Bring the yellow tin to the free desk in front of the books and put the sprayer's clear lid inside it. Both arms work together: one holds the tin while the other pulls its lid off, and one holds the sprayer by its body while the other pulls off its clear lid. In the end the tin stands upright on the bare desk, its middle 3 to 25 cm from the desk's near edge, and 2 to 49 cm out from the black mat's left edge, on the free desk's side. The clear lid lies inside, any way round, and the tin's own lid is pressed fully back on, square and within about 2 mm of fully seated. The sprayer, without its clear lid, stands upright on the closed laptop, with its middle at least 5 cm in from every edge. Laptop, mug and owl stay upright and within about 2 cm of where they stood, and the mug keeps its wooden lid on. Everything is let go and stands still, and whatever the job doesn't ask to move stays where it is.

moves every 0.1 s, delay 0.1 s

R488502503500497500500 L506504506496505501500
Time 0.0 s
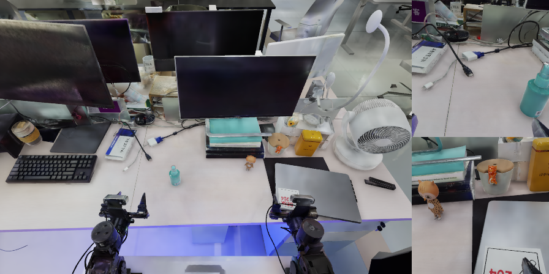C548 R579692347498521598600510500088 L436685346508511599599492493088

R477503506499495499500 L513509511492511502500
R470502510500495500500 L516504513493514502500
R468499512502497501500 L516497513496514503500
R474496510504498501500 L513495511498511503500
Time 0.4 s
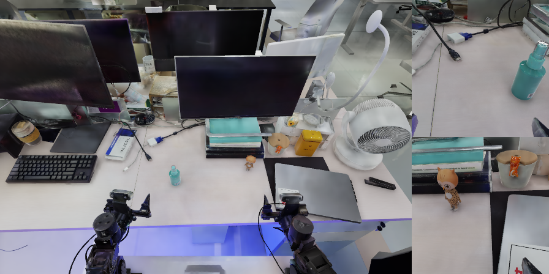C548 R569695349490526596599507508088 L440691349519524595598492482088

R474493510505498502490 L511496510498510503460
R469496511503498502490 L510498510498510503460
R465496512503497502494 L511499510498511503473
R479491510504499503500 L508496507500507502492
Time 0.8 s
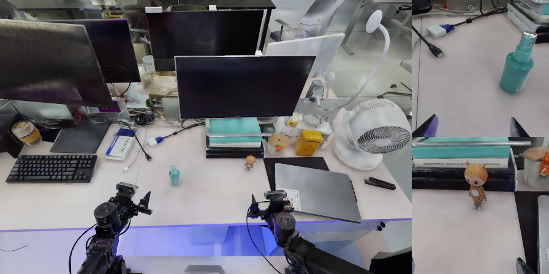C548 R555698352485526595599505515078 L444693353532533589595493469049

R478493509504498503500 L507495507500508502500
R471499510502497502500 L508497509500510502500
R464500511502495502500 L510499509499512502500
R478495508503498503500 L507497506501508501500
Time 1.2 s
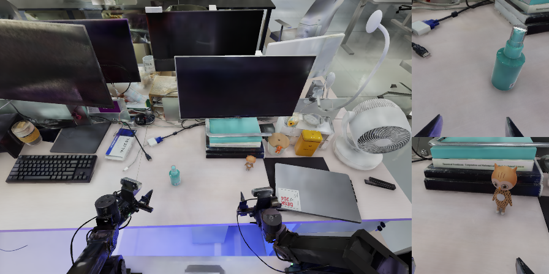C548 R546698355480526595598504519078 L446694356539536585592493461048

R477497507503497503500 L506496506501509502500
R471501509503496502500 L507498508500510502500
R464502510503494502500 L509499509499512503500
R477498507503496502500 L507499505500509502500
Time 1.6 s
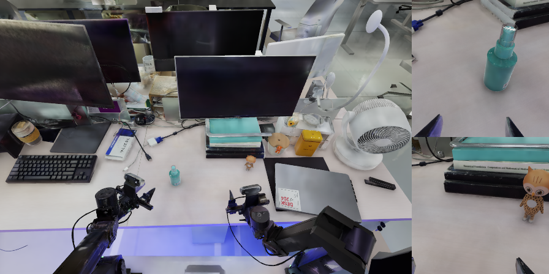C548 R536700358474524594597505525078 L449694358547539579587493452048

R476499507503495501500 L507498504500509502500
R469501508503493500500 L508498505499510502500
R462503509503491501500 L508498507498512503500
R476500505503494501500 L506499504499509502500
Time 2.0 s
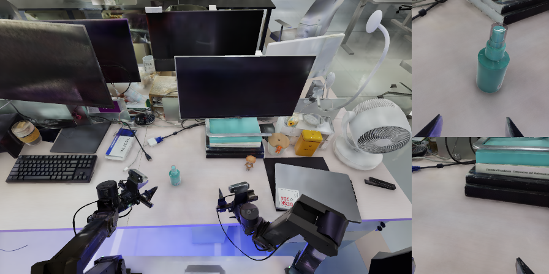C548 R523701361466521592594505534078 L451694361555542572581495441048

R476500506502494501500 L506499503499509502500
R469501508502492500500 L507498504498510502500
R462504509502490500500 L508496506498512502500
R476502505502493500500 L506498502499509501500
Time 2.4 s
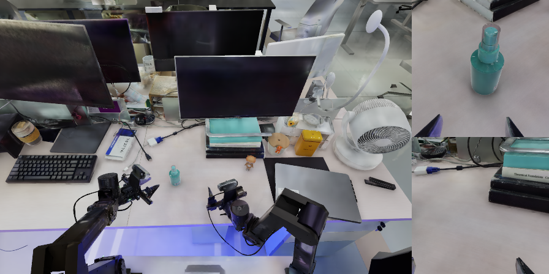C548 R512703364458520588590504542078 L453694364561546564574496433048

R476501505502492500500 L506497502499509502500
R469501508502489500500 L507496504498511503500
R465502509502487500500 L508495505498512503500
R466504508502486499500 L509495503497514504500
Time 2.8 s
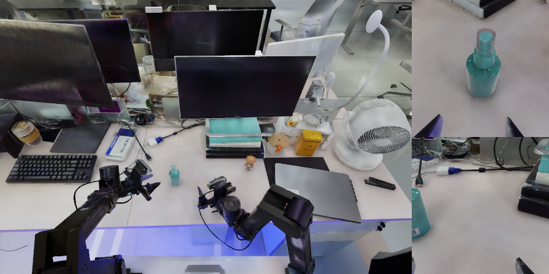C548 R501704367447518583584504553078 L454694366566550556566497425048

R467505508502485499500 L510494503497516505500
R478503504502488499500 L508495501498512503500
R483502503501489499500 L510492503498511502500
R483501503502490500500 L512488507498511502500
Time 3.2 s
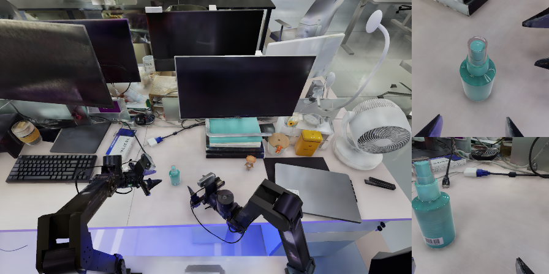C548 R492705369436517575576502565078 L456693369569556546556498417048

R483502503501489500500 L512486508499511502500
R490502501501493500500 L508492502498508501500
R493500500501494500500 L507494501498506501500
R494500500501495500500 L507493502499506501500
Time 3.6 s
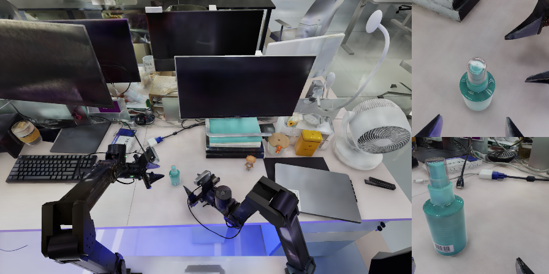C548 R487707370428517567568501573078 L460689372572560536547498412048

R494499501501495500500 L506492503499506501500
R495500501501496500500 L505493502499505501500
R495500501501496500500 L505494502499504501500
R495500501501496500500 L504494502499504501500
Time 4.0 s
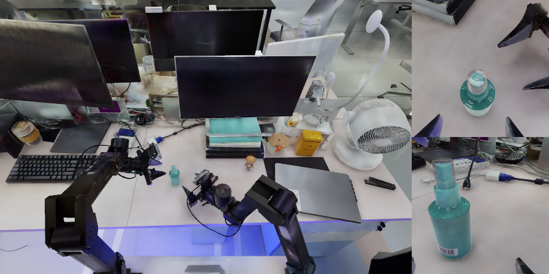C548 R486706371425516564565501576078 L461687374572561532542499409048

R495500500501496500500 L504494502499504501500
R496501500500497499500 L503495501499503501500
R498500500 L502497499
L501498498
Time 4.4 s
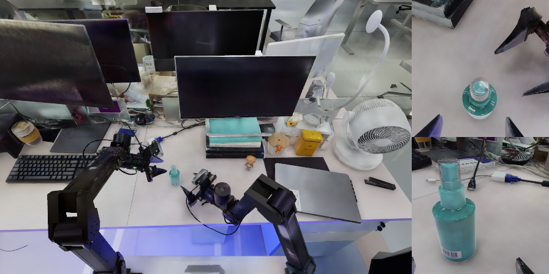C548 R484707371423516561562501578078 L462686376572562529539499408048

L501498498
R500498500 L501498498
R500498500 L501497498
R499498500 L501497499
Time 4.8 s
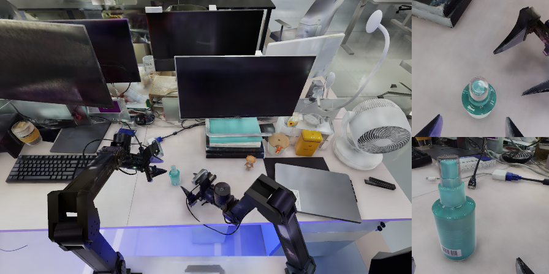C548 R484707371422517561562500579078 L462686375572563529538498408048

R500498500 L501498499
R500498500 L501498499
hold
hold
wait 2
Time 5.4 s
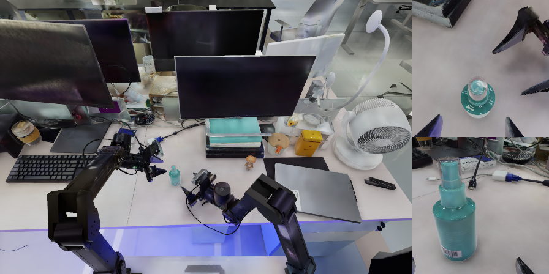C548 R484707371422516561562500579078 L462686375572563529538498408048

R488498501501499501500 L508504501
R477496501 L515509503500501499500
R472502506 L517513505
R474509512 L513515507
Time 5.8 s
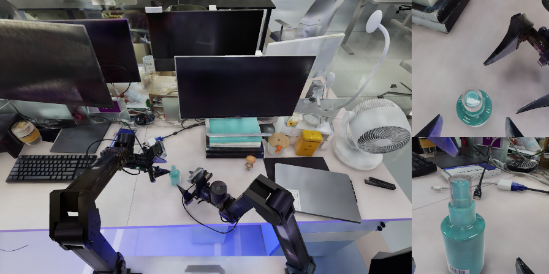C548 R476704372420513559560500580078 L467687376574561527535499406048

R481512515498502498492 L510514506499498500495
R485511512498501499492 L507512506500498501495
R488510509498501499495 L505511506
R490509507 L504510505
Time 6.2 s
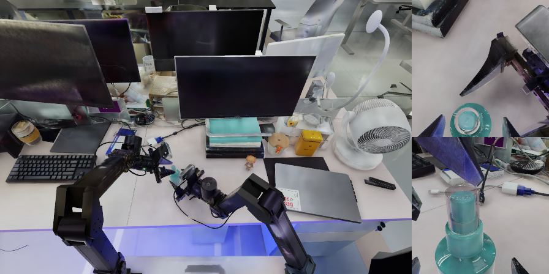C548 R471706376421514560560500580070 L471690377575561527535499406043

R493507505 L502509504
R494507504 L502508504
R497506503499500499460 L500507503499498502460
R499506501499500499460 L499506502499498501460
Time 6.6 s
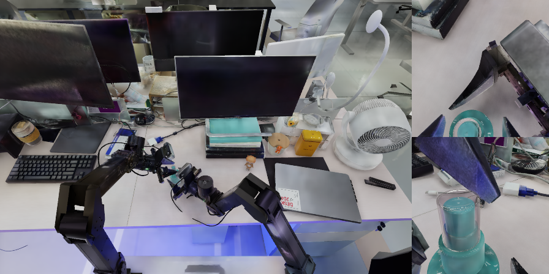C548 R468707379421514560561500580055 L473691378574561528535499406028

R500505500499501500460 L498506502499498501472
R500505500499501500460 L498505502499499501482
R500504500499500500460 L498505501499499501482
R500504500499500499460 L498506501499499501482
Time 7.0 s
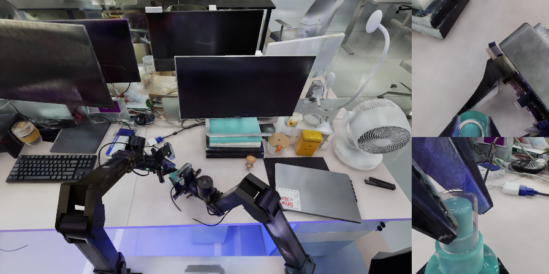C548 R468707379421514560561500579045 L473692378574561528536499407020

R500504500 L498497501
R500504500 L498489501
R500504500 L498484500
R501504501 L500480501
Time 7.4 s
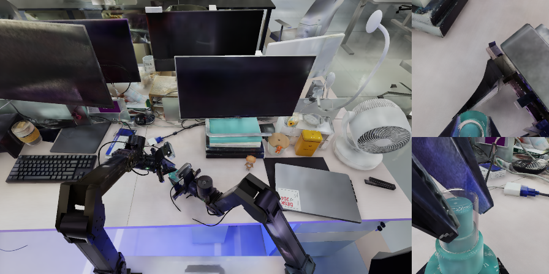C548 R467707378421513559560501580045 L472691378573563527537498407020

R502506501 L501478501
R503507500 L502480501
R502503500 L502484500
R501503499 L501486501
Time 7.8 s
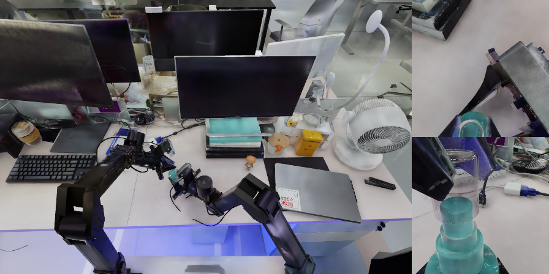C548 R467707378421514560560500580045 L472687378573563527536498407020

R500503499 L501485501
R501503500 L501485500
R501503500 L501486499
R500503499 L501489499
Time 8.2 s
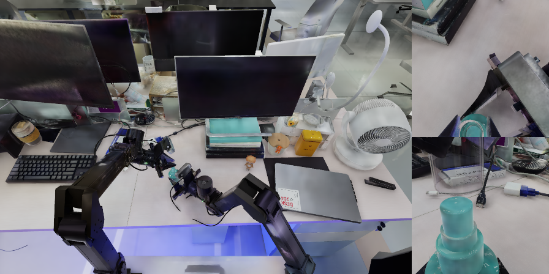C548 R467707378421514560560500580045 L472683378573563528536499407020

R500503499 L501492499
R501503500 L501493499
R501503500 L501493499
R500503499 L500493500
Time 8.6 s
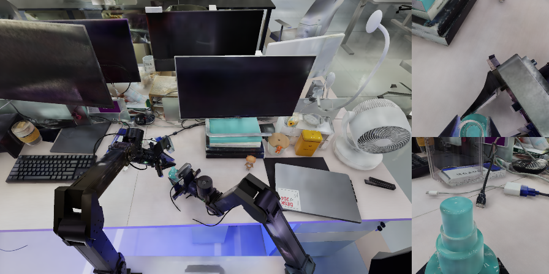C548 R467707378421514560560500580045 L472683378573563528536498407020

R500502499 L501495500
R501502500 L501498499
R500502500
R500502500
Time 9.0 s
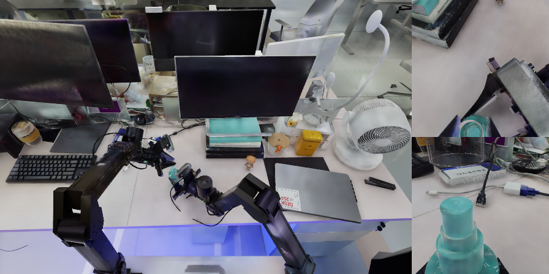C548 R467707378421514560560500580045 L472681378574562528536499407020

R500502500
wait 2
R509496494500501500490 L502496499
R518489488 L505492498
R528488489500504501490 L510496497500499501490
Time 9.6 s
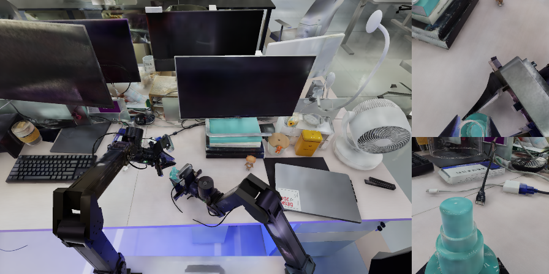C548 R471707376422516560561500579045 L473680378574561528536498407020

R533485492501505502490 L513503496
R531483496502506503490 L512508498
R532482499503506504490 L511510499500498502490
R534480499504505505490 L513510499501498502490
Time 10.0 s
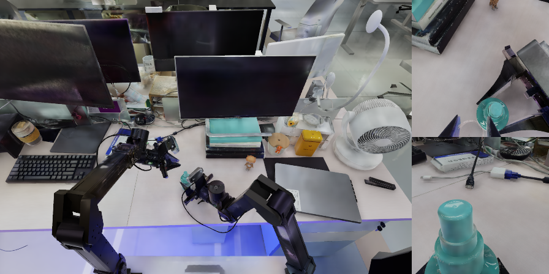C548 R484707372426521564566500575045 L478681376574562527536497407020

R536478500505505505490 L514511498501498502490
R522478501505503505490 L509507500501498502490
R521477500506503506490 L510508500501498502490
R527475499506504506490 L513510499501498502490
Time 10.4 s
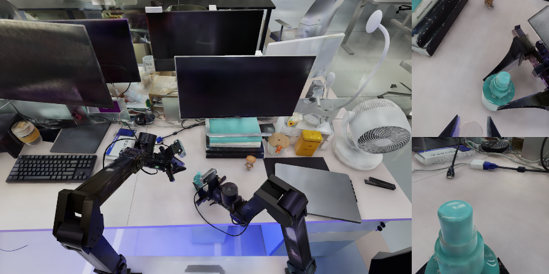C548 R496707371430522568570500571046 L483684374573563527537498407019

R533474500507504506490 L517513497
R521474502507503506490 L511509500501498502490
R520472502508502507490 L511509500501498502490
R525471500508503507490 L514511500
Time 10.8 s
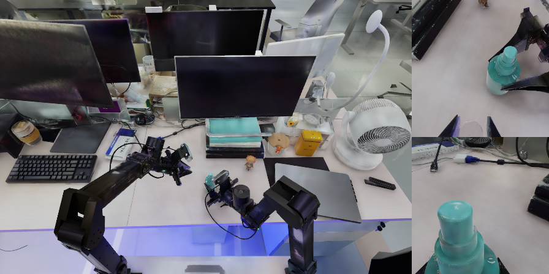C548 R508707371435524572574500567046 L489687372573563527537498407019

R532470501509504507490 L518514498
R520470503509502507490 L512511500
R519469503510502507490 L512510501
R524467502510502507490 L515511501
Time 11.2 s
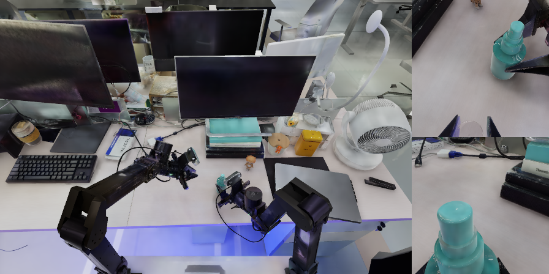C548 R521707369439526575578501562046 L495691370572564527537498407019

R531466503511503507490 L518514499
R519467504511501507490 L512510501501499501490
R518467503511501506490 L512509502
R524466503511501506490 L515510500
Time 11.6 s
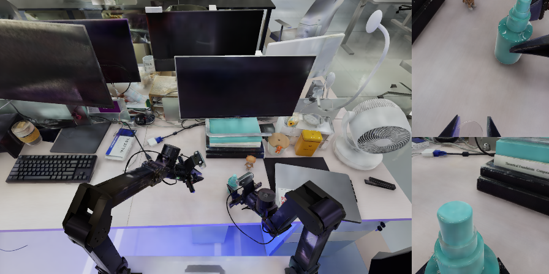C548 R532706369443525578581502558046 L501694369572564527536498407019

R532468504511502505490 L519513499502500501490
R519471503511500504490 L513510501
R518471503511500504490 L512509501
R525470504511500504490 L516509500
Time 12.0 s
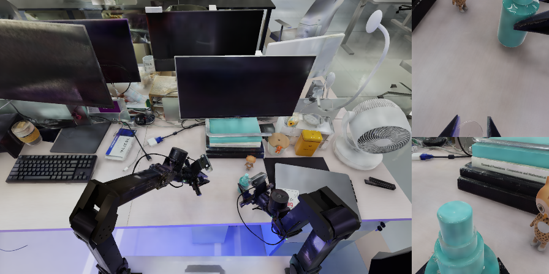C548 R543704369446524581584503554046 L507697368573564526535498406019

R533469505511501503490 L520511498501499500490
R520472504511499502490 L513508501
R519473503511499502490 L513507502
R526472504510500501490 L516508501
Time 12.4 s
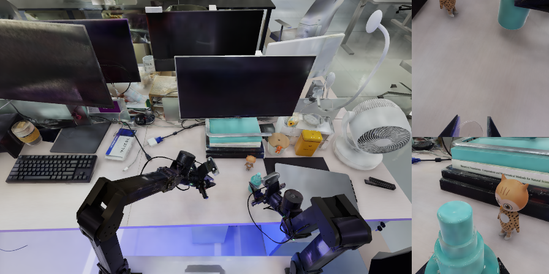C548 R555702369449523583586505551046 L513700366573563525534498406019

R533470506511501501490 L521509499
R520474505511499500490 L514504502502498500490
R520475505511498500490 L514504503503497500490
R527473506511499499490 L518505502503497500490
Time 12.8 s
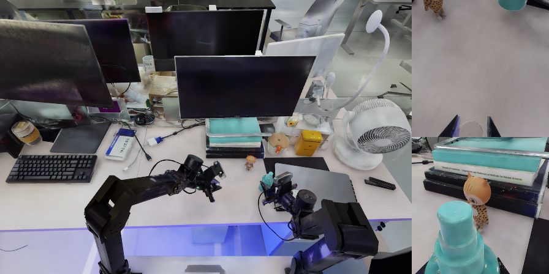C548 R567700369452522585588507548046 L520703364573563526535498406019

R534472507511501498490 L522506500502498500490
R521475505511499498490 L515503502
R522477505510499497490 L514503503502497500490
R529477505510500497490 L517505501502497500490
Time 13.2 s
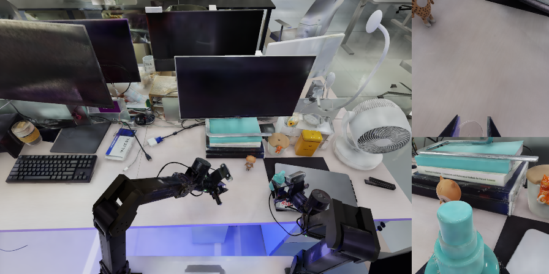C548 R579698370455521587589508544046 L526705363573563526535498406019

R536478506510503496490 L521506499502498500490
R523480505510500496490 L515503501502498500490
R523480506510501496490 L513503503503498500490
R530480506509502495490 L514504503503497500490
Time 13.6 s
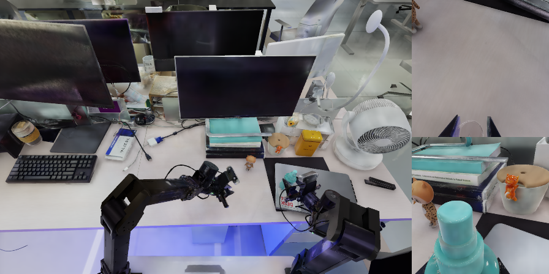C548 R590698370460520590592509539046 L533707361573563526535498406019

R538480507510505494490 L517506501502498500490
R525481506509502494490 L512504502
R524481505509502494490 L510503504502498500490
R530481506509503494490 L510504504502497500490
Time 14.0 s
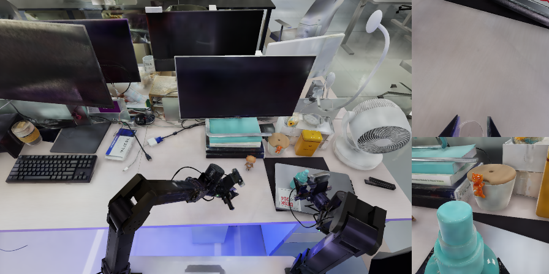C548 R601697371467519593595509531046 L537709360573563526535498406019

R538483506508505494490 L512505502502498500490
R526482506508502493490 L508504503
R525483505508502493490 L506504504503498500490
R531485506508503493490 L506505504503498500490
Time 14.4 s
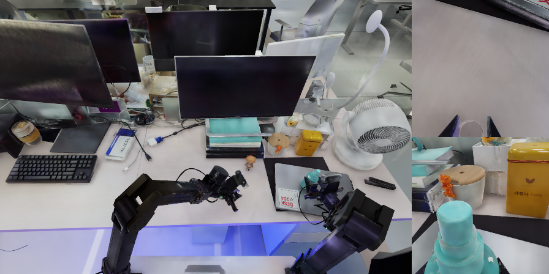C548 R614698372475519595597509523046 L541711359573563526535498406019

R539485506508506493490 L507506503502498500490
R525483506508503492490 L505503504
R525484506508505492490 L503504505502498500490
R533487506507508492490 L502507505502498500490
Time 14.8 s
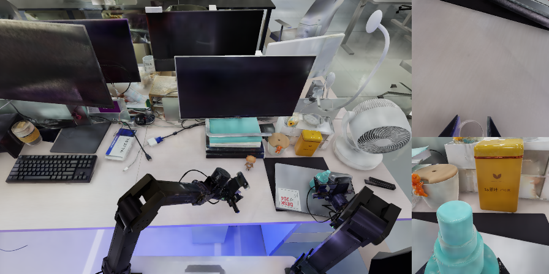C548 R624699373483519597598509516046 L542713358573564526535498406019

R527485506507506492490 L502506505502498500490
R518489505507505492490 L501506504502498500490
R513495505507506493490 L501506504502498500490
R510499505506505494490 L500508504502498500490
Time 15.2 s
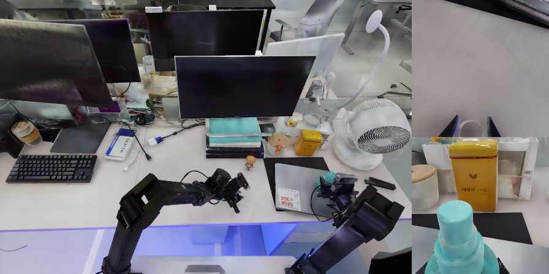C548 R632700374491516598600505508046 L543714359573563526535498406019

R509503503503504496490 L499508503
R507506502501504497490 L499506503
R506507501500504499490 L499507503
R507507500500504500530 L499507503501498502526
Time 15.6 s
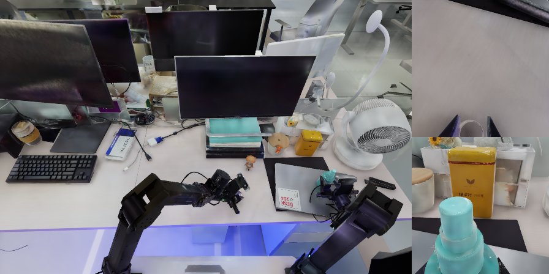C548 R632701375491513599600501508046 L543715359574562527535499406019

R507506499499504500530 L498507503501498502526
R506503499499504500525 L498507502501498502520
R503484504505500494506 L499503503
R502482505506499493500 L499503503
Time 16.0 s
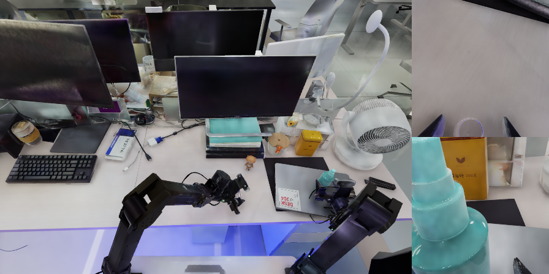C548 R634707373496519598600508503075 L543716359573563527535499406044

R502482505507498493500 L499503503
R502485504506499494500 L499502502
R500485495504499496500 L496495500
R500485487 L493489498
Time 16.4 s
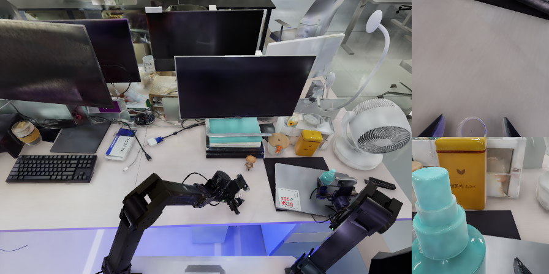C548 R634703374496515599600502504075 L542718359572563528537500407044

R501482480 L489481497
R500483476 L487477497
R499484476 L487479496
R499485477 L487481495
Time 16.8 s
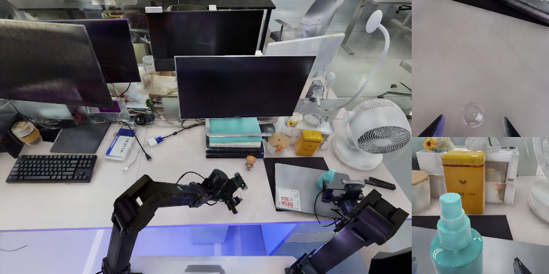C548 R635696366497513599600502503075 L539711358572563529537500407044

R499492487 L492488496
R498499495 L496495498
R498502499 L498499499
L498499499
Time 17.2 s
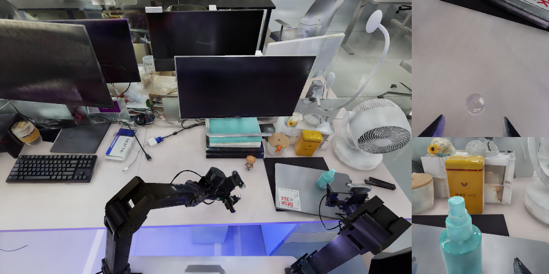C548 R635694362496514599600502503075 L537708357572563529538500407044

L499498499
L499498499
L500498500
hold
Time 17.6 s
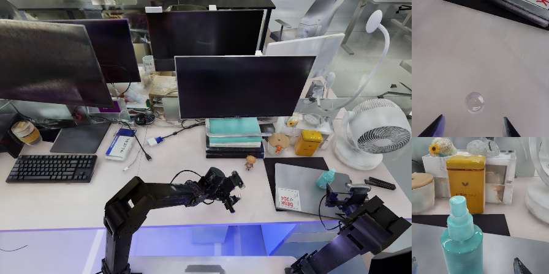C548 R635694362496513599600502504075 L536707357572563529537499407044

hold
hold
R500493509496500500512 L489498501501501498537
R500486518492501500512 L479498502501502497537
R501482526490502500507 L471497505502502496523
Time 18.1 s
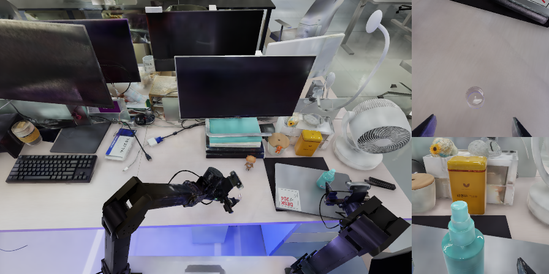C548 R634690365495517598600501505086 L532707357573562528536499407076

R502485528489503501500 L469496505503503495505
R502489522491503501500 L476496503503503495500
R502490522490504501500 L476495504503503495500
R501488527489504501500 L472495503503504494500
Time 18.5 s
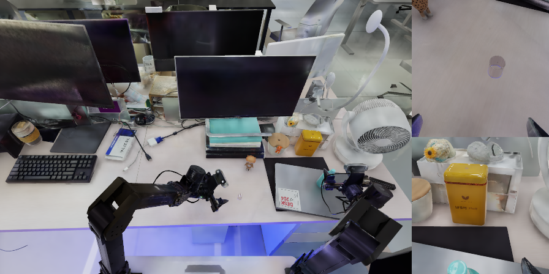C548 R634685374496527596600501503087 L522707358576558527535499406080

R500485531488504500500 L467496504502504494500
R499489532488505501500 L467496504503504493500
R499495533488506501500 L468496503503505493500
R499497533488507501500 L468496503503505493500
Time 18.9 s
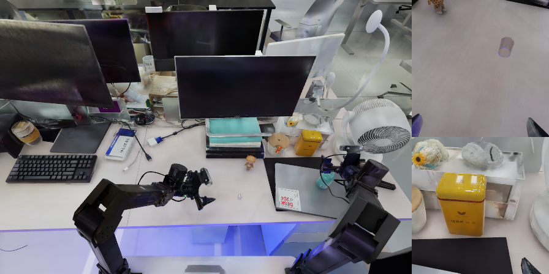C548 R633679388500541591600500499087 L507705360582551526531498405080

R500498534488507502500 L468496502503505492500
R499499535486507502500 L468496501504506490500
R499502528487506502500 L475497501503506491500
R498504523486504502500 L478496501503506491500
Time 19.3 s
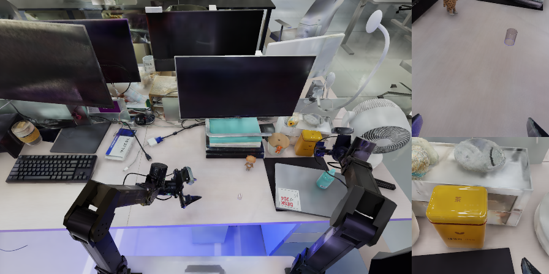C548 R631677402505555583600500494087 L494703362588541524527498404080

R499505521485503502500 L479498499503507492500
R500505516487503502500 L482500499502506493500
R498506513487502502500 L487501498501505493500
R499506511488502501500 L489501498500505493500
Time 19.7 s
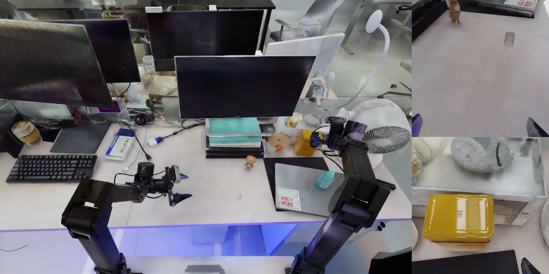C548 R631679410505568573600501492087 L487702362593531520521499402080

R499505509489502501500 L490500498500504494500
R499504506491501501500 L492500498500504495500
R500503505491501501500 L494500498500504495500
R500503505491501501500 L494501498500503495500
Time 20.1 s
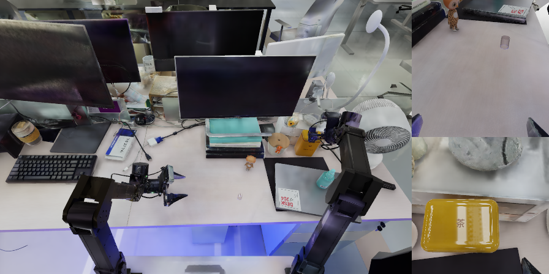C548 R630680414505576565600501491087 L483702363595525517518499402080

R499504504491501501500 L494501498500503495500
R498504504491501501500 L494500499500504495500
R499503502493501500500 L495500499500503496500
R499502500496501500500 L498500498499502498500
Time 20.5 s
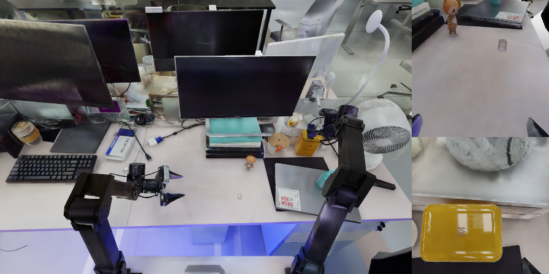C548 R630681416504582558600501491087 L481702363597520515516499401080

R501500499 L500501497
R502498499 L501502498
R502499499 L501501498
L501501498
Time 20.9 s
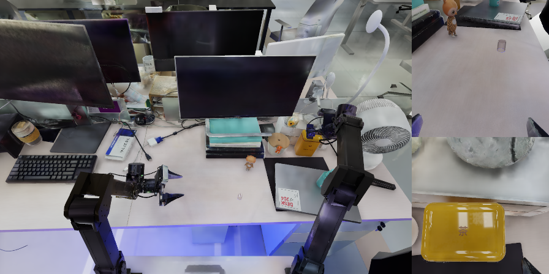C548 R629681416504583556600501491087 L481702363597520515515499401080

L501501498
L501501498
hold
hold
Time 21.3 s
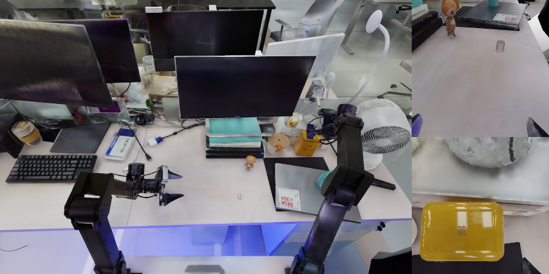C548 R629681416505583556600501491087 L481702362597519514514499401080

hold
R498505504
R495510508500501500500
R496518511
R498524512
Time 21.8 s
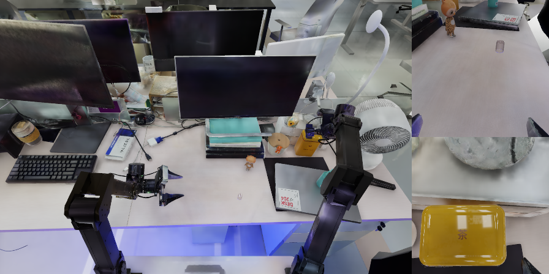C548 R629683417505583556599501490087 L481702362597519514514499401080

R502524512
R502522511
R501520509
R501515508
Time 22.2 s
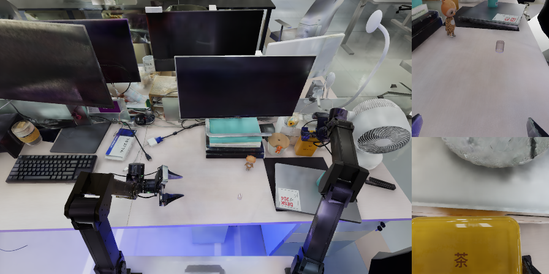C548 R629692421505583555599501490087 L481702362597519514514499401080

R501511506
R501510505
R500506503500500500460
R500504502500500500460
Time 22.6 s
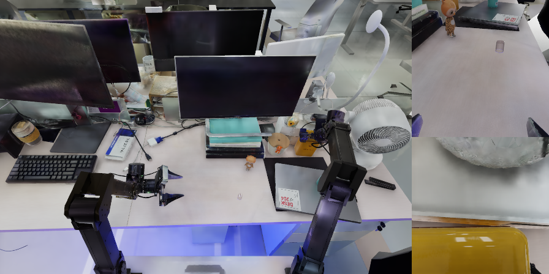C548 R629695423505583555599501490083 L481702362597519514514499401080

R500503501500500500460
R500502501500500500460
R500502501500500500460
R498491499
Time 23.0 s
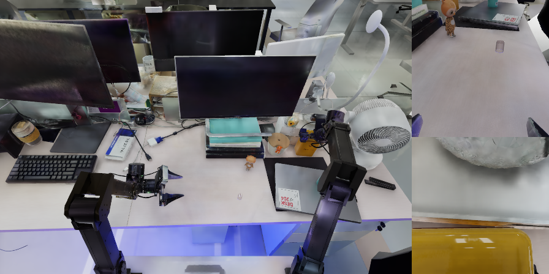C548 R629695423505583555599501489083 L481702362597519514514499401080

R495480496
R493468494
R492458494
R495465497503500499490
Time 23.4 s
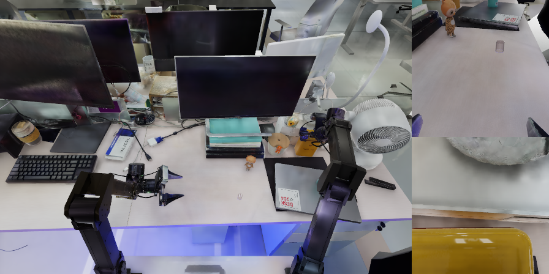C548 R627691421505585553599501489083 L481702362597519514514499401080

R498479498
R499491499
R500493500
R500492501
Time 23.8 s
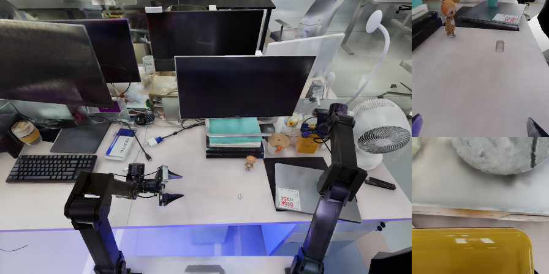C548 R627686421505584554599501489083 L481702362597519514514499401080

R500492501
R500492501
R500494501
R500496501
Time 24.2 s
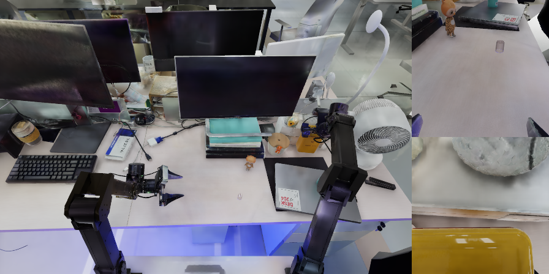C548 R627685420505584554599501489083 L481702362597519514514499401080

R500498501
hold
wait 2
R495499488
R491498476500502500490
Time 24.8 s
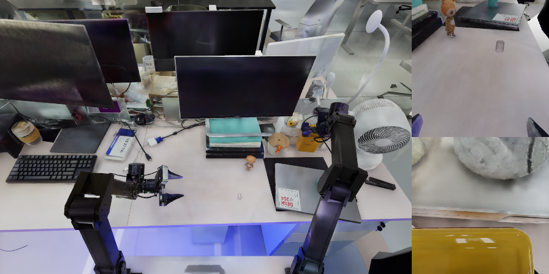C548 R626684420505583555599501489083 L481702362597519514514498401080

R489495469
R490494469502502499490
R490496471
R490497470500502499490
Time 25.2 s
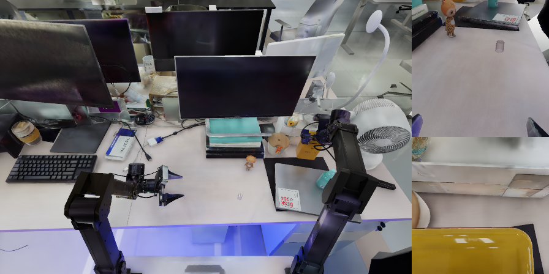C548 R621682406506583555599501488083 L481702362597519514514498401080

R489498468
R489498466500503499490
R493499477
R490499478
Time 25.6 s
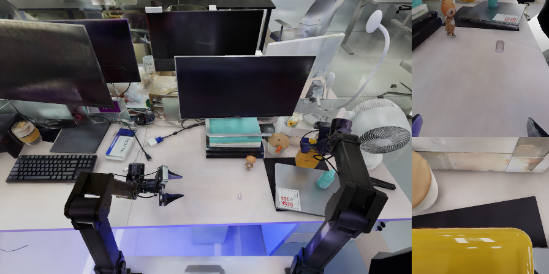C548 R617680394507583555599501485083 L481702362597519514514498401080

R486500474
R482499469499502500490
R488500479
R485501480
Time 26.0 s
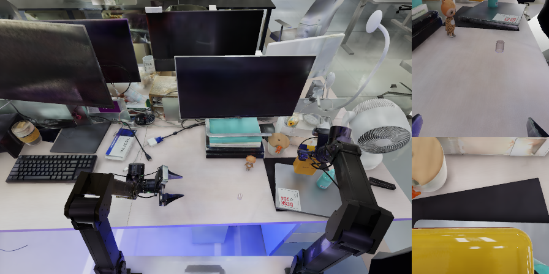C548 R611678384508582556599501484083 L481702362597519514514498401080

R479502477
R474500474
R483502482
R481503484498499499490
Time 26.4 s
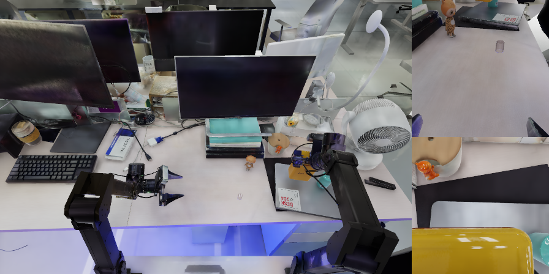C548 R602677375507582557599502485083 L481702362597519514514498401080

R474503484498497499490
R468501482498496500490
R479503488498498500490
R479504490497499499490
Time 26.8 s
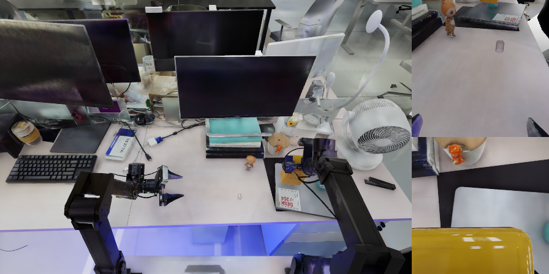C548 R592676370504581558600502490083 L481702362597519514514498401080

R473504490497498498490
R465502488498497499490
R477503492
R479504494498500499490
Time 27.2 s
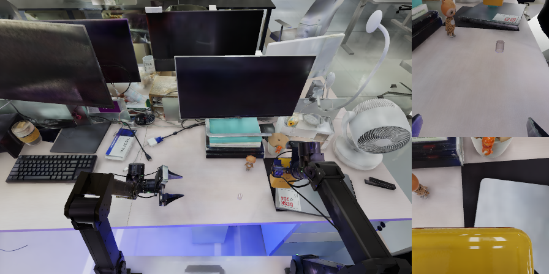C548 R579676366500582558600502496083 L481702362597519514514498401080

R474504494498499498490
R466504492498497498490
R477504495498499498490
R479504497498500498490
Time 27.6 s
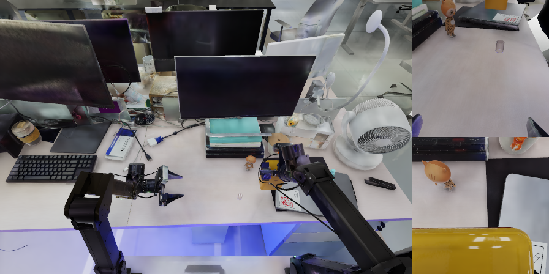C548 R567676363497582557600502502083 L481702362597519514514498401080

R474504498498499497490
R466504497499497498490
R478504498
R479504500499502498490
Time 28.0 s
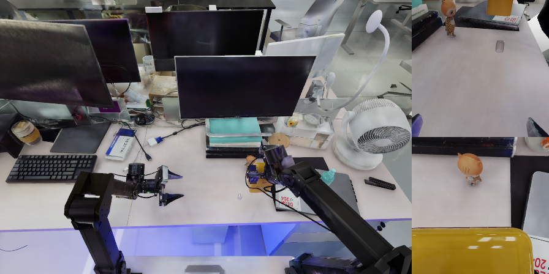C548 R555677361494583556600502507083 L481702362597519514514498401080

R473504502500504497490
R466505501500503497490
R478505501500504497490
R480505502500504497490
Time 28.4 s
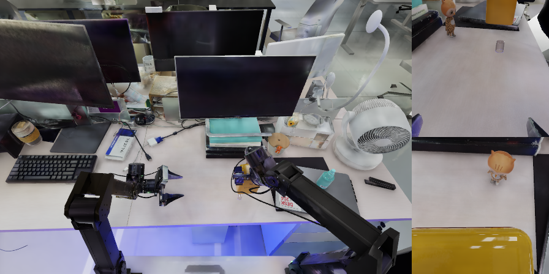C548 R542678360495583556600502506083 L481702362597519514514498401080

R475506503500504497490
R468507502500504497490
R479506502500504497490
R480506503501504496490
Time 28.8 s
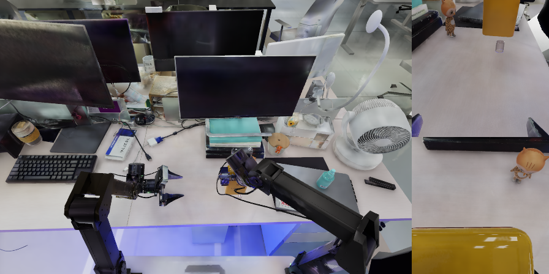C548 R532679360495583555600503504083 L481702362597519514514498401080

R475506505501504496490
R468508504501504496490
R479507503501504496490
R481508504501504496490
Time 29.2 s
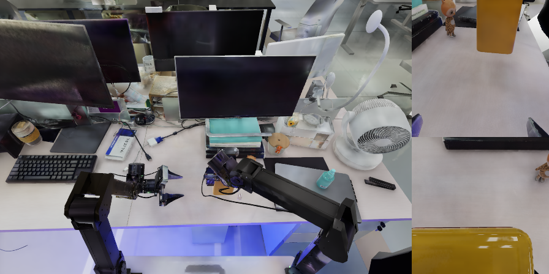C548 R519682361496583555600503502083 L481702362597519514514498401080

R476508505501504495490
R469510505502504496490
R480509502501503496490
R483510504502504495490
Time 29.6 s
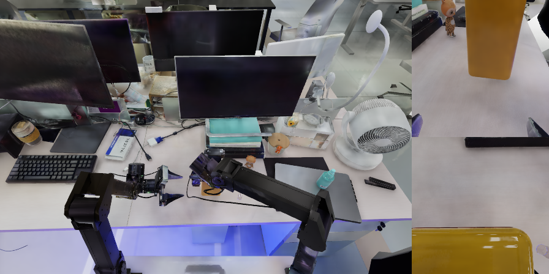C548 R507684361497584555600503500083 L481702362597519514514498401080

R478512505502505495490
R483511504502504495490
R491513502501503496490
R496514504502503495490
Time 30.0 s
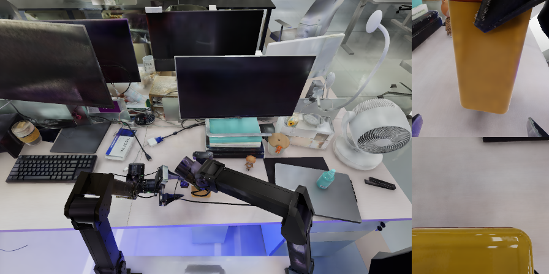C548 R499688361499584555600502497083 L481702362597519514514498401080

R499517505502503495490
R502516503503502496490
R505512503503501496490
R505510503503501496490
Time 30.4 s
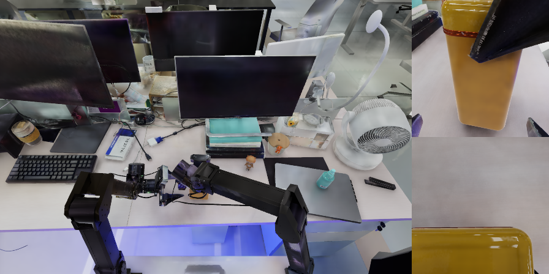C548 R497693362501584554600502496083 L481702362597519514514498401080

R505505504503501496514
R505502504503501496505
R506501503502501496500
R507502502501501495500
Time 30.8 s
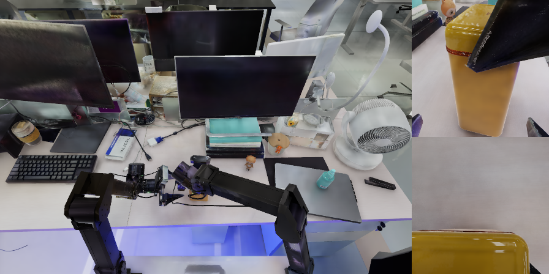C548 R497694362500583555600502496086 L481702362597519514514498401080

R507503501501501495500
R507503501501501495500
R505495494500501496500
R503487487500500497500
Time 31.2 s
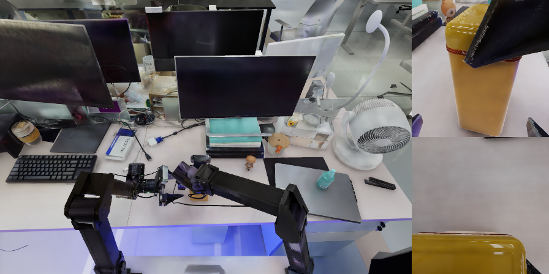C548 R498693362503583556600500495087 L481702362597519514514498401080

R501476481
R500468478
R501467478
R502471479
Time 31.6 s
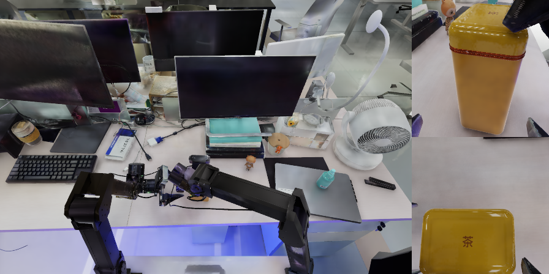C548 R497682354502582557600500496087 L481702362597519514514498401080

R503484487
R504494495
R503500499
R502500500
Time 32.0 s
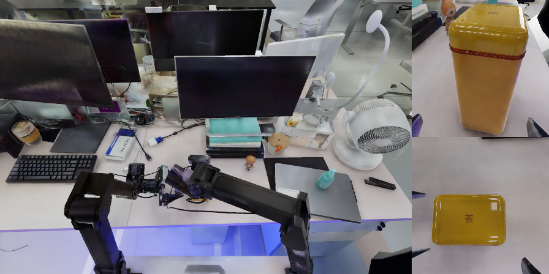C548 R497678351503582556600499496087 L481702362597519514514498401080

hold
hold
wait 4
R502499503499492500500
R503499506498484500500
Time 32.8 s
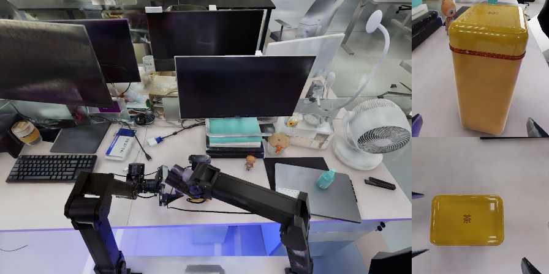C548 R498678351503582557600498498087 L481702362597519514514498401080

R500498508497478501500
R498500508497476501500
R497500506497475500500
R496500505497475500500
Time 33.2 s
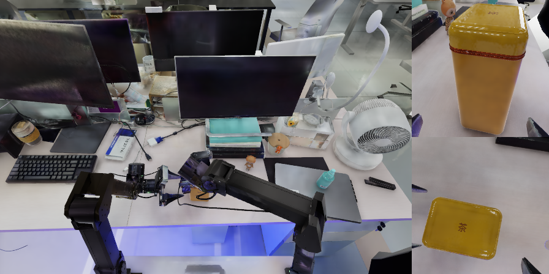C548 R500678355489585552597498523087 L481702362597519514514498401080

R496500505497475500500
R496500505497475500500
R496499504498475500500
R497499503498475500500
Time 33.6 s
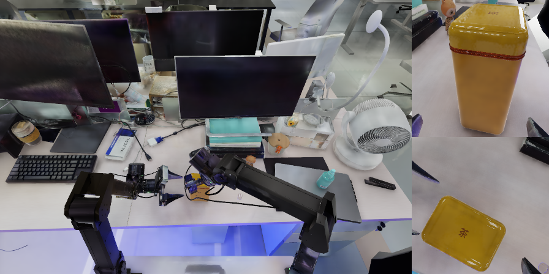C548 R501678357478586545589498546087 L481702362597519514514498401080

R497499503498475500500
R497499503498475500500
R496499503498474500500
R496499502498474500500
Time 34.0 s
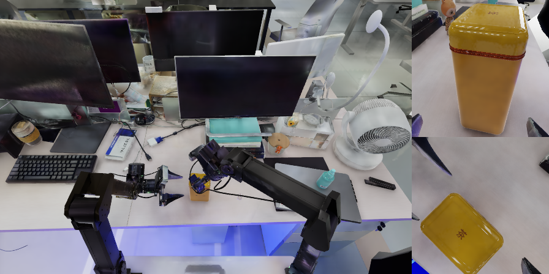C548 R502677359467588534570499571087 L481702362597519514514498401080

R497501501497474499500
R497501500497475499500
R497501500497475499500
R497501500498475499500
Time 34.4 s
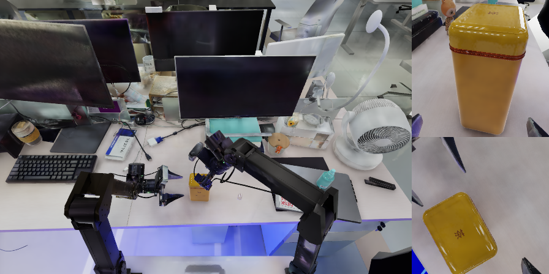C548 R503677361461590521547499588087 L481702362597519514514498401080

R498501500498474499500
R498501499497474500500
R498501498497474500500
R498501498497475499500
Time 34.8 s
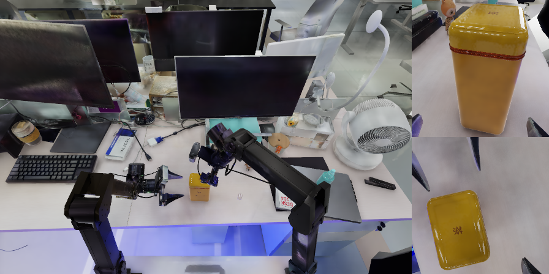C548 R504677362460591510523500597087 L481702362597519514514498401080

R497501496498483500500
R497502495498491501500
R495500496498496503500
R495500497498498503500
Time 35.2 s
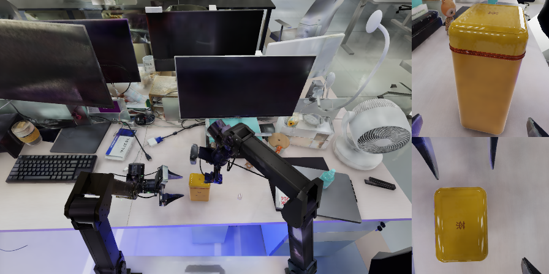C548 R504677362461592503507500600087 L481702362597519514514498401080

R495500497498498503500
R495500497498498503500
R496500498
R497501499
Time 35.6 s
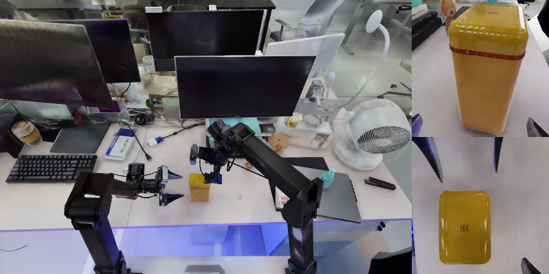C548 R503677362459591501505502600087 L481702362597519514514498401080

hold
hold
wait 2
R496508500 L510506499500503500500
R492516500 L520511499500505500500
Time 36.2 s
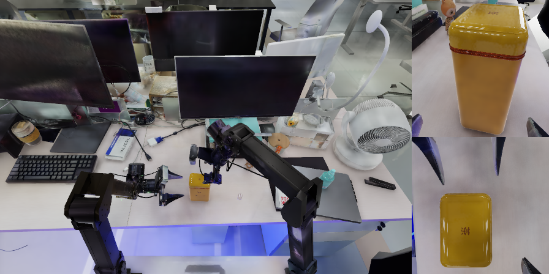C548 R503678362458591500505502600087 L481702362597519513514498401080

R490518499 L526512498501506500500
R490516500 L527510500502506500500
R492513501 L523508502501505500500
R494511501 L519506502501505500500
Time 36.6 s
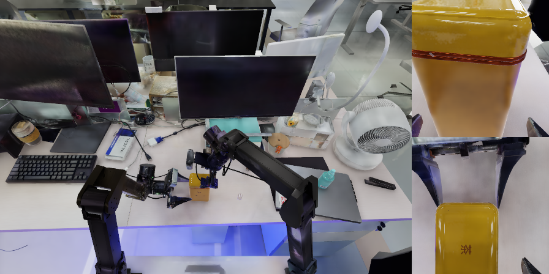C548 R500684361458591499504503600087 L491707361598519504504498400080

R495508501501501499500 L513504502501505501500
R496507501 L511503501501506501500
R497506501501501499488 L508504499500506501500
R498505501501501499489 L507503497500507500500
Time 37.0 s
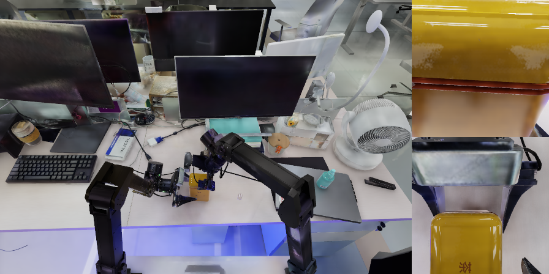C548 R498688361458591499504502600085 L496708361598519497498498400080

R499503501501501499460 L504501497500505499460
R500501501501501499460 L502500497500503499460
R501500501501501499460 L501499498500501499460
R501500501501501499460 L501499499500501500460
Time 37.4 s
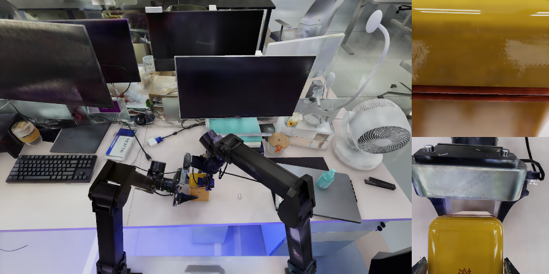C548 R497688361458591500504502600059 L497709361598519493493498400059

R501500501501501499460 L501499499501501500460
R501500501501501499460 L501499499500501500460
R501498501 L500505501500498502490
R501496501 L499512503499496505490
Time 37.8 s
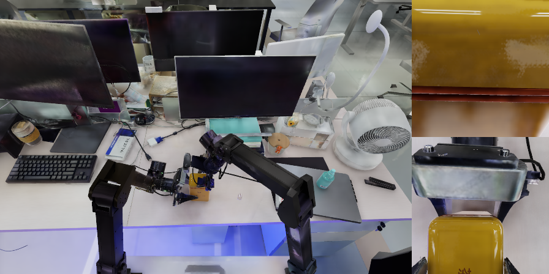C548 R497688361458591500504502600059 L497709361598520493493498400059

R501491501 L499511503499497505490
R501486502 L499511503499497505490
R500482502 L498511503499497505490
R500480501 L497511504499496505490
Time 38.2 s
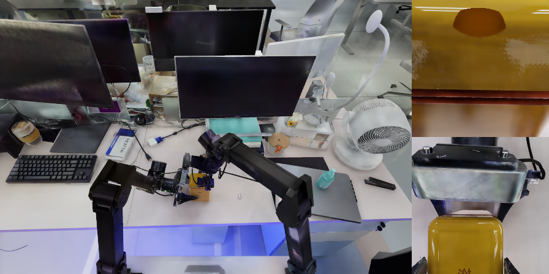C548 R497688360461592500505502600059 L497709360598519492492498400059

R499479501501499503490 L497513504499496506490
R498482501501499503490 L497514504499496507490
R498481501501499504490 L496515504499495507490
R498479500501499504490 L496516504499495507490
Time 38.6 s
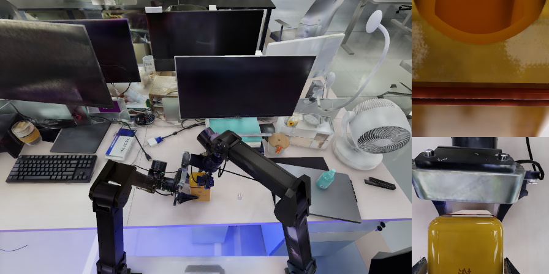C548 R498686360463593500506503600059 L498708360598517491491498400059

R498479501501499504490 L496516504499495507490
R499479501502499504490 L496516505499495507490
R499481501502499505490 L496516505499495507490
R498483501502499505490 L496516505499495507490
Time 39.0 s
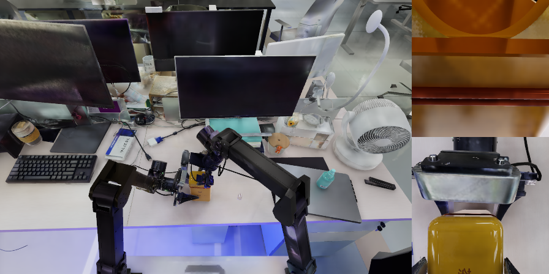C548 R497684360463593499506503600059 L498708360598517491491498400059

R498484501502499505490 L496515504499495507490
R498488500501499504490 L497510503499497505490
R499495498 L497510503498497505490
R499495498 L497509503499497505490
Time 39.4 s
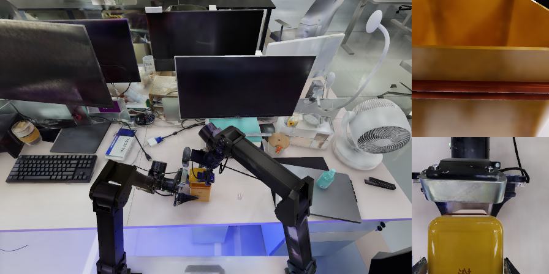C548 R498680361460592502506501600059 L498709361598519492492499400059

R499496499 L497509503498496505490
R500497499 L497509503498496504490
L497509503499496504490
L497509503499497505490
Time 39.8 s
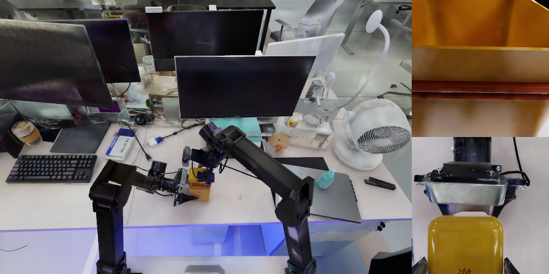C548 R497679361459591501506501600059 L497709360598519492492499400059

L497509503499497505490
L497509503499497505490
L498509503498497504490
L498509503498497504490
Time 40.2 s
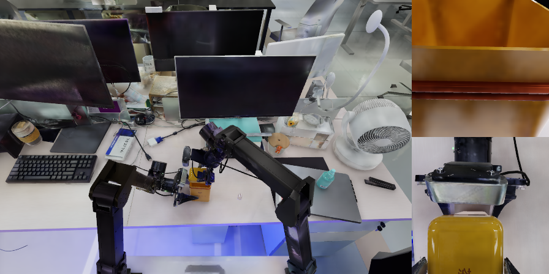C548 R497679361459591501505502600059 L497709360598520492492499400059

L498509503498497504490
L498509503499497504490
R511501503500499499490 L498508503499497504490
R523502505500498498490 L498507503499497504490
R533504508500498497490 L498506503499497504490
R537505509500497497490 L498506502499497503490
R531505508500497498490 L498506502499498503490
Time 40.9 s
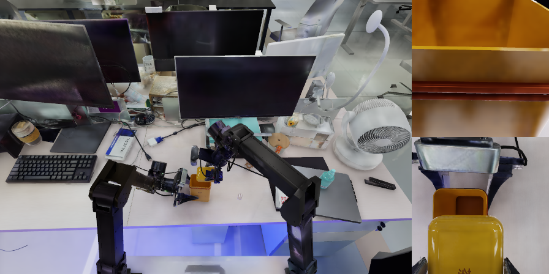C548 R507680363461592500504502600059 L497709360598520492492499400059

R528509510 L499505502499498503490
R527513513500498502490 L499504502499498503490
R528515517501499503490 L499504502
R518509513 L499504502
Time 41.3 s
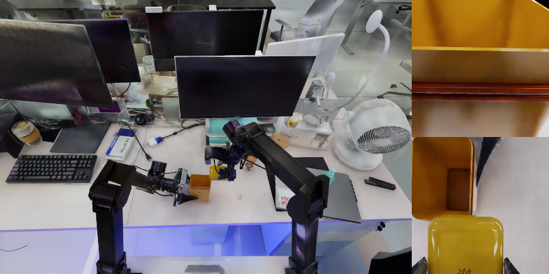C548 R520685369461592498503503600059 L497709360598520492492499400059

R510515512 L499504502
R506524514501500502490 L499503502499499502490
R510531519 L499503502
R507523515 L499502502
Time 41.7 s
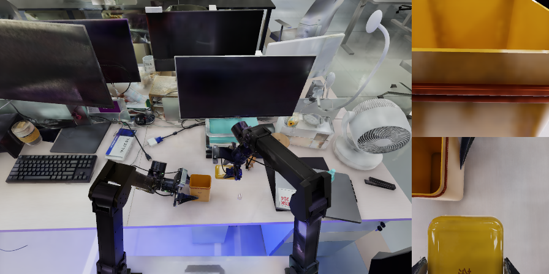C548 R525692374459591500504502600059 L497709360598520492492499400059

R503524512500501501490 L499502501
R501529513 L499501501500499500490
R503537516
R504538516 L500500501
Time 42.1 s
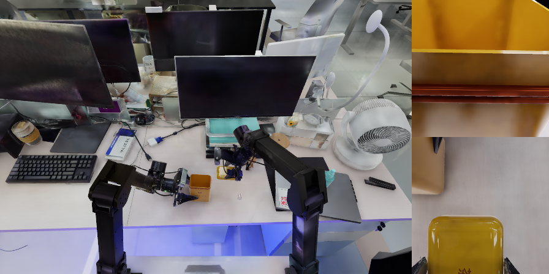C548 R526703378459591500505502600059 L497709360598520493493499400059

R502536515
R500531510 L500499500500500500490
R499525505
R499519503 L500499500500501499490
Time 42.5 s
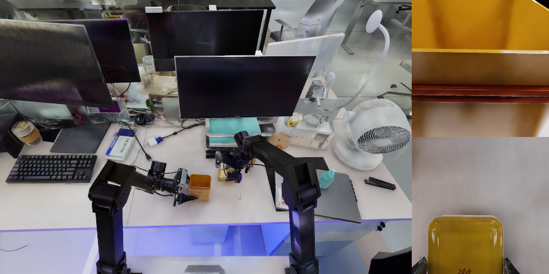C548 R528714382459591500505502600059 L497709360598520493493499400059

R499516502 L500498500
R499513501 L500497500
R499511500 L500497500500501498490
R499507500500500500515 L500497500
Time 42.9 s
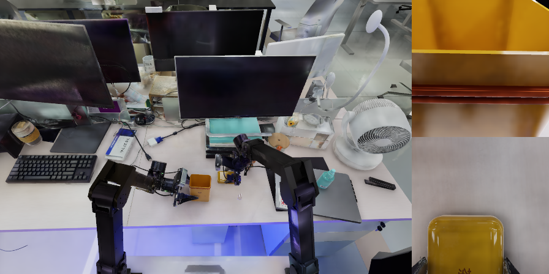C548 R527718382459591501505501600059 L497709361598521493493499400059

R499505500499500500515 L500497500
R499504500499500500513 L500497500
R499503500 L500497500
R500503499 L500497499
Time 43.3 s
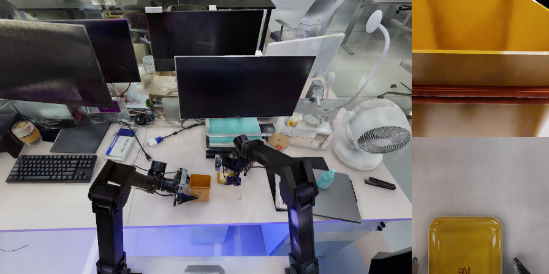C548 R527719382458591501505501600073 L497709361598520493493499400059

R500503499 L500497499
R500503499 L500497499
R500494499 L501497499
R500487500 L501498499
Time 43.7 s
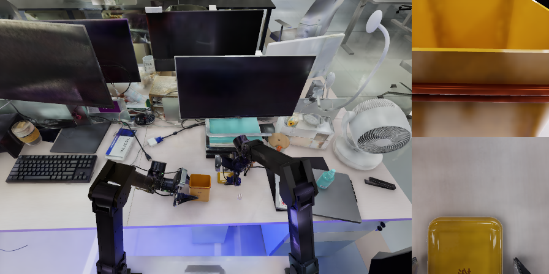C548 R527719382459591500505502600073 L497709361598520493493499400059

R500484500 L501498499
R500485500 L501498499
R500486500 L501498499
R500487500 L501498499
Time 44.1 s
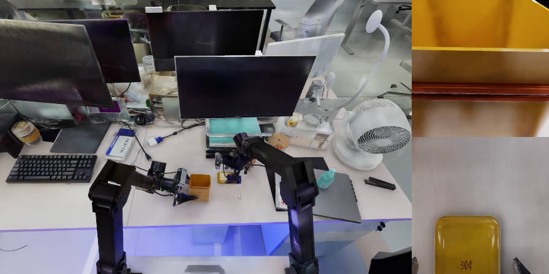C548 R527715382459591499505503600073 L497709361598520493493499400059

R500487499 L501498499
R500488500 L501498499
R499488500 L501498499
R499489500 L501498499
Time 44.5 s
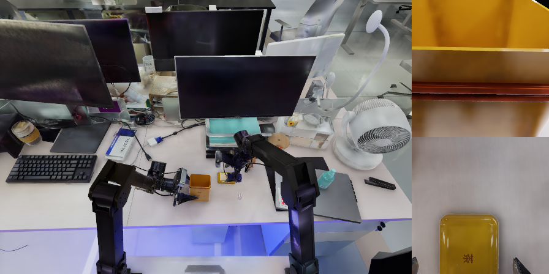C548 R527712382459591499505503600073 L497709361598520493493499400059

R500492500
R500495500
R500496500
R500496500
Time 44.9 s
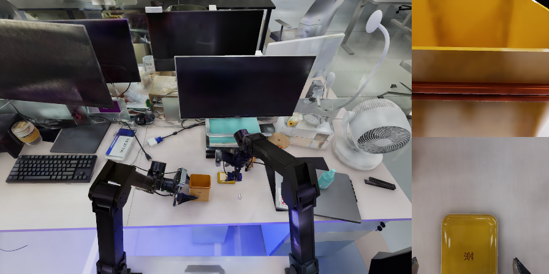C548 R527711382459591499505503600073 L497709361598520493493499400059

R499496500
R500496500
R500497500
hold
hold
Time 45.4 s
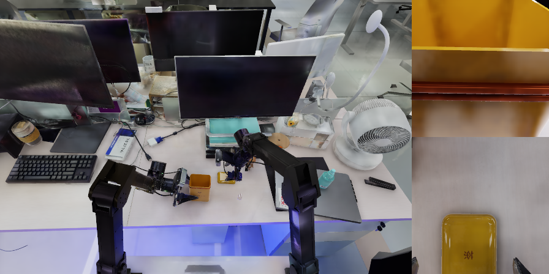C548 R527710382459591500505502600073 L497709361598520493493499400059

hold
R502499496 L500486500
R506499492500500499500 L499473500
R508499489 L499471500502501507490
R510500489501500498500 L499476501503501514490
R511500487501500497470 L496484499502501520490
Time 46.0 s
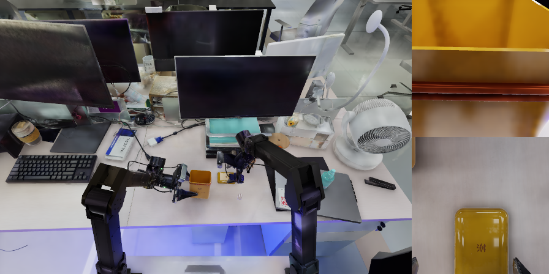C548 R529709378459591499505503600073 L497702361596526493494498400059

R513500487501500496470 L494486497502502521490
R514500485501500496483 L494490497502502522490
R515501485501500496500 L496494497502502521490
R514501486501500495500 L497498497502501521490
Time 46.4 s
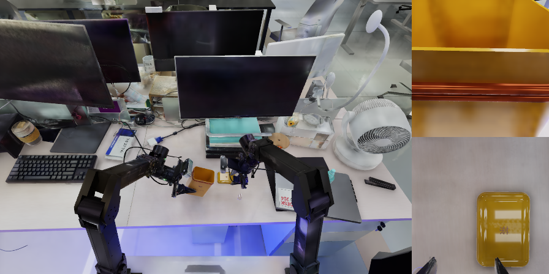C548 R534708371462593499505503600044 L495699361583555493493497400059

R514501487501500495500 L496498498503501521490
R513501487501500495500 L496497499503501521490
R512501488500500496500 L496497499503501521490
R511501490500500496500 L495500499502501521490
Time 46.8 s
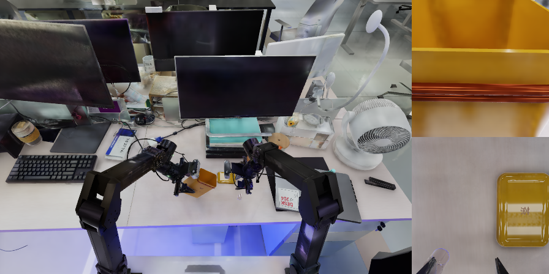C548 R538707366466594500505502600044 L493699361564576493492498400059

R510502490500500495500 L494502500502500522490
R510502490500500495500 L494504500502500522490
R509502491500500496500 L495504499502500520490
R507502494500500497500 L496502500501500514490
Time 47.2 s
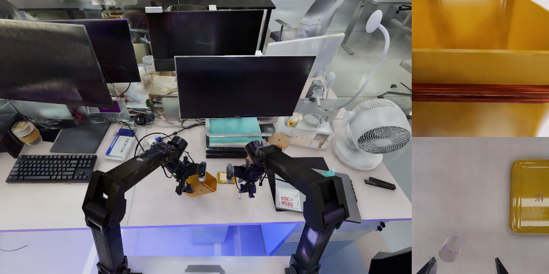C548 R541707363469595500505502600044 L492701361544590495491499400059

R506502495500500496500 L495501500501500514490
R507502495500500496500 L495501501501500516490
R506503495499500496500 L497501500501500514490
R506503495499500496500 L496501499501500516490
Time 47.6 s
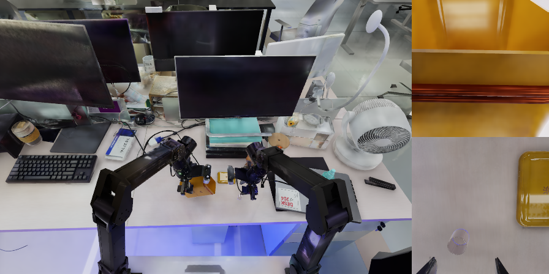C548 R542706360472596500505502600044 L491702361525597496491498400059

R507503494500500496500 L494501500502499519490
R506502496500500497500 L495500500502500514490
R504502499 L495499500501500507490
R503503500 L496497501
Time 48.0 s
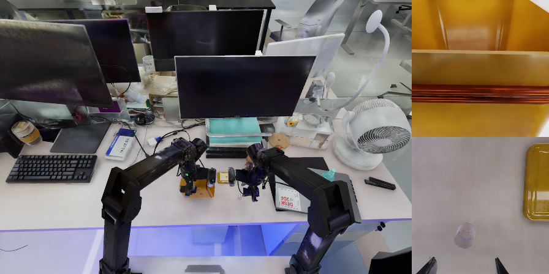C548 R543706359473596500505502600044 L490703361509600497490497401059

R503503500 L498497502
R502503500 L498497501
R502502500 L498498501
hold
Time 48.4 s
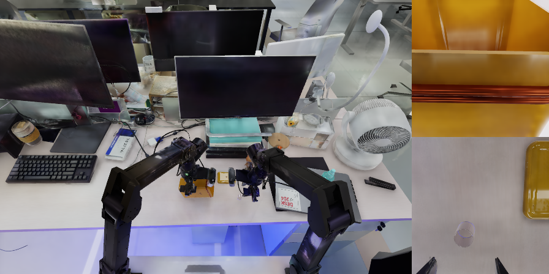C548 R544707359474597500505501600044 L489703361508600497491498400059

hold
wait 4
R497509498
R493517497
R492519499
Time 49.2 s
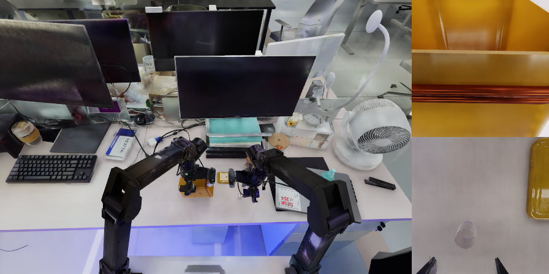C548 R544709358475597499504502600044 L489703361508600497491498400059

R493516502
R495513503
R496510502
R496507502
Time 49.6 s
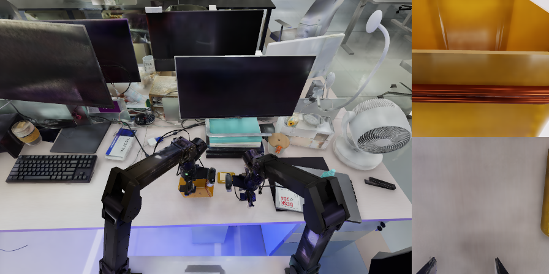C548 R541716358475597499504502600044 L489703361508600497491498400059

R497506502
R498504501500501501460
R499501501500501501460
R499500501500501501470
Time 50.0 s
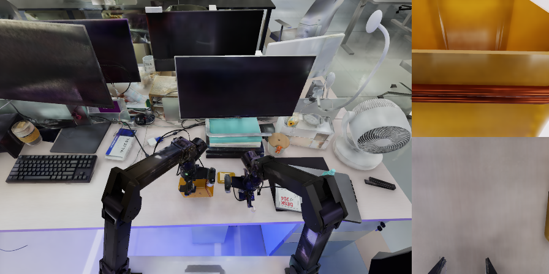C548 R541717358475597499504502600010 L489703361508600497491498400059

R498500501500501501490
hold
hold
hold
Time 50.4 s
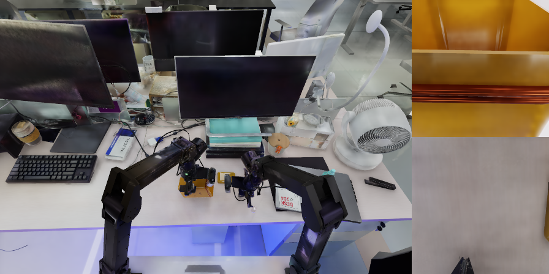C548 R541717358475597499505502600000 L489703361508600497491498400059

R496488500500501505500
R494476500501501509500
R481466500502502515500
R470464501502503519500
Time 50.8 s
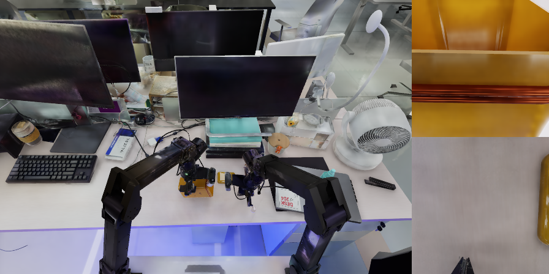C548 R538711358466594501507501600000 L489703361508600497491498400059

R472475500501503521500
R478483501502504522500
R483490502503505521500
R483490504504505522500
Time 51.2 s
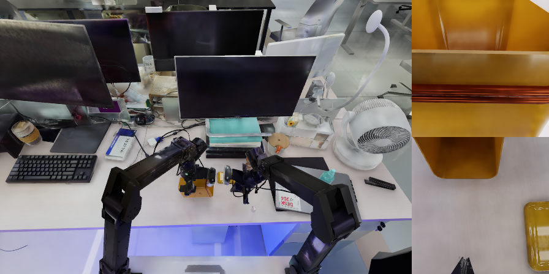C548 R530705358443582504511503599000 L489703361508600497491498400059

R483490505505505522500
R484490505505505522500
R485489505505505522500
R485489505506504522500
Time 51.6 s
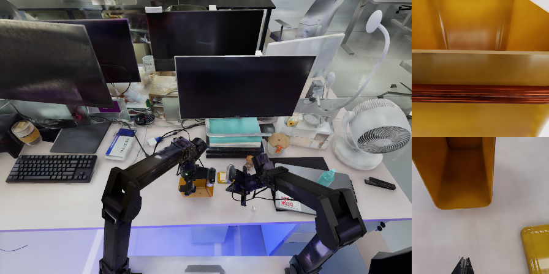C548 R525704358426566511517503599000 L489703361508600497491498400059

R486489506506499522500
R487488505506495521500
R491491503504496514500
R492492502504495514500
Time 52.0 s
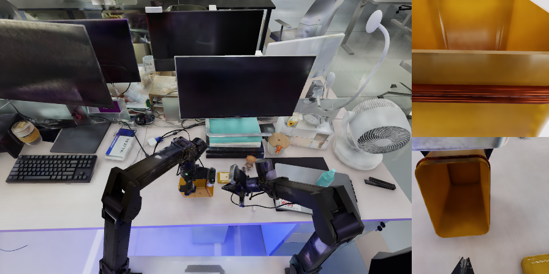C548 R520701359411544513516503599000 L489703361508600497491498400059

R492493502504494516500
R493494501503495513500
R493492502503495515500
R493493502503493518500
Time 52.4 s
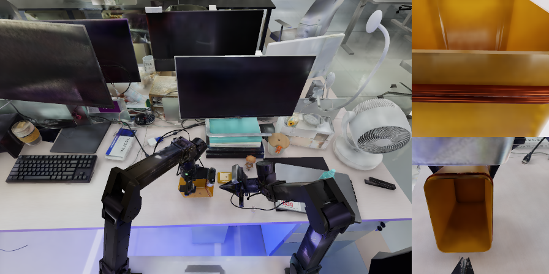C548 R518700360405530509510503599000 L489703361508600497491498400059

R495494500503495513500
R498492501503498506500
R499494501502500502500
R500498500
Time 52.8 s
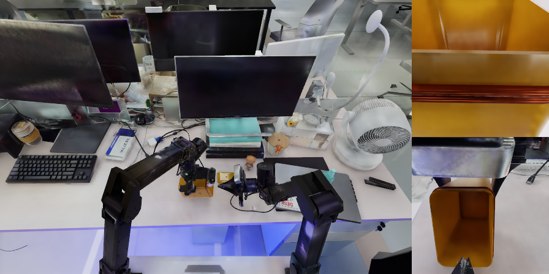C548 R517699360401517504505503600000 L489703361508600497491498400059

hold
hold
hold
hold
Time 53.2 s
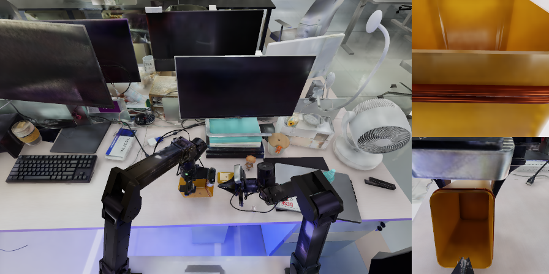C548 R517699360401516505505502600000 L489703361508600497491498400059

hold
R510501495500501495540
R521503490500503490540
R530507486499505484533
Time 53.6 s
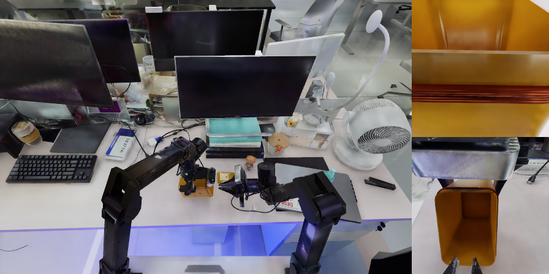C548 R520698358402521505506502600030 L489703361508600497491498400059

R533512484498505480513
R532514483497502479500
R531514483497499478500
R529512483497497478500
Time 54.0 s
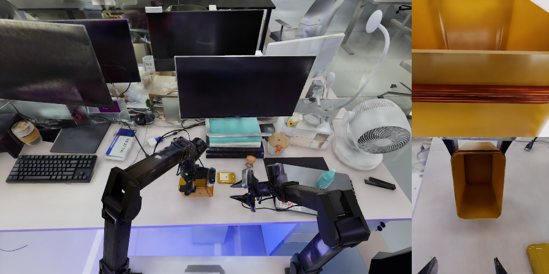C548 R532701353410544509511502599043 L489703361508600497491498400059

R527511483497497478500
R525510484497497478500
R524508486497497478500
R523507487498497479500
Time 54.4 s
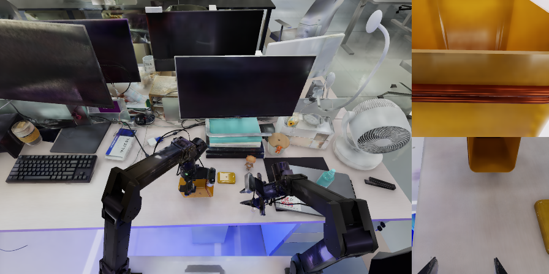C548 R541704349425566505508502600043 L489703361508600497491498400059

R523506487498498479500
R521505487497498478500
R518504488497498480500
R512504491498499486500
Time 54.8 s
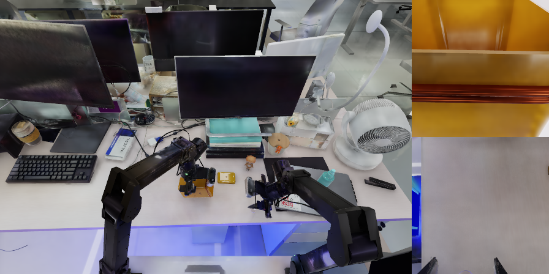C548 R548705346442581503507501600043 L489703361508600497491498400059

R511503493498499487500
R510502494498499487500
R511501493498500487500
R508501494498500490500
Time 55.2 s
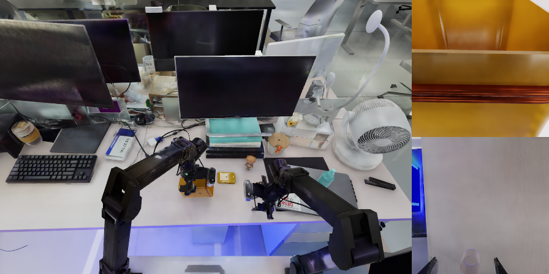C548 R552707343457590501505501600043 L489703361508600497491498400059

R508500495498500490500
R509501495498500488500
R511502494498500486500
R508501495498500490500
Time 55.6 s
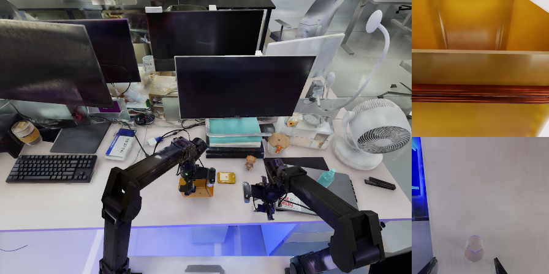C548 R554707343468595501505501600043 L489703361508600497491498400059

R505500496498500494500
R503500497499500497500
R503501497
R503500497
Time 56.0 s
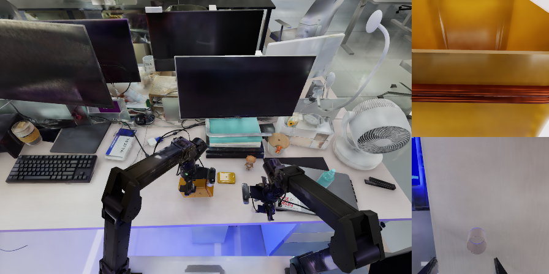C548 R555707342473596501505501600043 L489703361508600497491498400059

R502500498
R502500498
hold
hold
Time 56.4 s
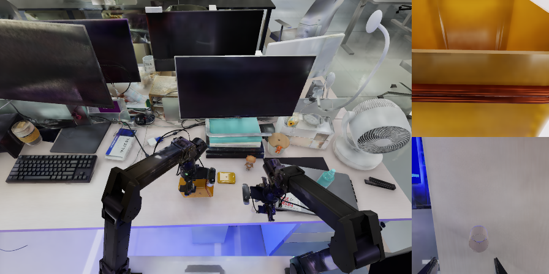C548 R555707342474597500505501600043 L489703361508600497491498400059

hold
hold
R500508505
R499516510
R498520510
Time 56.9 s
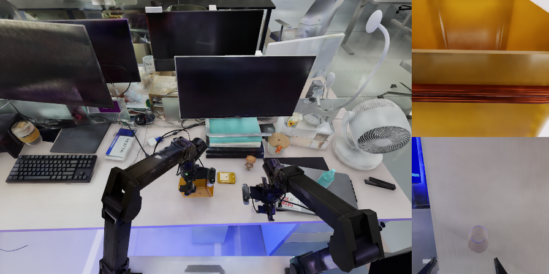C548 R555708342475597499505502600043 L489703361508600497491498400059

R497519506
R497515503
R497512502
R497509501
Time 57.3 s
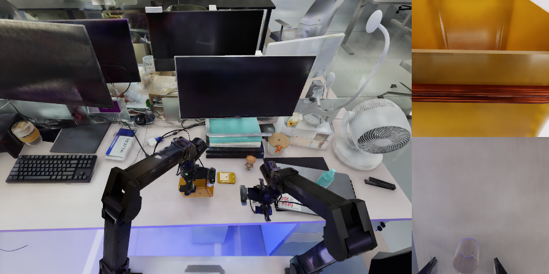C548 R554715344475597500504501600043 L489703361508600497491498400059

R498508501
R499506501499501500460
R499504500499501500460
R499502499500500500471
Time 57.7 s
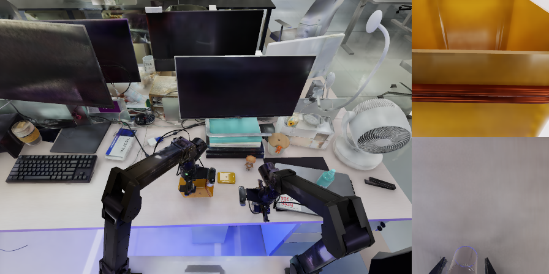C548 R554717344475597499505502600020 L489703361508600497491498400059

R499501500500500501480
R500501500500500501481
R500501500500500501481
R494493502500500505490
R489484505501500508490
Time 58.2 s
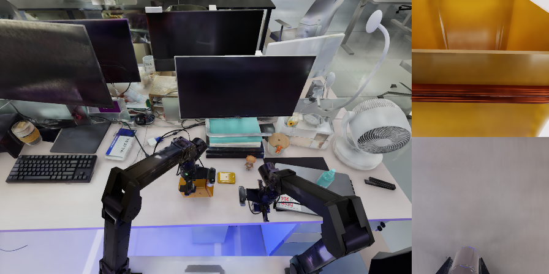C548 R554717344474597499505502600020 L489703361508600497491498400059

R480486510501500515490
R474493514501501520490
R471499515501501522490
R471499515502501522490
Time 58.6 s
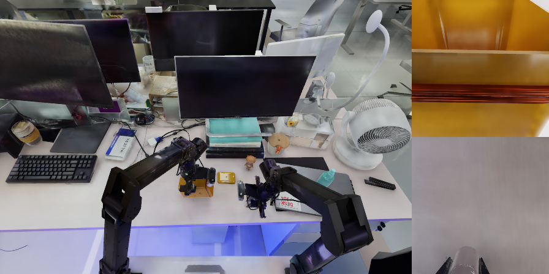C548 R546714348457590501505502600020 L489703361508600497491498400059

R474499513502501522490
R476497512502502523490
R479496510502503523490
R480494508503503523490
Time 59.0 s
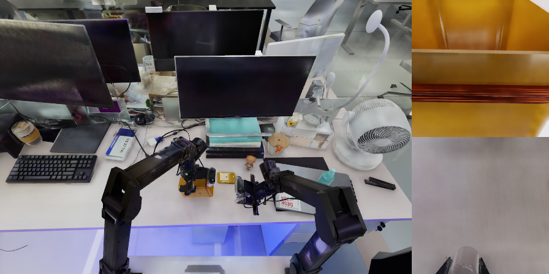C548 R536714353432573504508502600020 L489703361508600497491498400059

R482492507503503523490
R482490508503504523490
R484488507504504523490
R485487507504504522490
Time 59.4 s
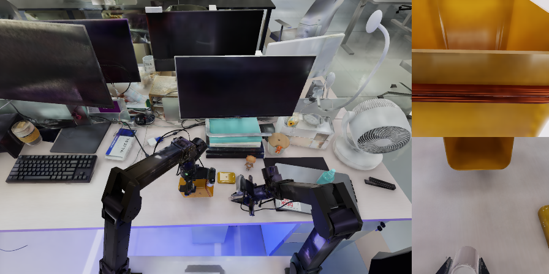C548 R531713354417555509512502599020 L489703361508600497491498400059

R477476511504499522490
R468466514504495522490
R468462513504492522490
R472465511503492521490
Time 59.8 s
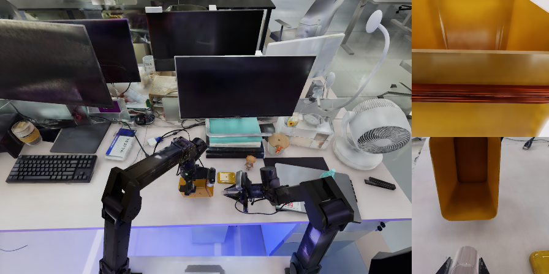C548 R522706358405531509511502599020 L489703361508600497491498400059

R484477507502495513490
R494488503501498506490
R500495501
R500498501
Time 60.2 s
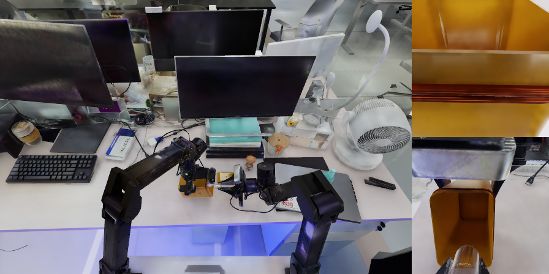C548 R516699360402517505505502600020 L489703361508600497491498400059

hold
hold
hold
hold
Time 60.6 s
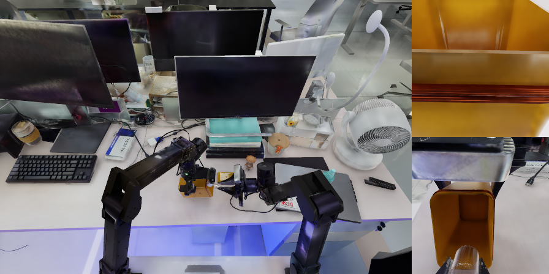C548 R516699360401516505505502600020 L489703361508600497491498400059

hold
hold
R490504499
R479509498501501500490
R476509499
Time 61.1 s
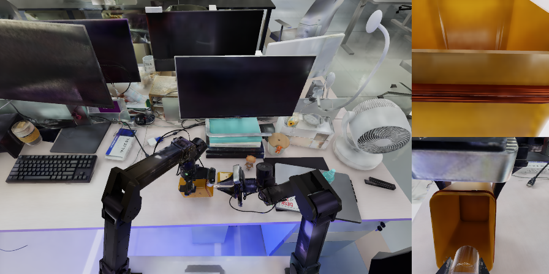C548 R513700359401516504504502600020 L489703361508600497491498400059

R479507502501503500490
R484504504500503500490
R487503504
R491502504
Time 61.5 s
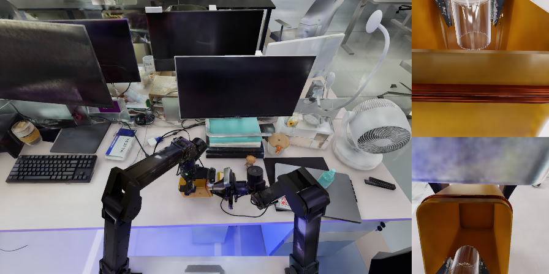C548 R507702359401516505505502600020 L489703361508600497491498400059

R493502503
R496501503501502500514
R498501502501502500508
R499500502501501500505
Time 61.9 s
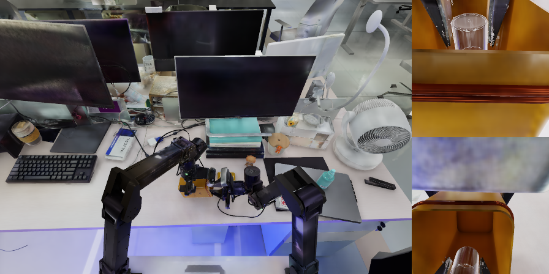C548 R504703359401515506506501600025 L489703361508600497491498400059

hold
hold
hold
hold
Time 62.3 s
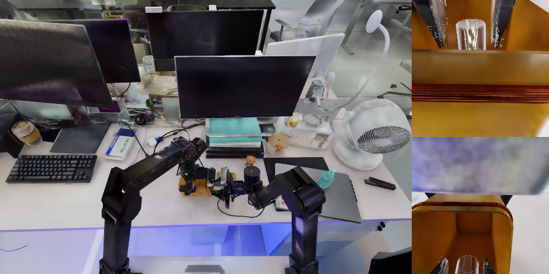C548 R504703360401515506506501600027 L489703361508600497491498400059

R508498500
R515494499
R514493498
R512494497
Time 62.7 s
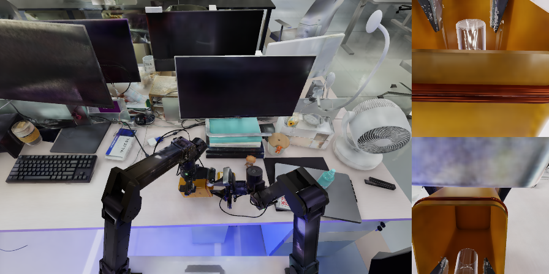C548 R508702360402516508508501600027 L489703361508600497491498400059

R511495496
R510494496
R508495497
R507496497
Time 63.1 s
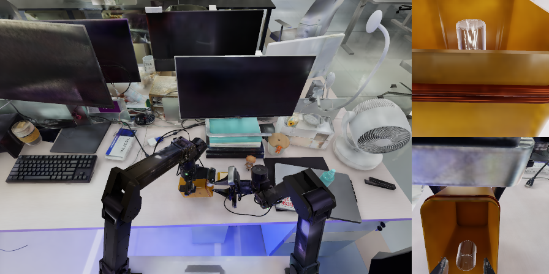C548 R511700360402516507508501600027 L489703361508600497491498400059

R507496497
R508496497
R508496497
R505497497
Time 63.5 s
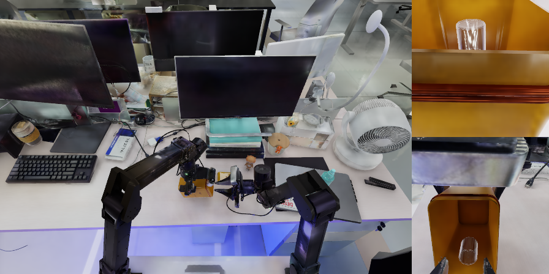C548 R514699359402516507507501600027 L489703361508600497491498400059

R502498497
R500499497
R500498497
R500499498
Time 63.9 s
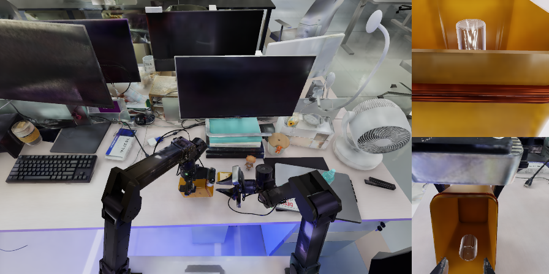C548 R515699359401516507507501600027 L489703361508600497491498400059

hold
hold
hold
R505499506499502495540 L502499500499500492490
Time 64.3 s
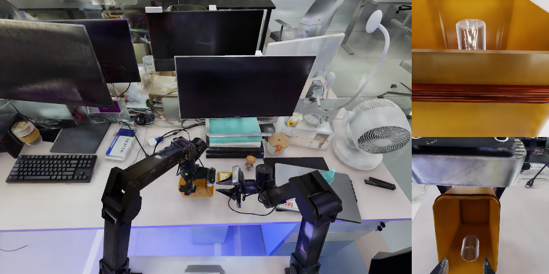C548 R515699359401515506507501600027 L489703361508600497491498400059

R510498512499504491540 L504497499498500484490
R513499517498506488536 L505495500499500479490
R514503518497507486517 L507495501499500478490
R513505517497504486507 L508495501499501477490
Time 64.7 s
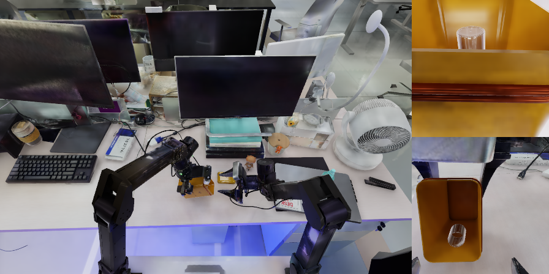C548 R518697364405528511512501599076 L490701361529596495493497400058

R512507517498500486500 L509495501499501477490
R511509514498497486500 L509493501499501477490
R510512512497496485500 L511492501499501476490
R509513511497495485500 L511493500499502476490
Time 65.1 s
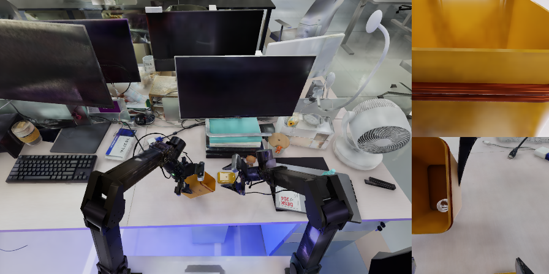C548 R521698370409541509511500599077 L491700361550586494493497400058

R509513510497494485500 L511494500500502476490
R509512508498495485500 L510495500500501475490
R509512507498496485500 L510494500499501475490
R509511508498498485500 L510494500499501475490
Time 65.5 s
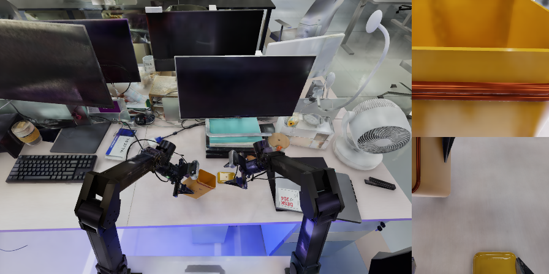C548 R525701375419559503504500600077 L493700361574567493494497400058

R509512507498500485500 L510494500500502475490
R509511506498500484500 L509499500499502475490
R508511506498501484500 L508502500499502474490
R508510505497501484500 L508505499498501474490
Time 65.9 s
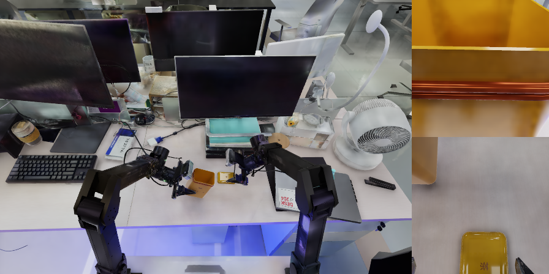C548 R528704379432573502504500600077 L495701361589544493493498400058

R508510505497501485500 L507506499499501474490
R508509504498501486500 L506507500500502481490
R507507502498501488500 L503506500500502487490
R505506501498501490500 L502505498500502491490
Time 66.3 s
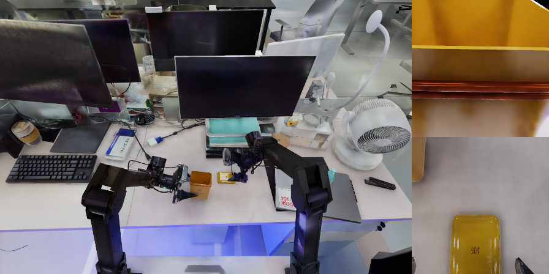C548 R530707381443582502505501600077 L497705361596526494494499400058

R504505501498501493500 L501504497500502493490
R504504501498500494500 L501503497500502495490
R504504501499501493500 L501504497500502496490
R503504501499501493500 L500505496499502497490
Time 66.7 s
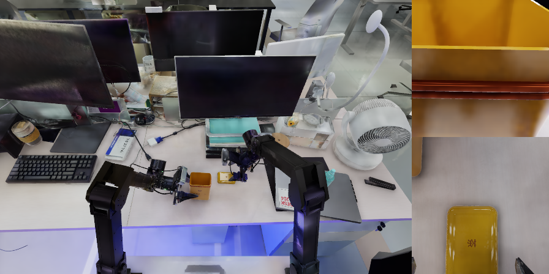C548 R531708382452587501505501600077 L497708362597521494494500400058

R503504501499501493500 L500505496499502497490
R503504501498501494500 L500505496500502497490
R503503500498501495500 L501502496500502497490
R502502499498501497500 L500502496
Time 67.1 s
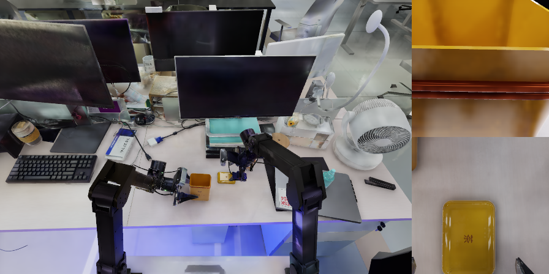C548 R532709382457590501505501600077 L497709361598520493493500400058

R502501499 L500502497
L500502497
L500502497
L500502497
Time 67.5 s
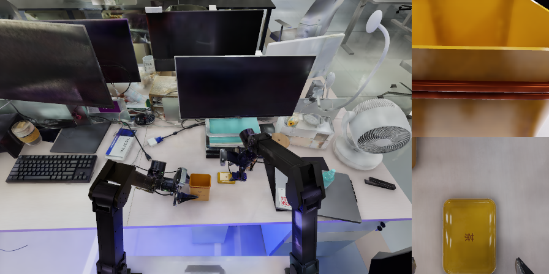C548 R532709382458591501505502600077 L497709361598519493493500400058

L500501497
L500501498
L500502499
hold
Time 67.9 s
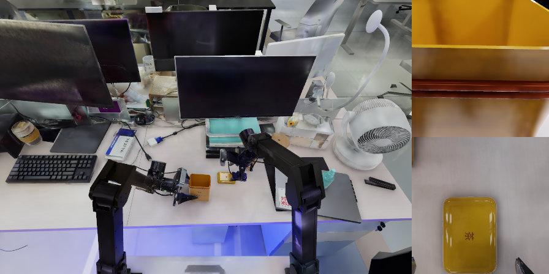C548 R532709382459591500506502600077 L497709361598518492492500400058

hold
hold
hold
R496510501
R493520502501501501500
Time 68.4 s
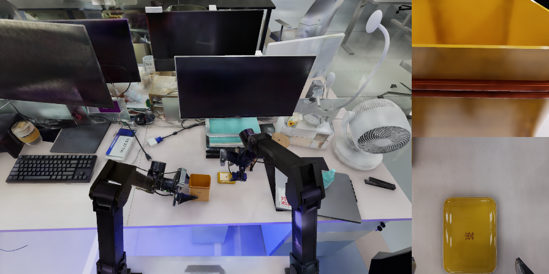C548 R532710382459591500506502600077 L497709361598518492492500400058

R491522501
R492518502
R493513503
R494512502
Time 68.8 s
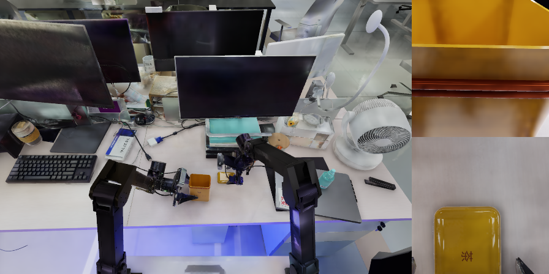C548 R529717382458591501506502600077 L497709361598518492492500400058

R496509501
R497507501
R498504501500500500460
R499502500500500500460
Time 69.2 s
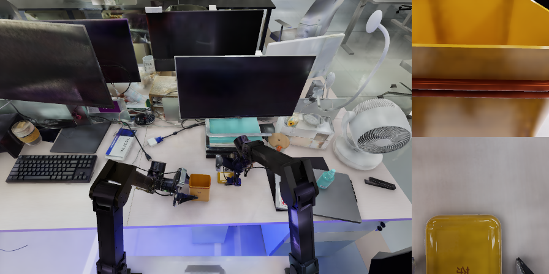C548 R528719383458591502507501600071 L497709361598518492492499400058

R500502498500500500460
R500502498500500500460
R500502498500500500460
R500502498499500500460
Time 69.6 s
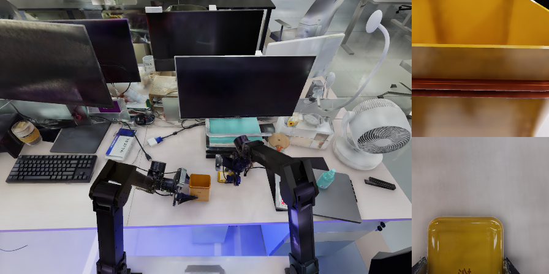C548 R527719383458591502507501600059 L497709361598518492492499400058

R500491498
R499480498499499500490
R494465499500497501490
R489454500502495503490
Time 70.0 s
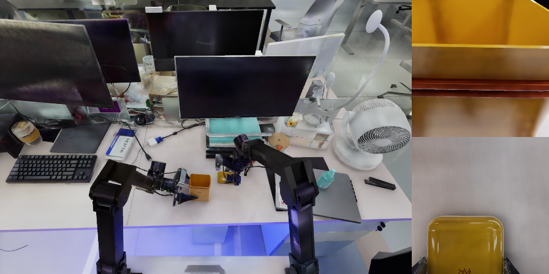C548 R527715382459591500506503600059 L497709361598518492492499400058

R482446497502494504490
R478444493500493505490
R476444486500497505490
R476447481499500504490
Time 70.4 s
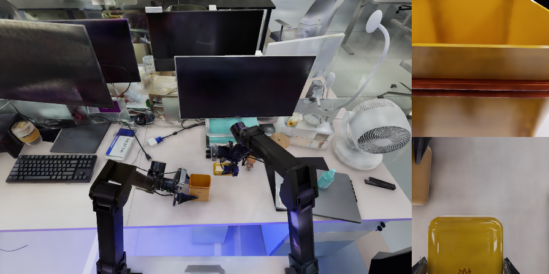C548 R521698382456590499500501600059 L497709361598518492492499400058

R476451475499506503490
R476452471500511504490
R480464473500511502490
R485477480500509501490
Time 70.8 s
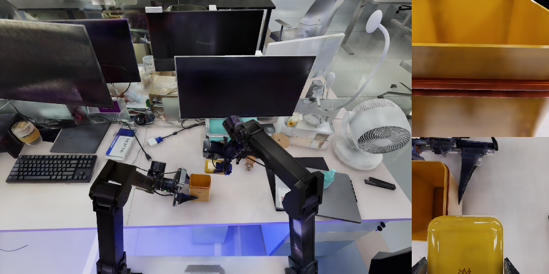C548 R511681372453588502506501600059 L497709361598518492492499400058

R491487486500507500490
R493492489501503499490
R494495491502499499490
R495499492501497499490
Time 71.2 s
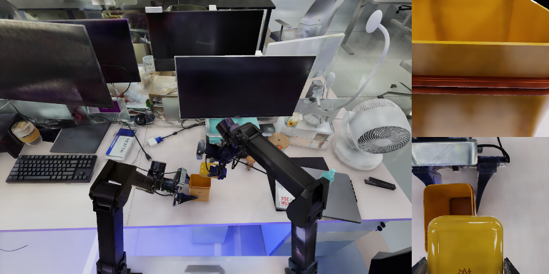C548 R507678365455589503511502599059 L497709361598518492492499400058

R497498494501498499490
R497498494501498499490
R498499494501497499490
R498500495501497499490
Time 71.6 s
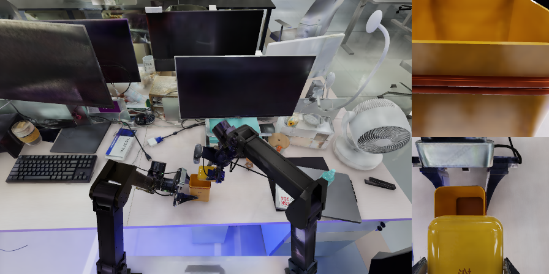C548 R506679362457590501509503600059 L497709361598518492492499400058

R498500495501496498490
R498499497502497499490
R499498499
R500498502
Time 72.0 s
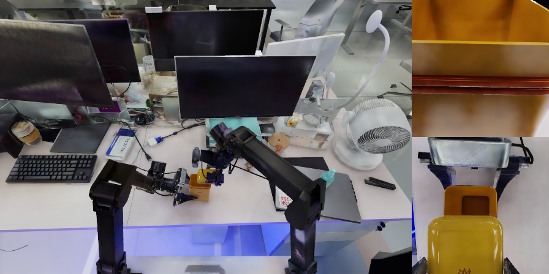C548 R505680360459591500505503600059 L497709361598518492492499400058

R499496502
R499495502
R499495502
R499495502
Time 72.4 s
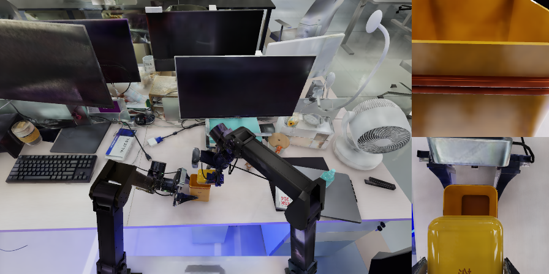C548 R505680360459591500505502600059 L497709361598518492492499400058

R500497501
R500498501
hold
hold
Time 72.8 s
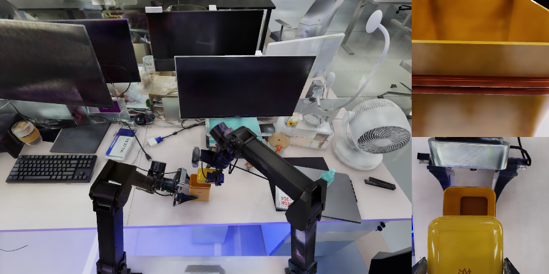C548 R505679360458591501505501600059 L497709361598518492492499400058

hold
R490501500499501500490
R479503501
R479511499499502499490
R485518499499503499490
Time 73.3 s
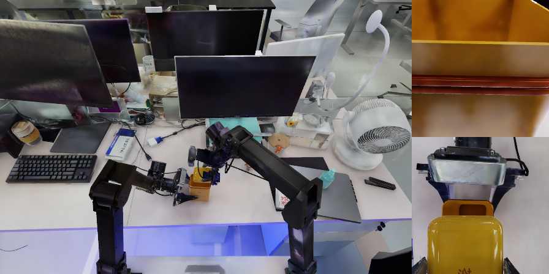C548 R501679361458591502505500600059 L497709361598518492492499400058

R493519501499503499490
R497519501
R499513500
R501511500
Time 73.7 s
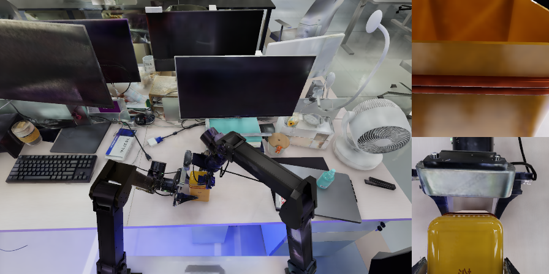C548 R498685361458591502507501600059 L497709361598518492492499400058

R503512500
R504514500499501497490
R504515500499501496490
R504517500498501496490
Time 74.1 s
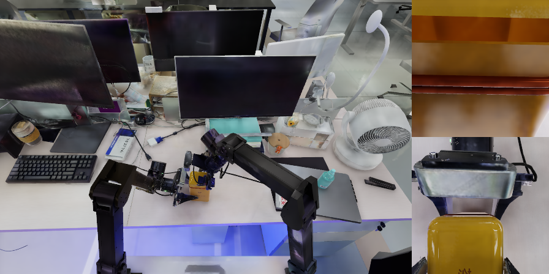C548 R498685361457590503507500600059 L497709361598518492492499400058

R505519499498501495490
R505522499498502494490
R506522499498501494490
R506520499498501494490
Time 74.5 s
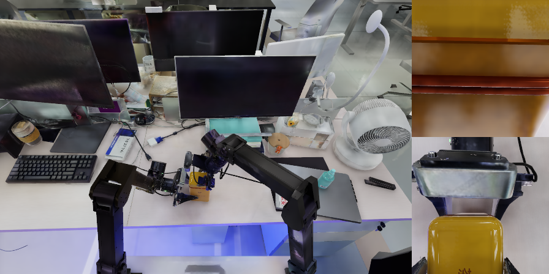C548 R498687361456590503507500600059 L497709361598518492492499400058

R506518499498501494490
R506517499498501494490
R506516499498501494490
R506516499498501494490
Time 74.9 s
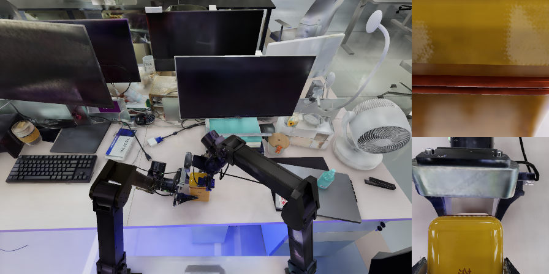C548 R498687361456590502507501600059 L497709361598518492492499400058

R506515499498501494490
R506514499498501495490
R506512499498501495490
R506510499498501496490
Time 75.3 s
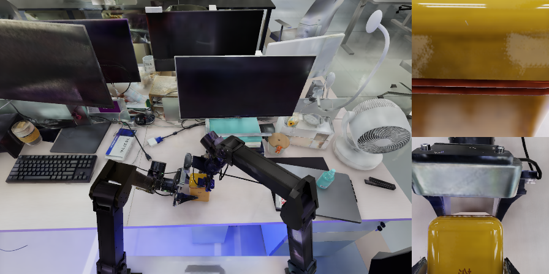C548 R498689361457590502507501600059 L497709361598518492492499400058

R506510499498501496490
R506510499498501496490
R506510499498501496490
R506510499498501496490
R505510499498501496490
R505510499498501496490
R506510499499501496490
R506510499499501496490
R506510499498501496490
R506510499498501496490
R506510499498501496490
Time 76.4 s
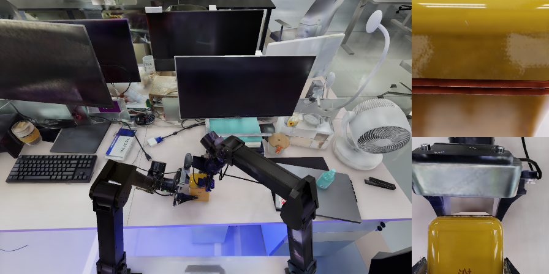C548 R498689361457590502507501600059 L497709361598518492492499400058

R504506499499501497490
R502502500
R501501500499501498490
R500499500499501500490
R500499500500500500517 L500500500500500500519
R500499500500501500517 L500500500500500500519
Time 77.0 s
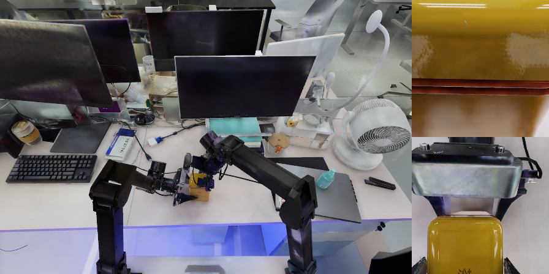C548 R498689361458591502507501600060 L497710361598519493493499400060

R500499500500501500514 L500498499500501499516
R498496499 L502485498503504494500
R497494499499499503500 L502485498503504494500
R497494499499499503500 L502488498502503495500
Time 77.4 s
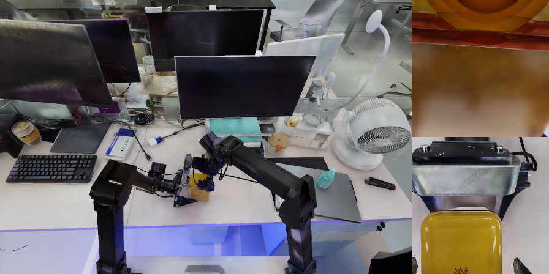C548 R499690361461592503508500600075 L497712361597522493494497400076

R496494499500500503500 L502492499502502496500
R500489499500500502512 L493489501501498498512
R504483499500500502512 L485486501500495499512
R509476498500499501507 L477482502499492500507
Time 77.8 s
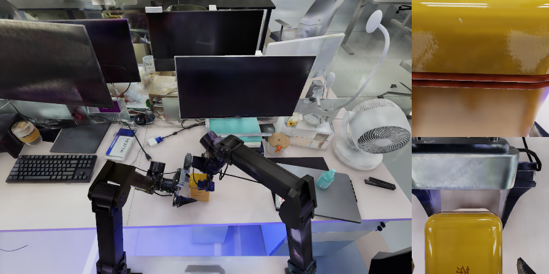C548 R498688361460591502508501600083 L495708361598519494494500400084

R511473498 L473481502499492500500
R512474498 L473481503499492500500
R512476497 L475483501498493500500
R508485496 L486491499499496500500
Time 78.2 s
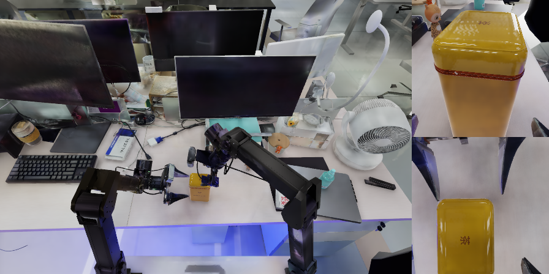C548 R502679361459591502508501600087 L485700363598519505506499400087

R504493497 L495498498
R501497499 L500502498
R500498499
R500498499
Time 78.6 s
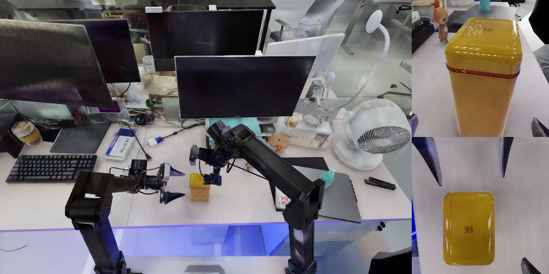C548 R504677360459591502508501600087 L483699363598519508508499400087

hold
hold
hold
hold
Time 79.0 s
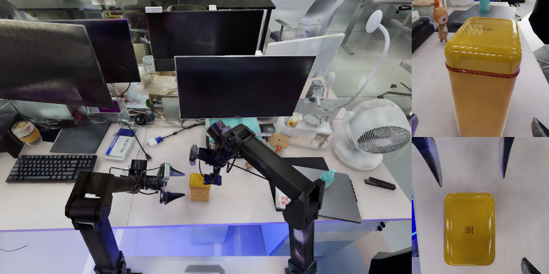C548 R503676360459591502507501600087 L483699362598519508508499400087

hold
hold
hold
hold
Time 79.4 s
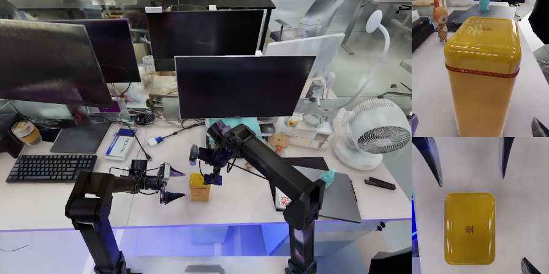C548 R504676360459591502507501600087 L483699362598519508508499400087

hold
hold
hold
hold
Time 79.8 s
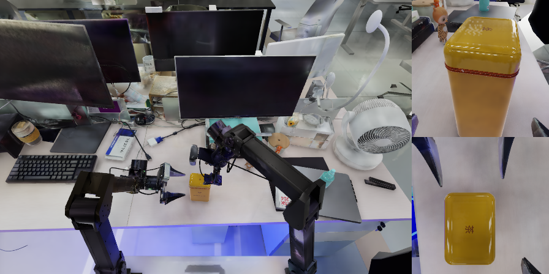C548 R504676360459591502507501600087 L483699362598519508508499400087

hold
hold
hold
hold
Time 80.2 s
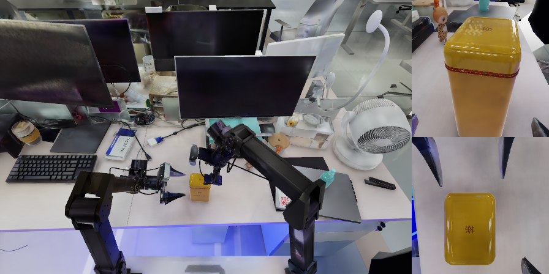C548 R504676360459591502507501600087 L483699362598519508508499400087

done
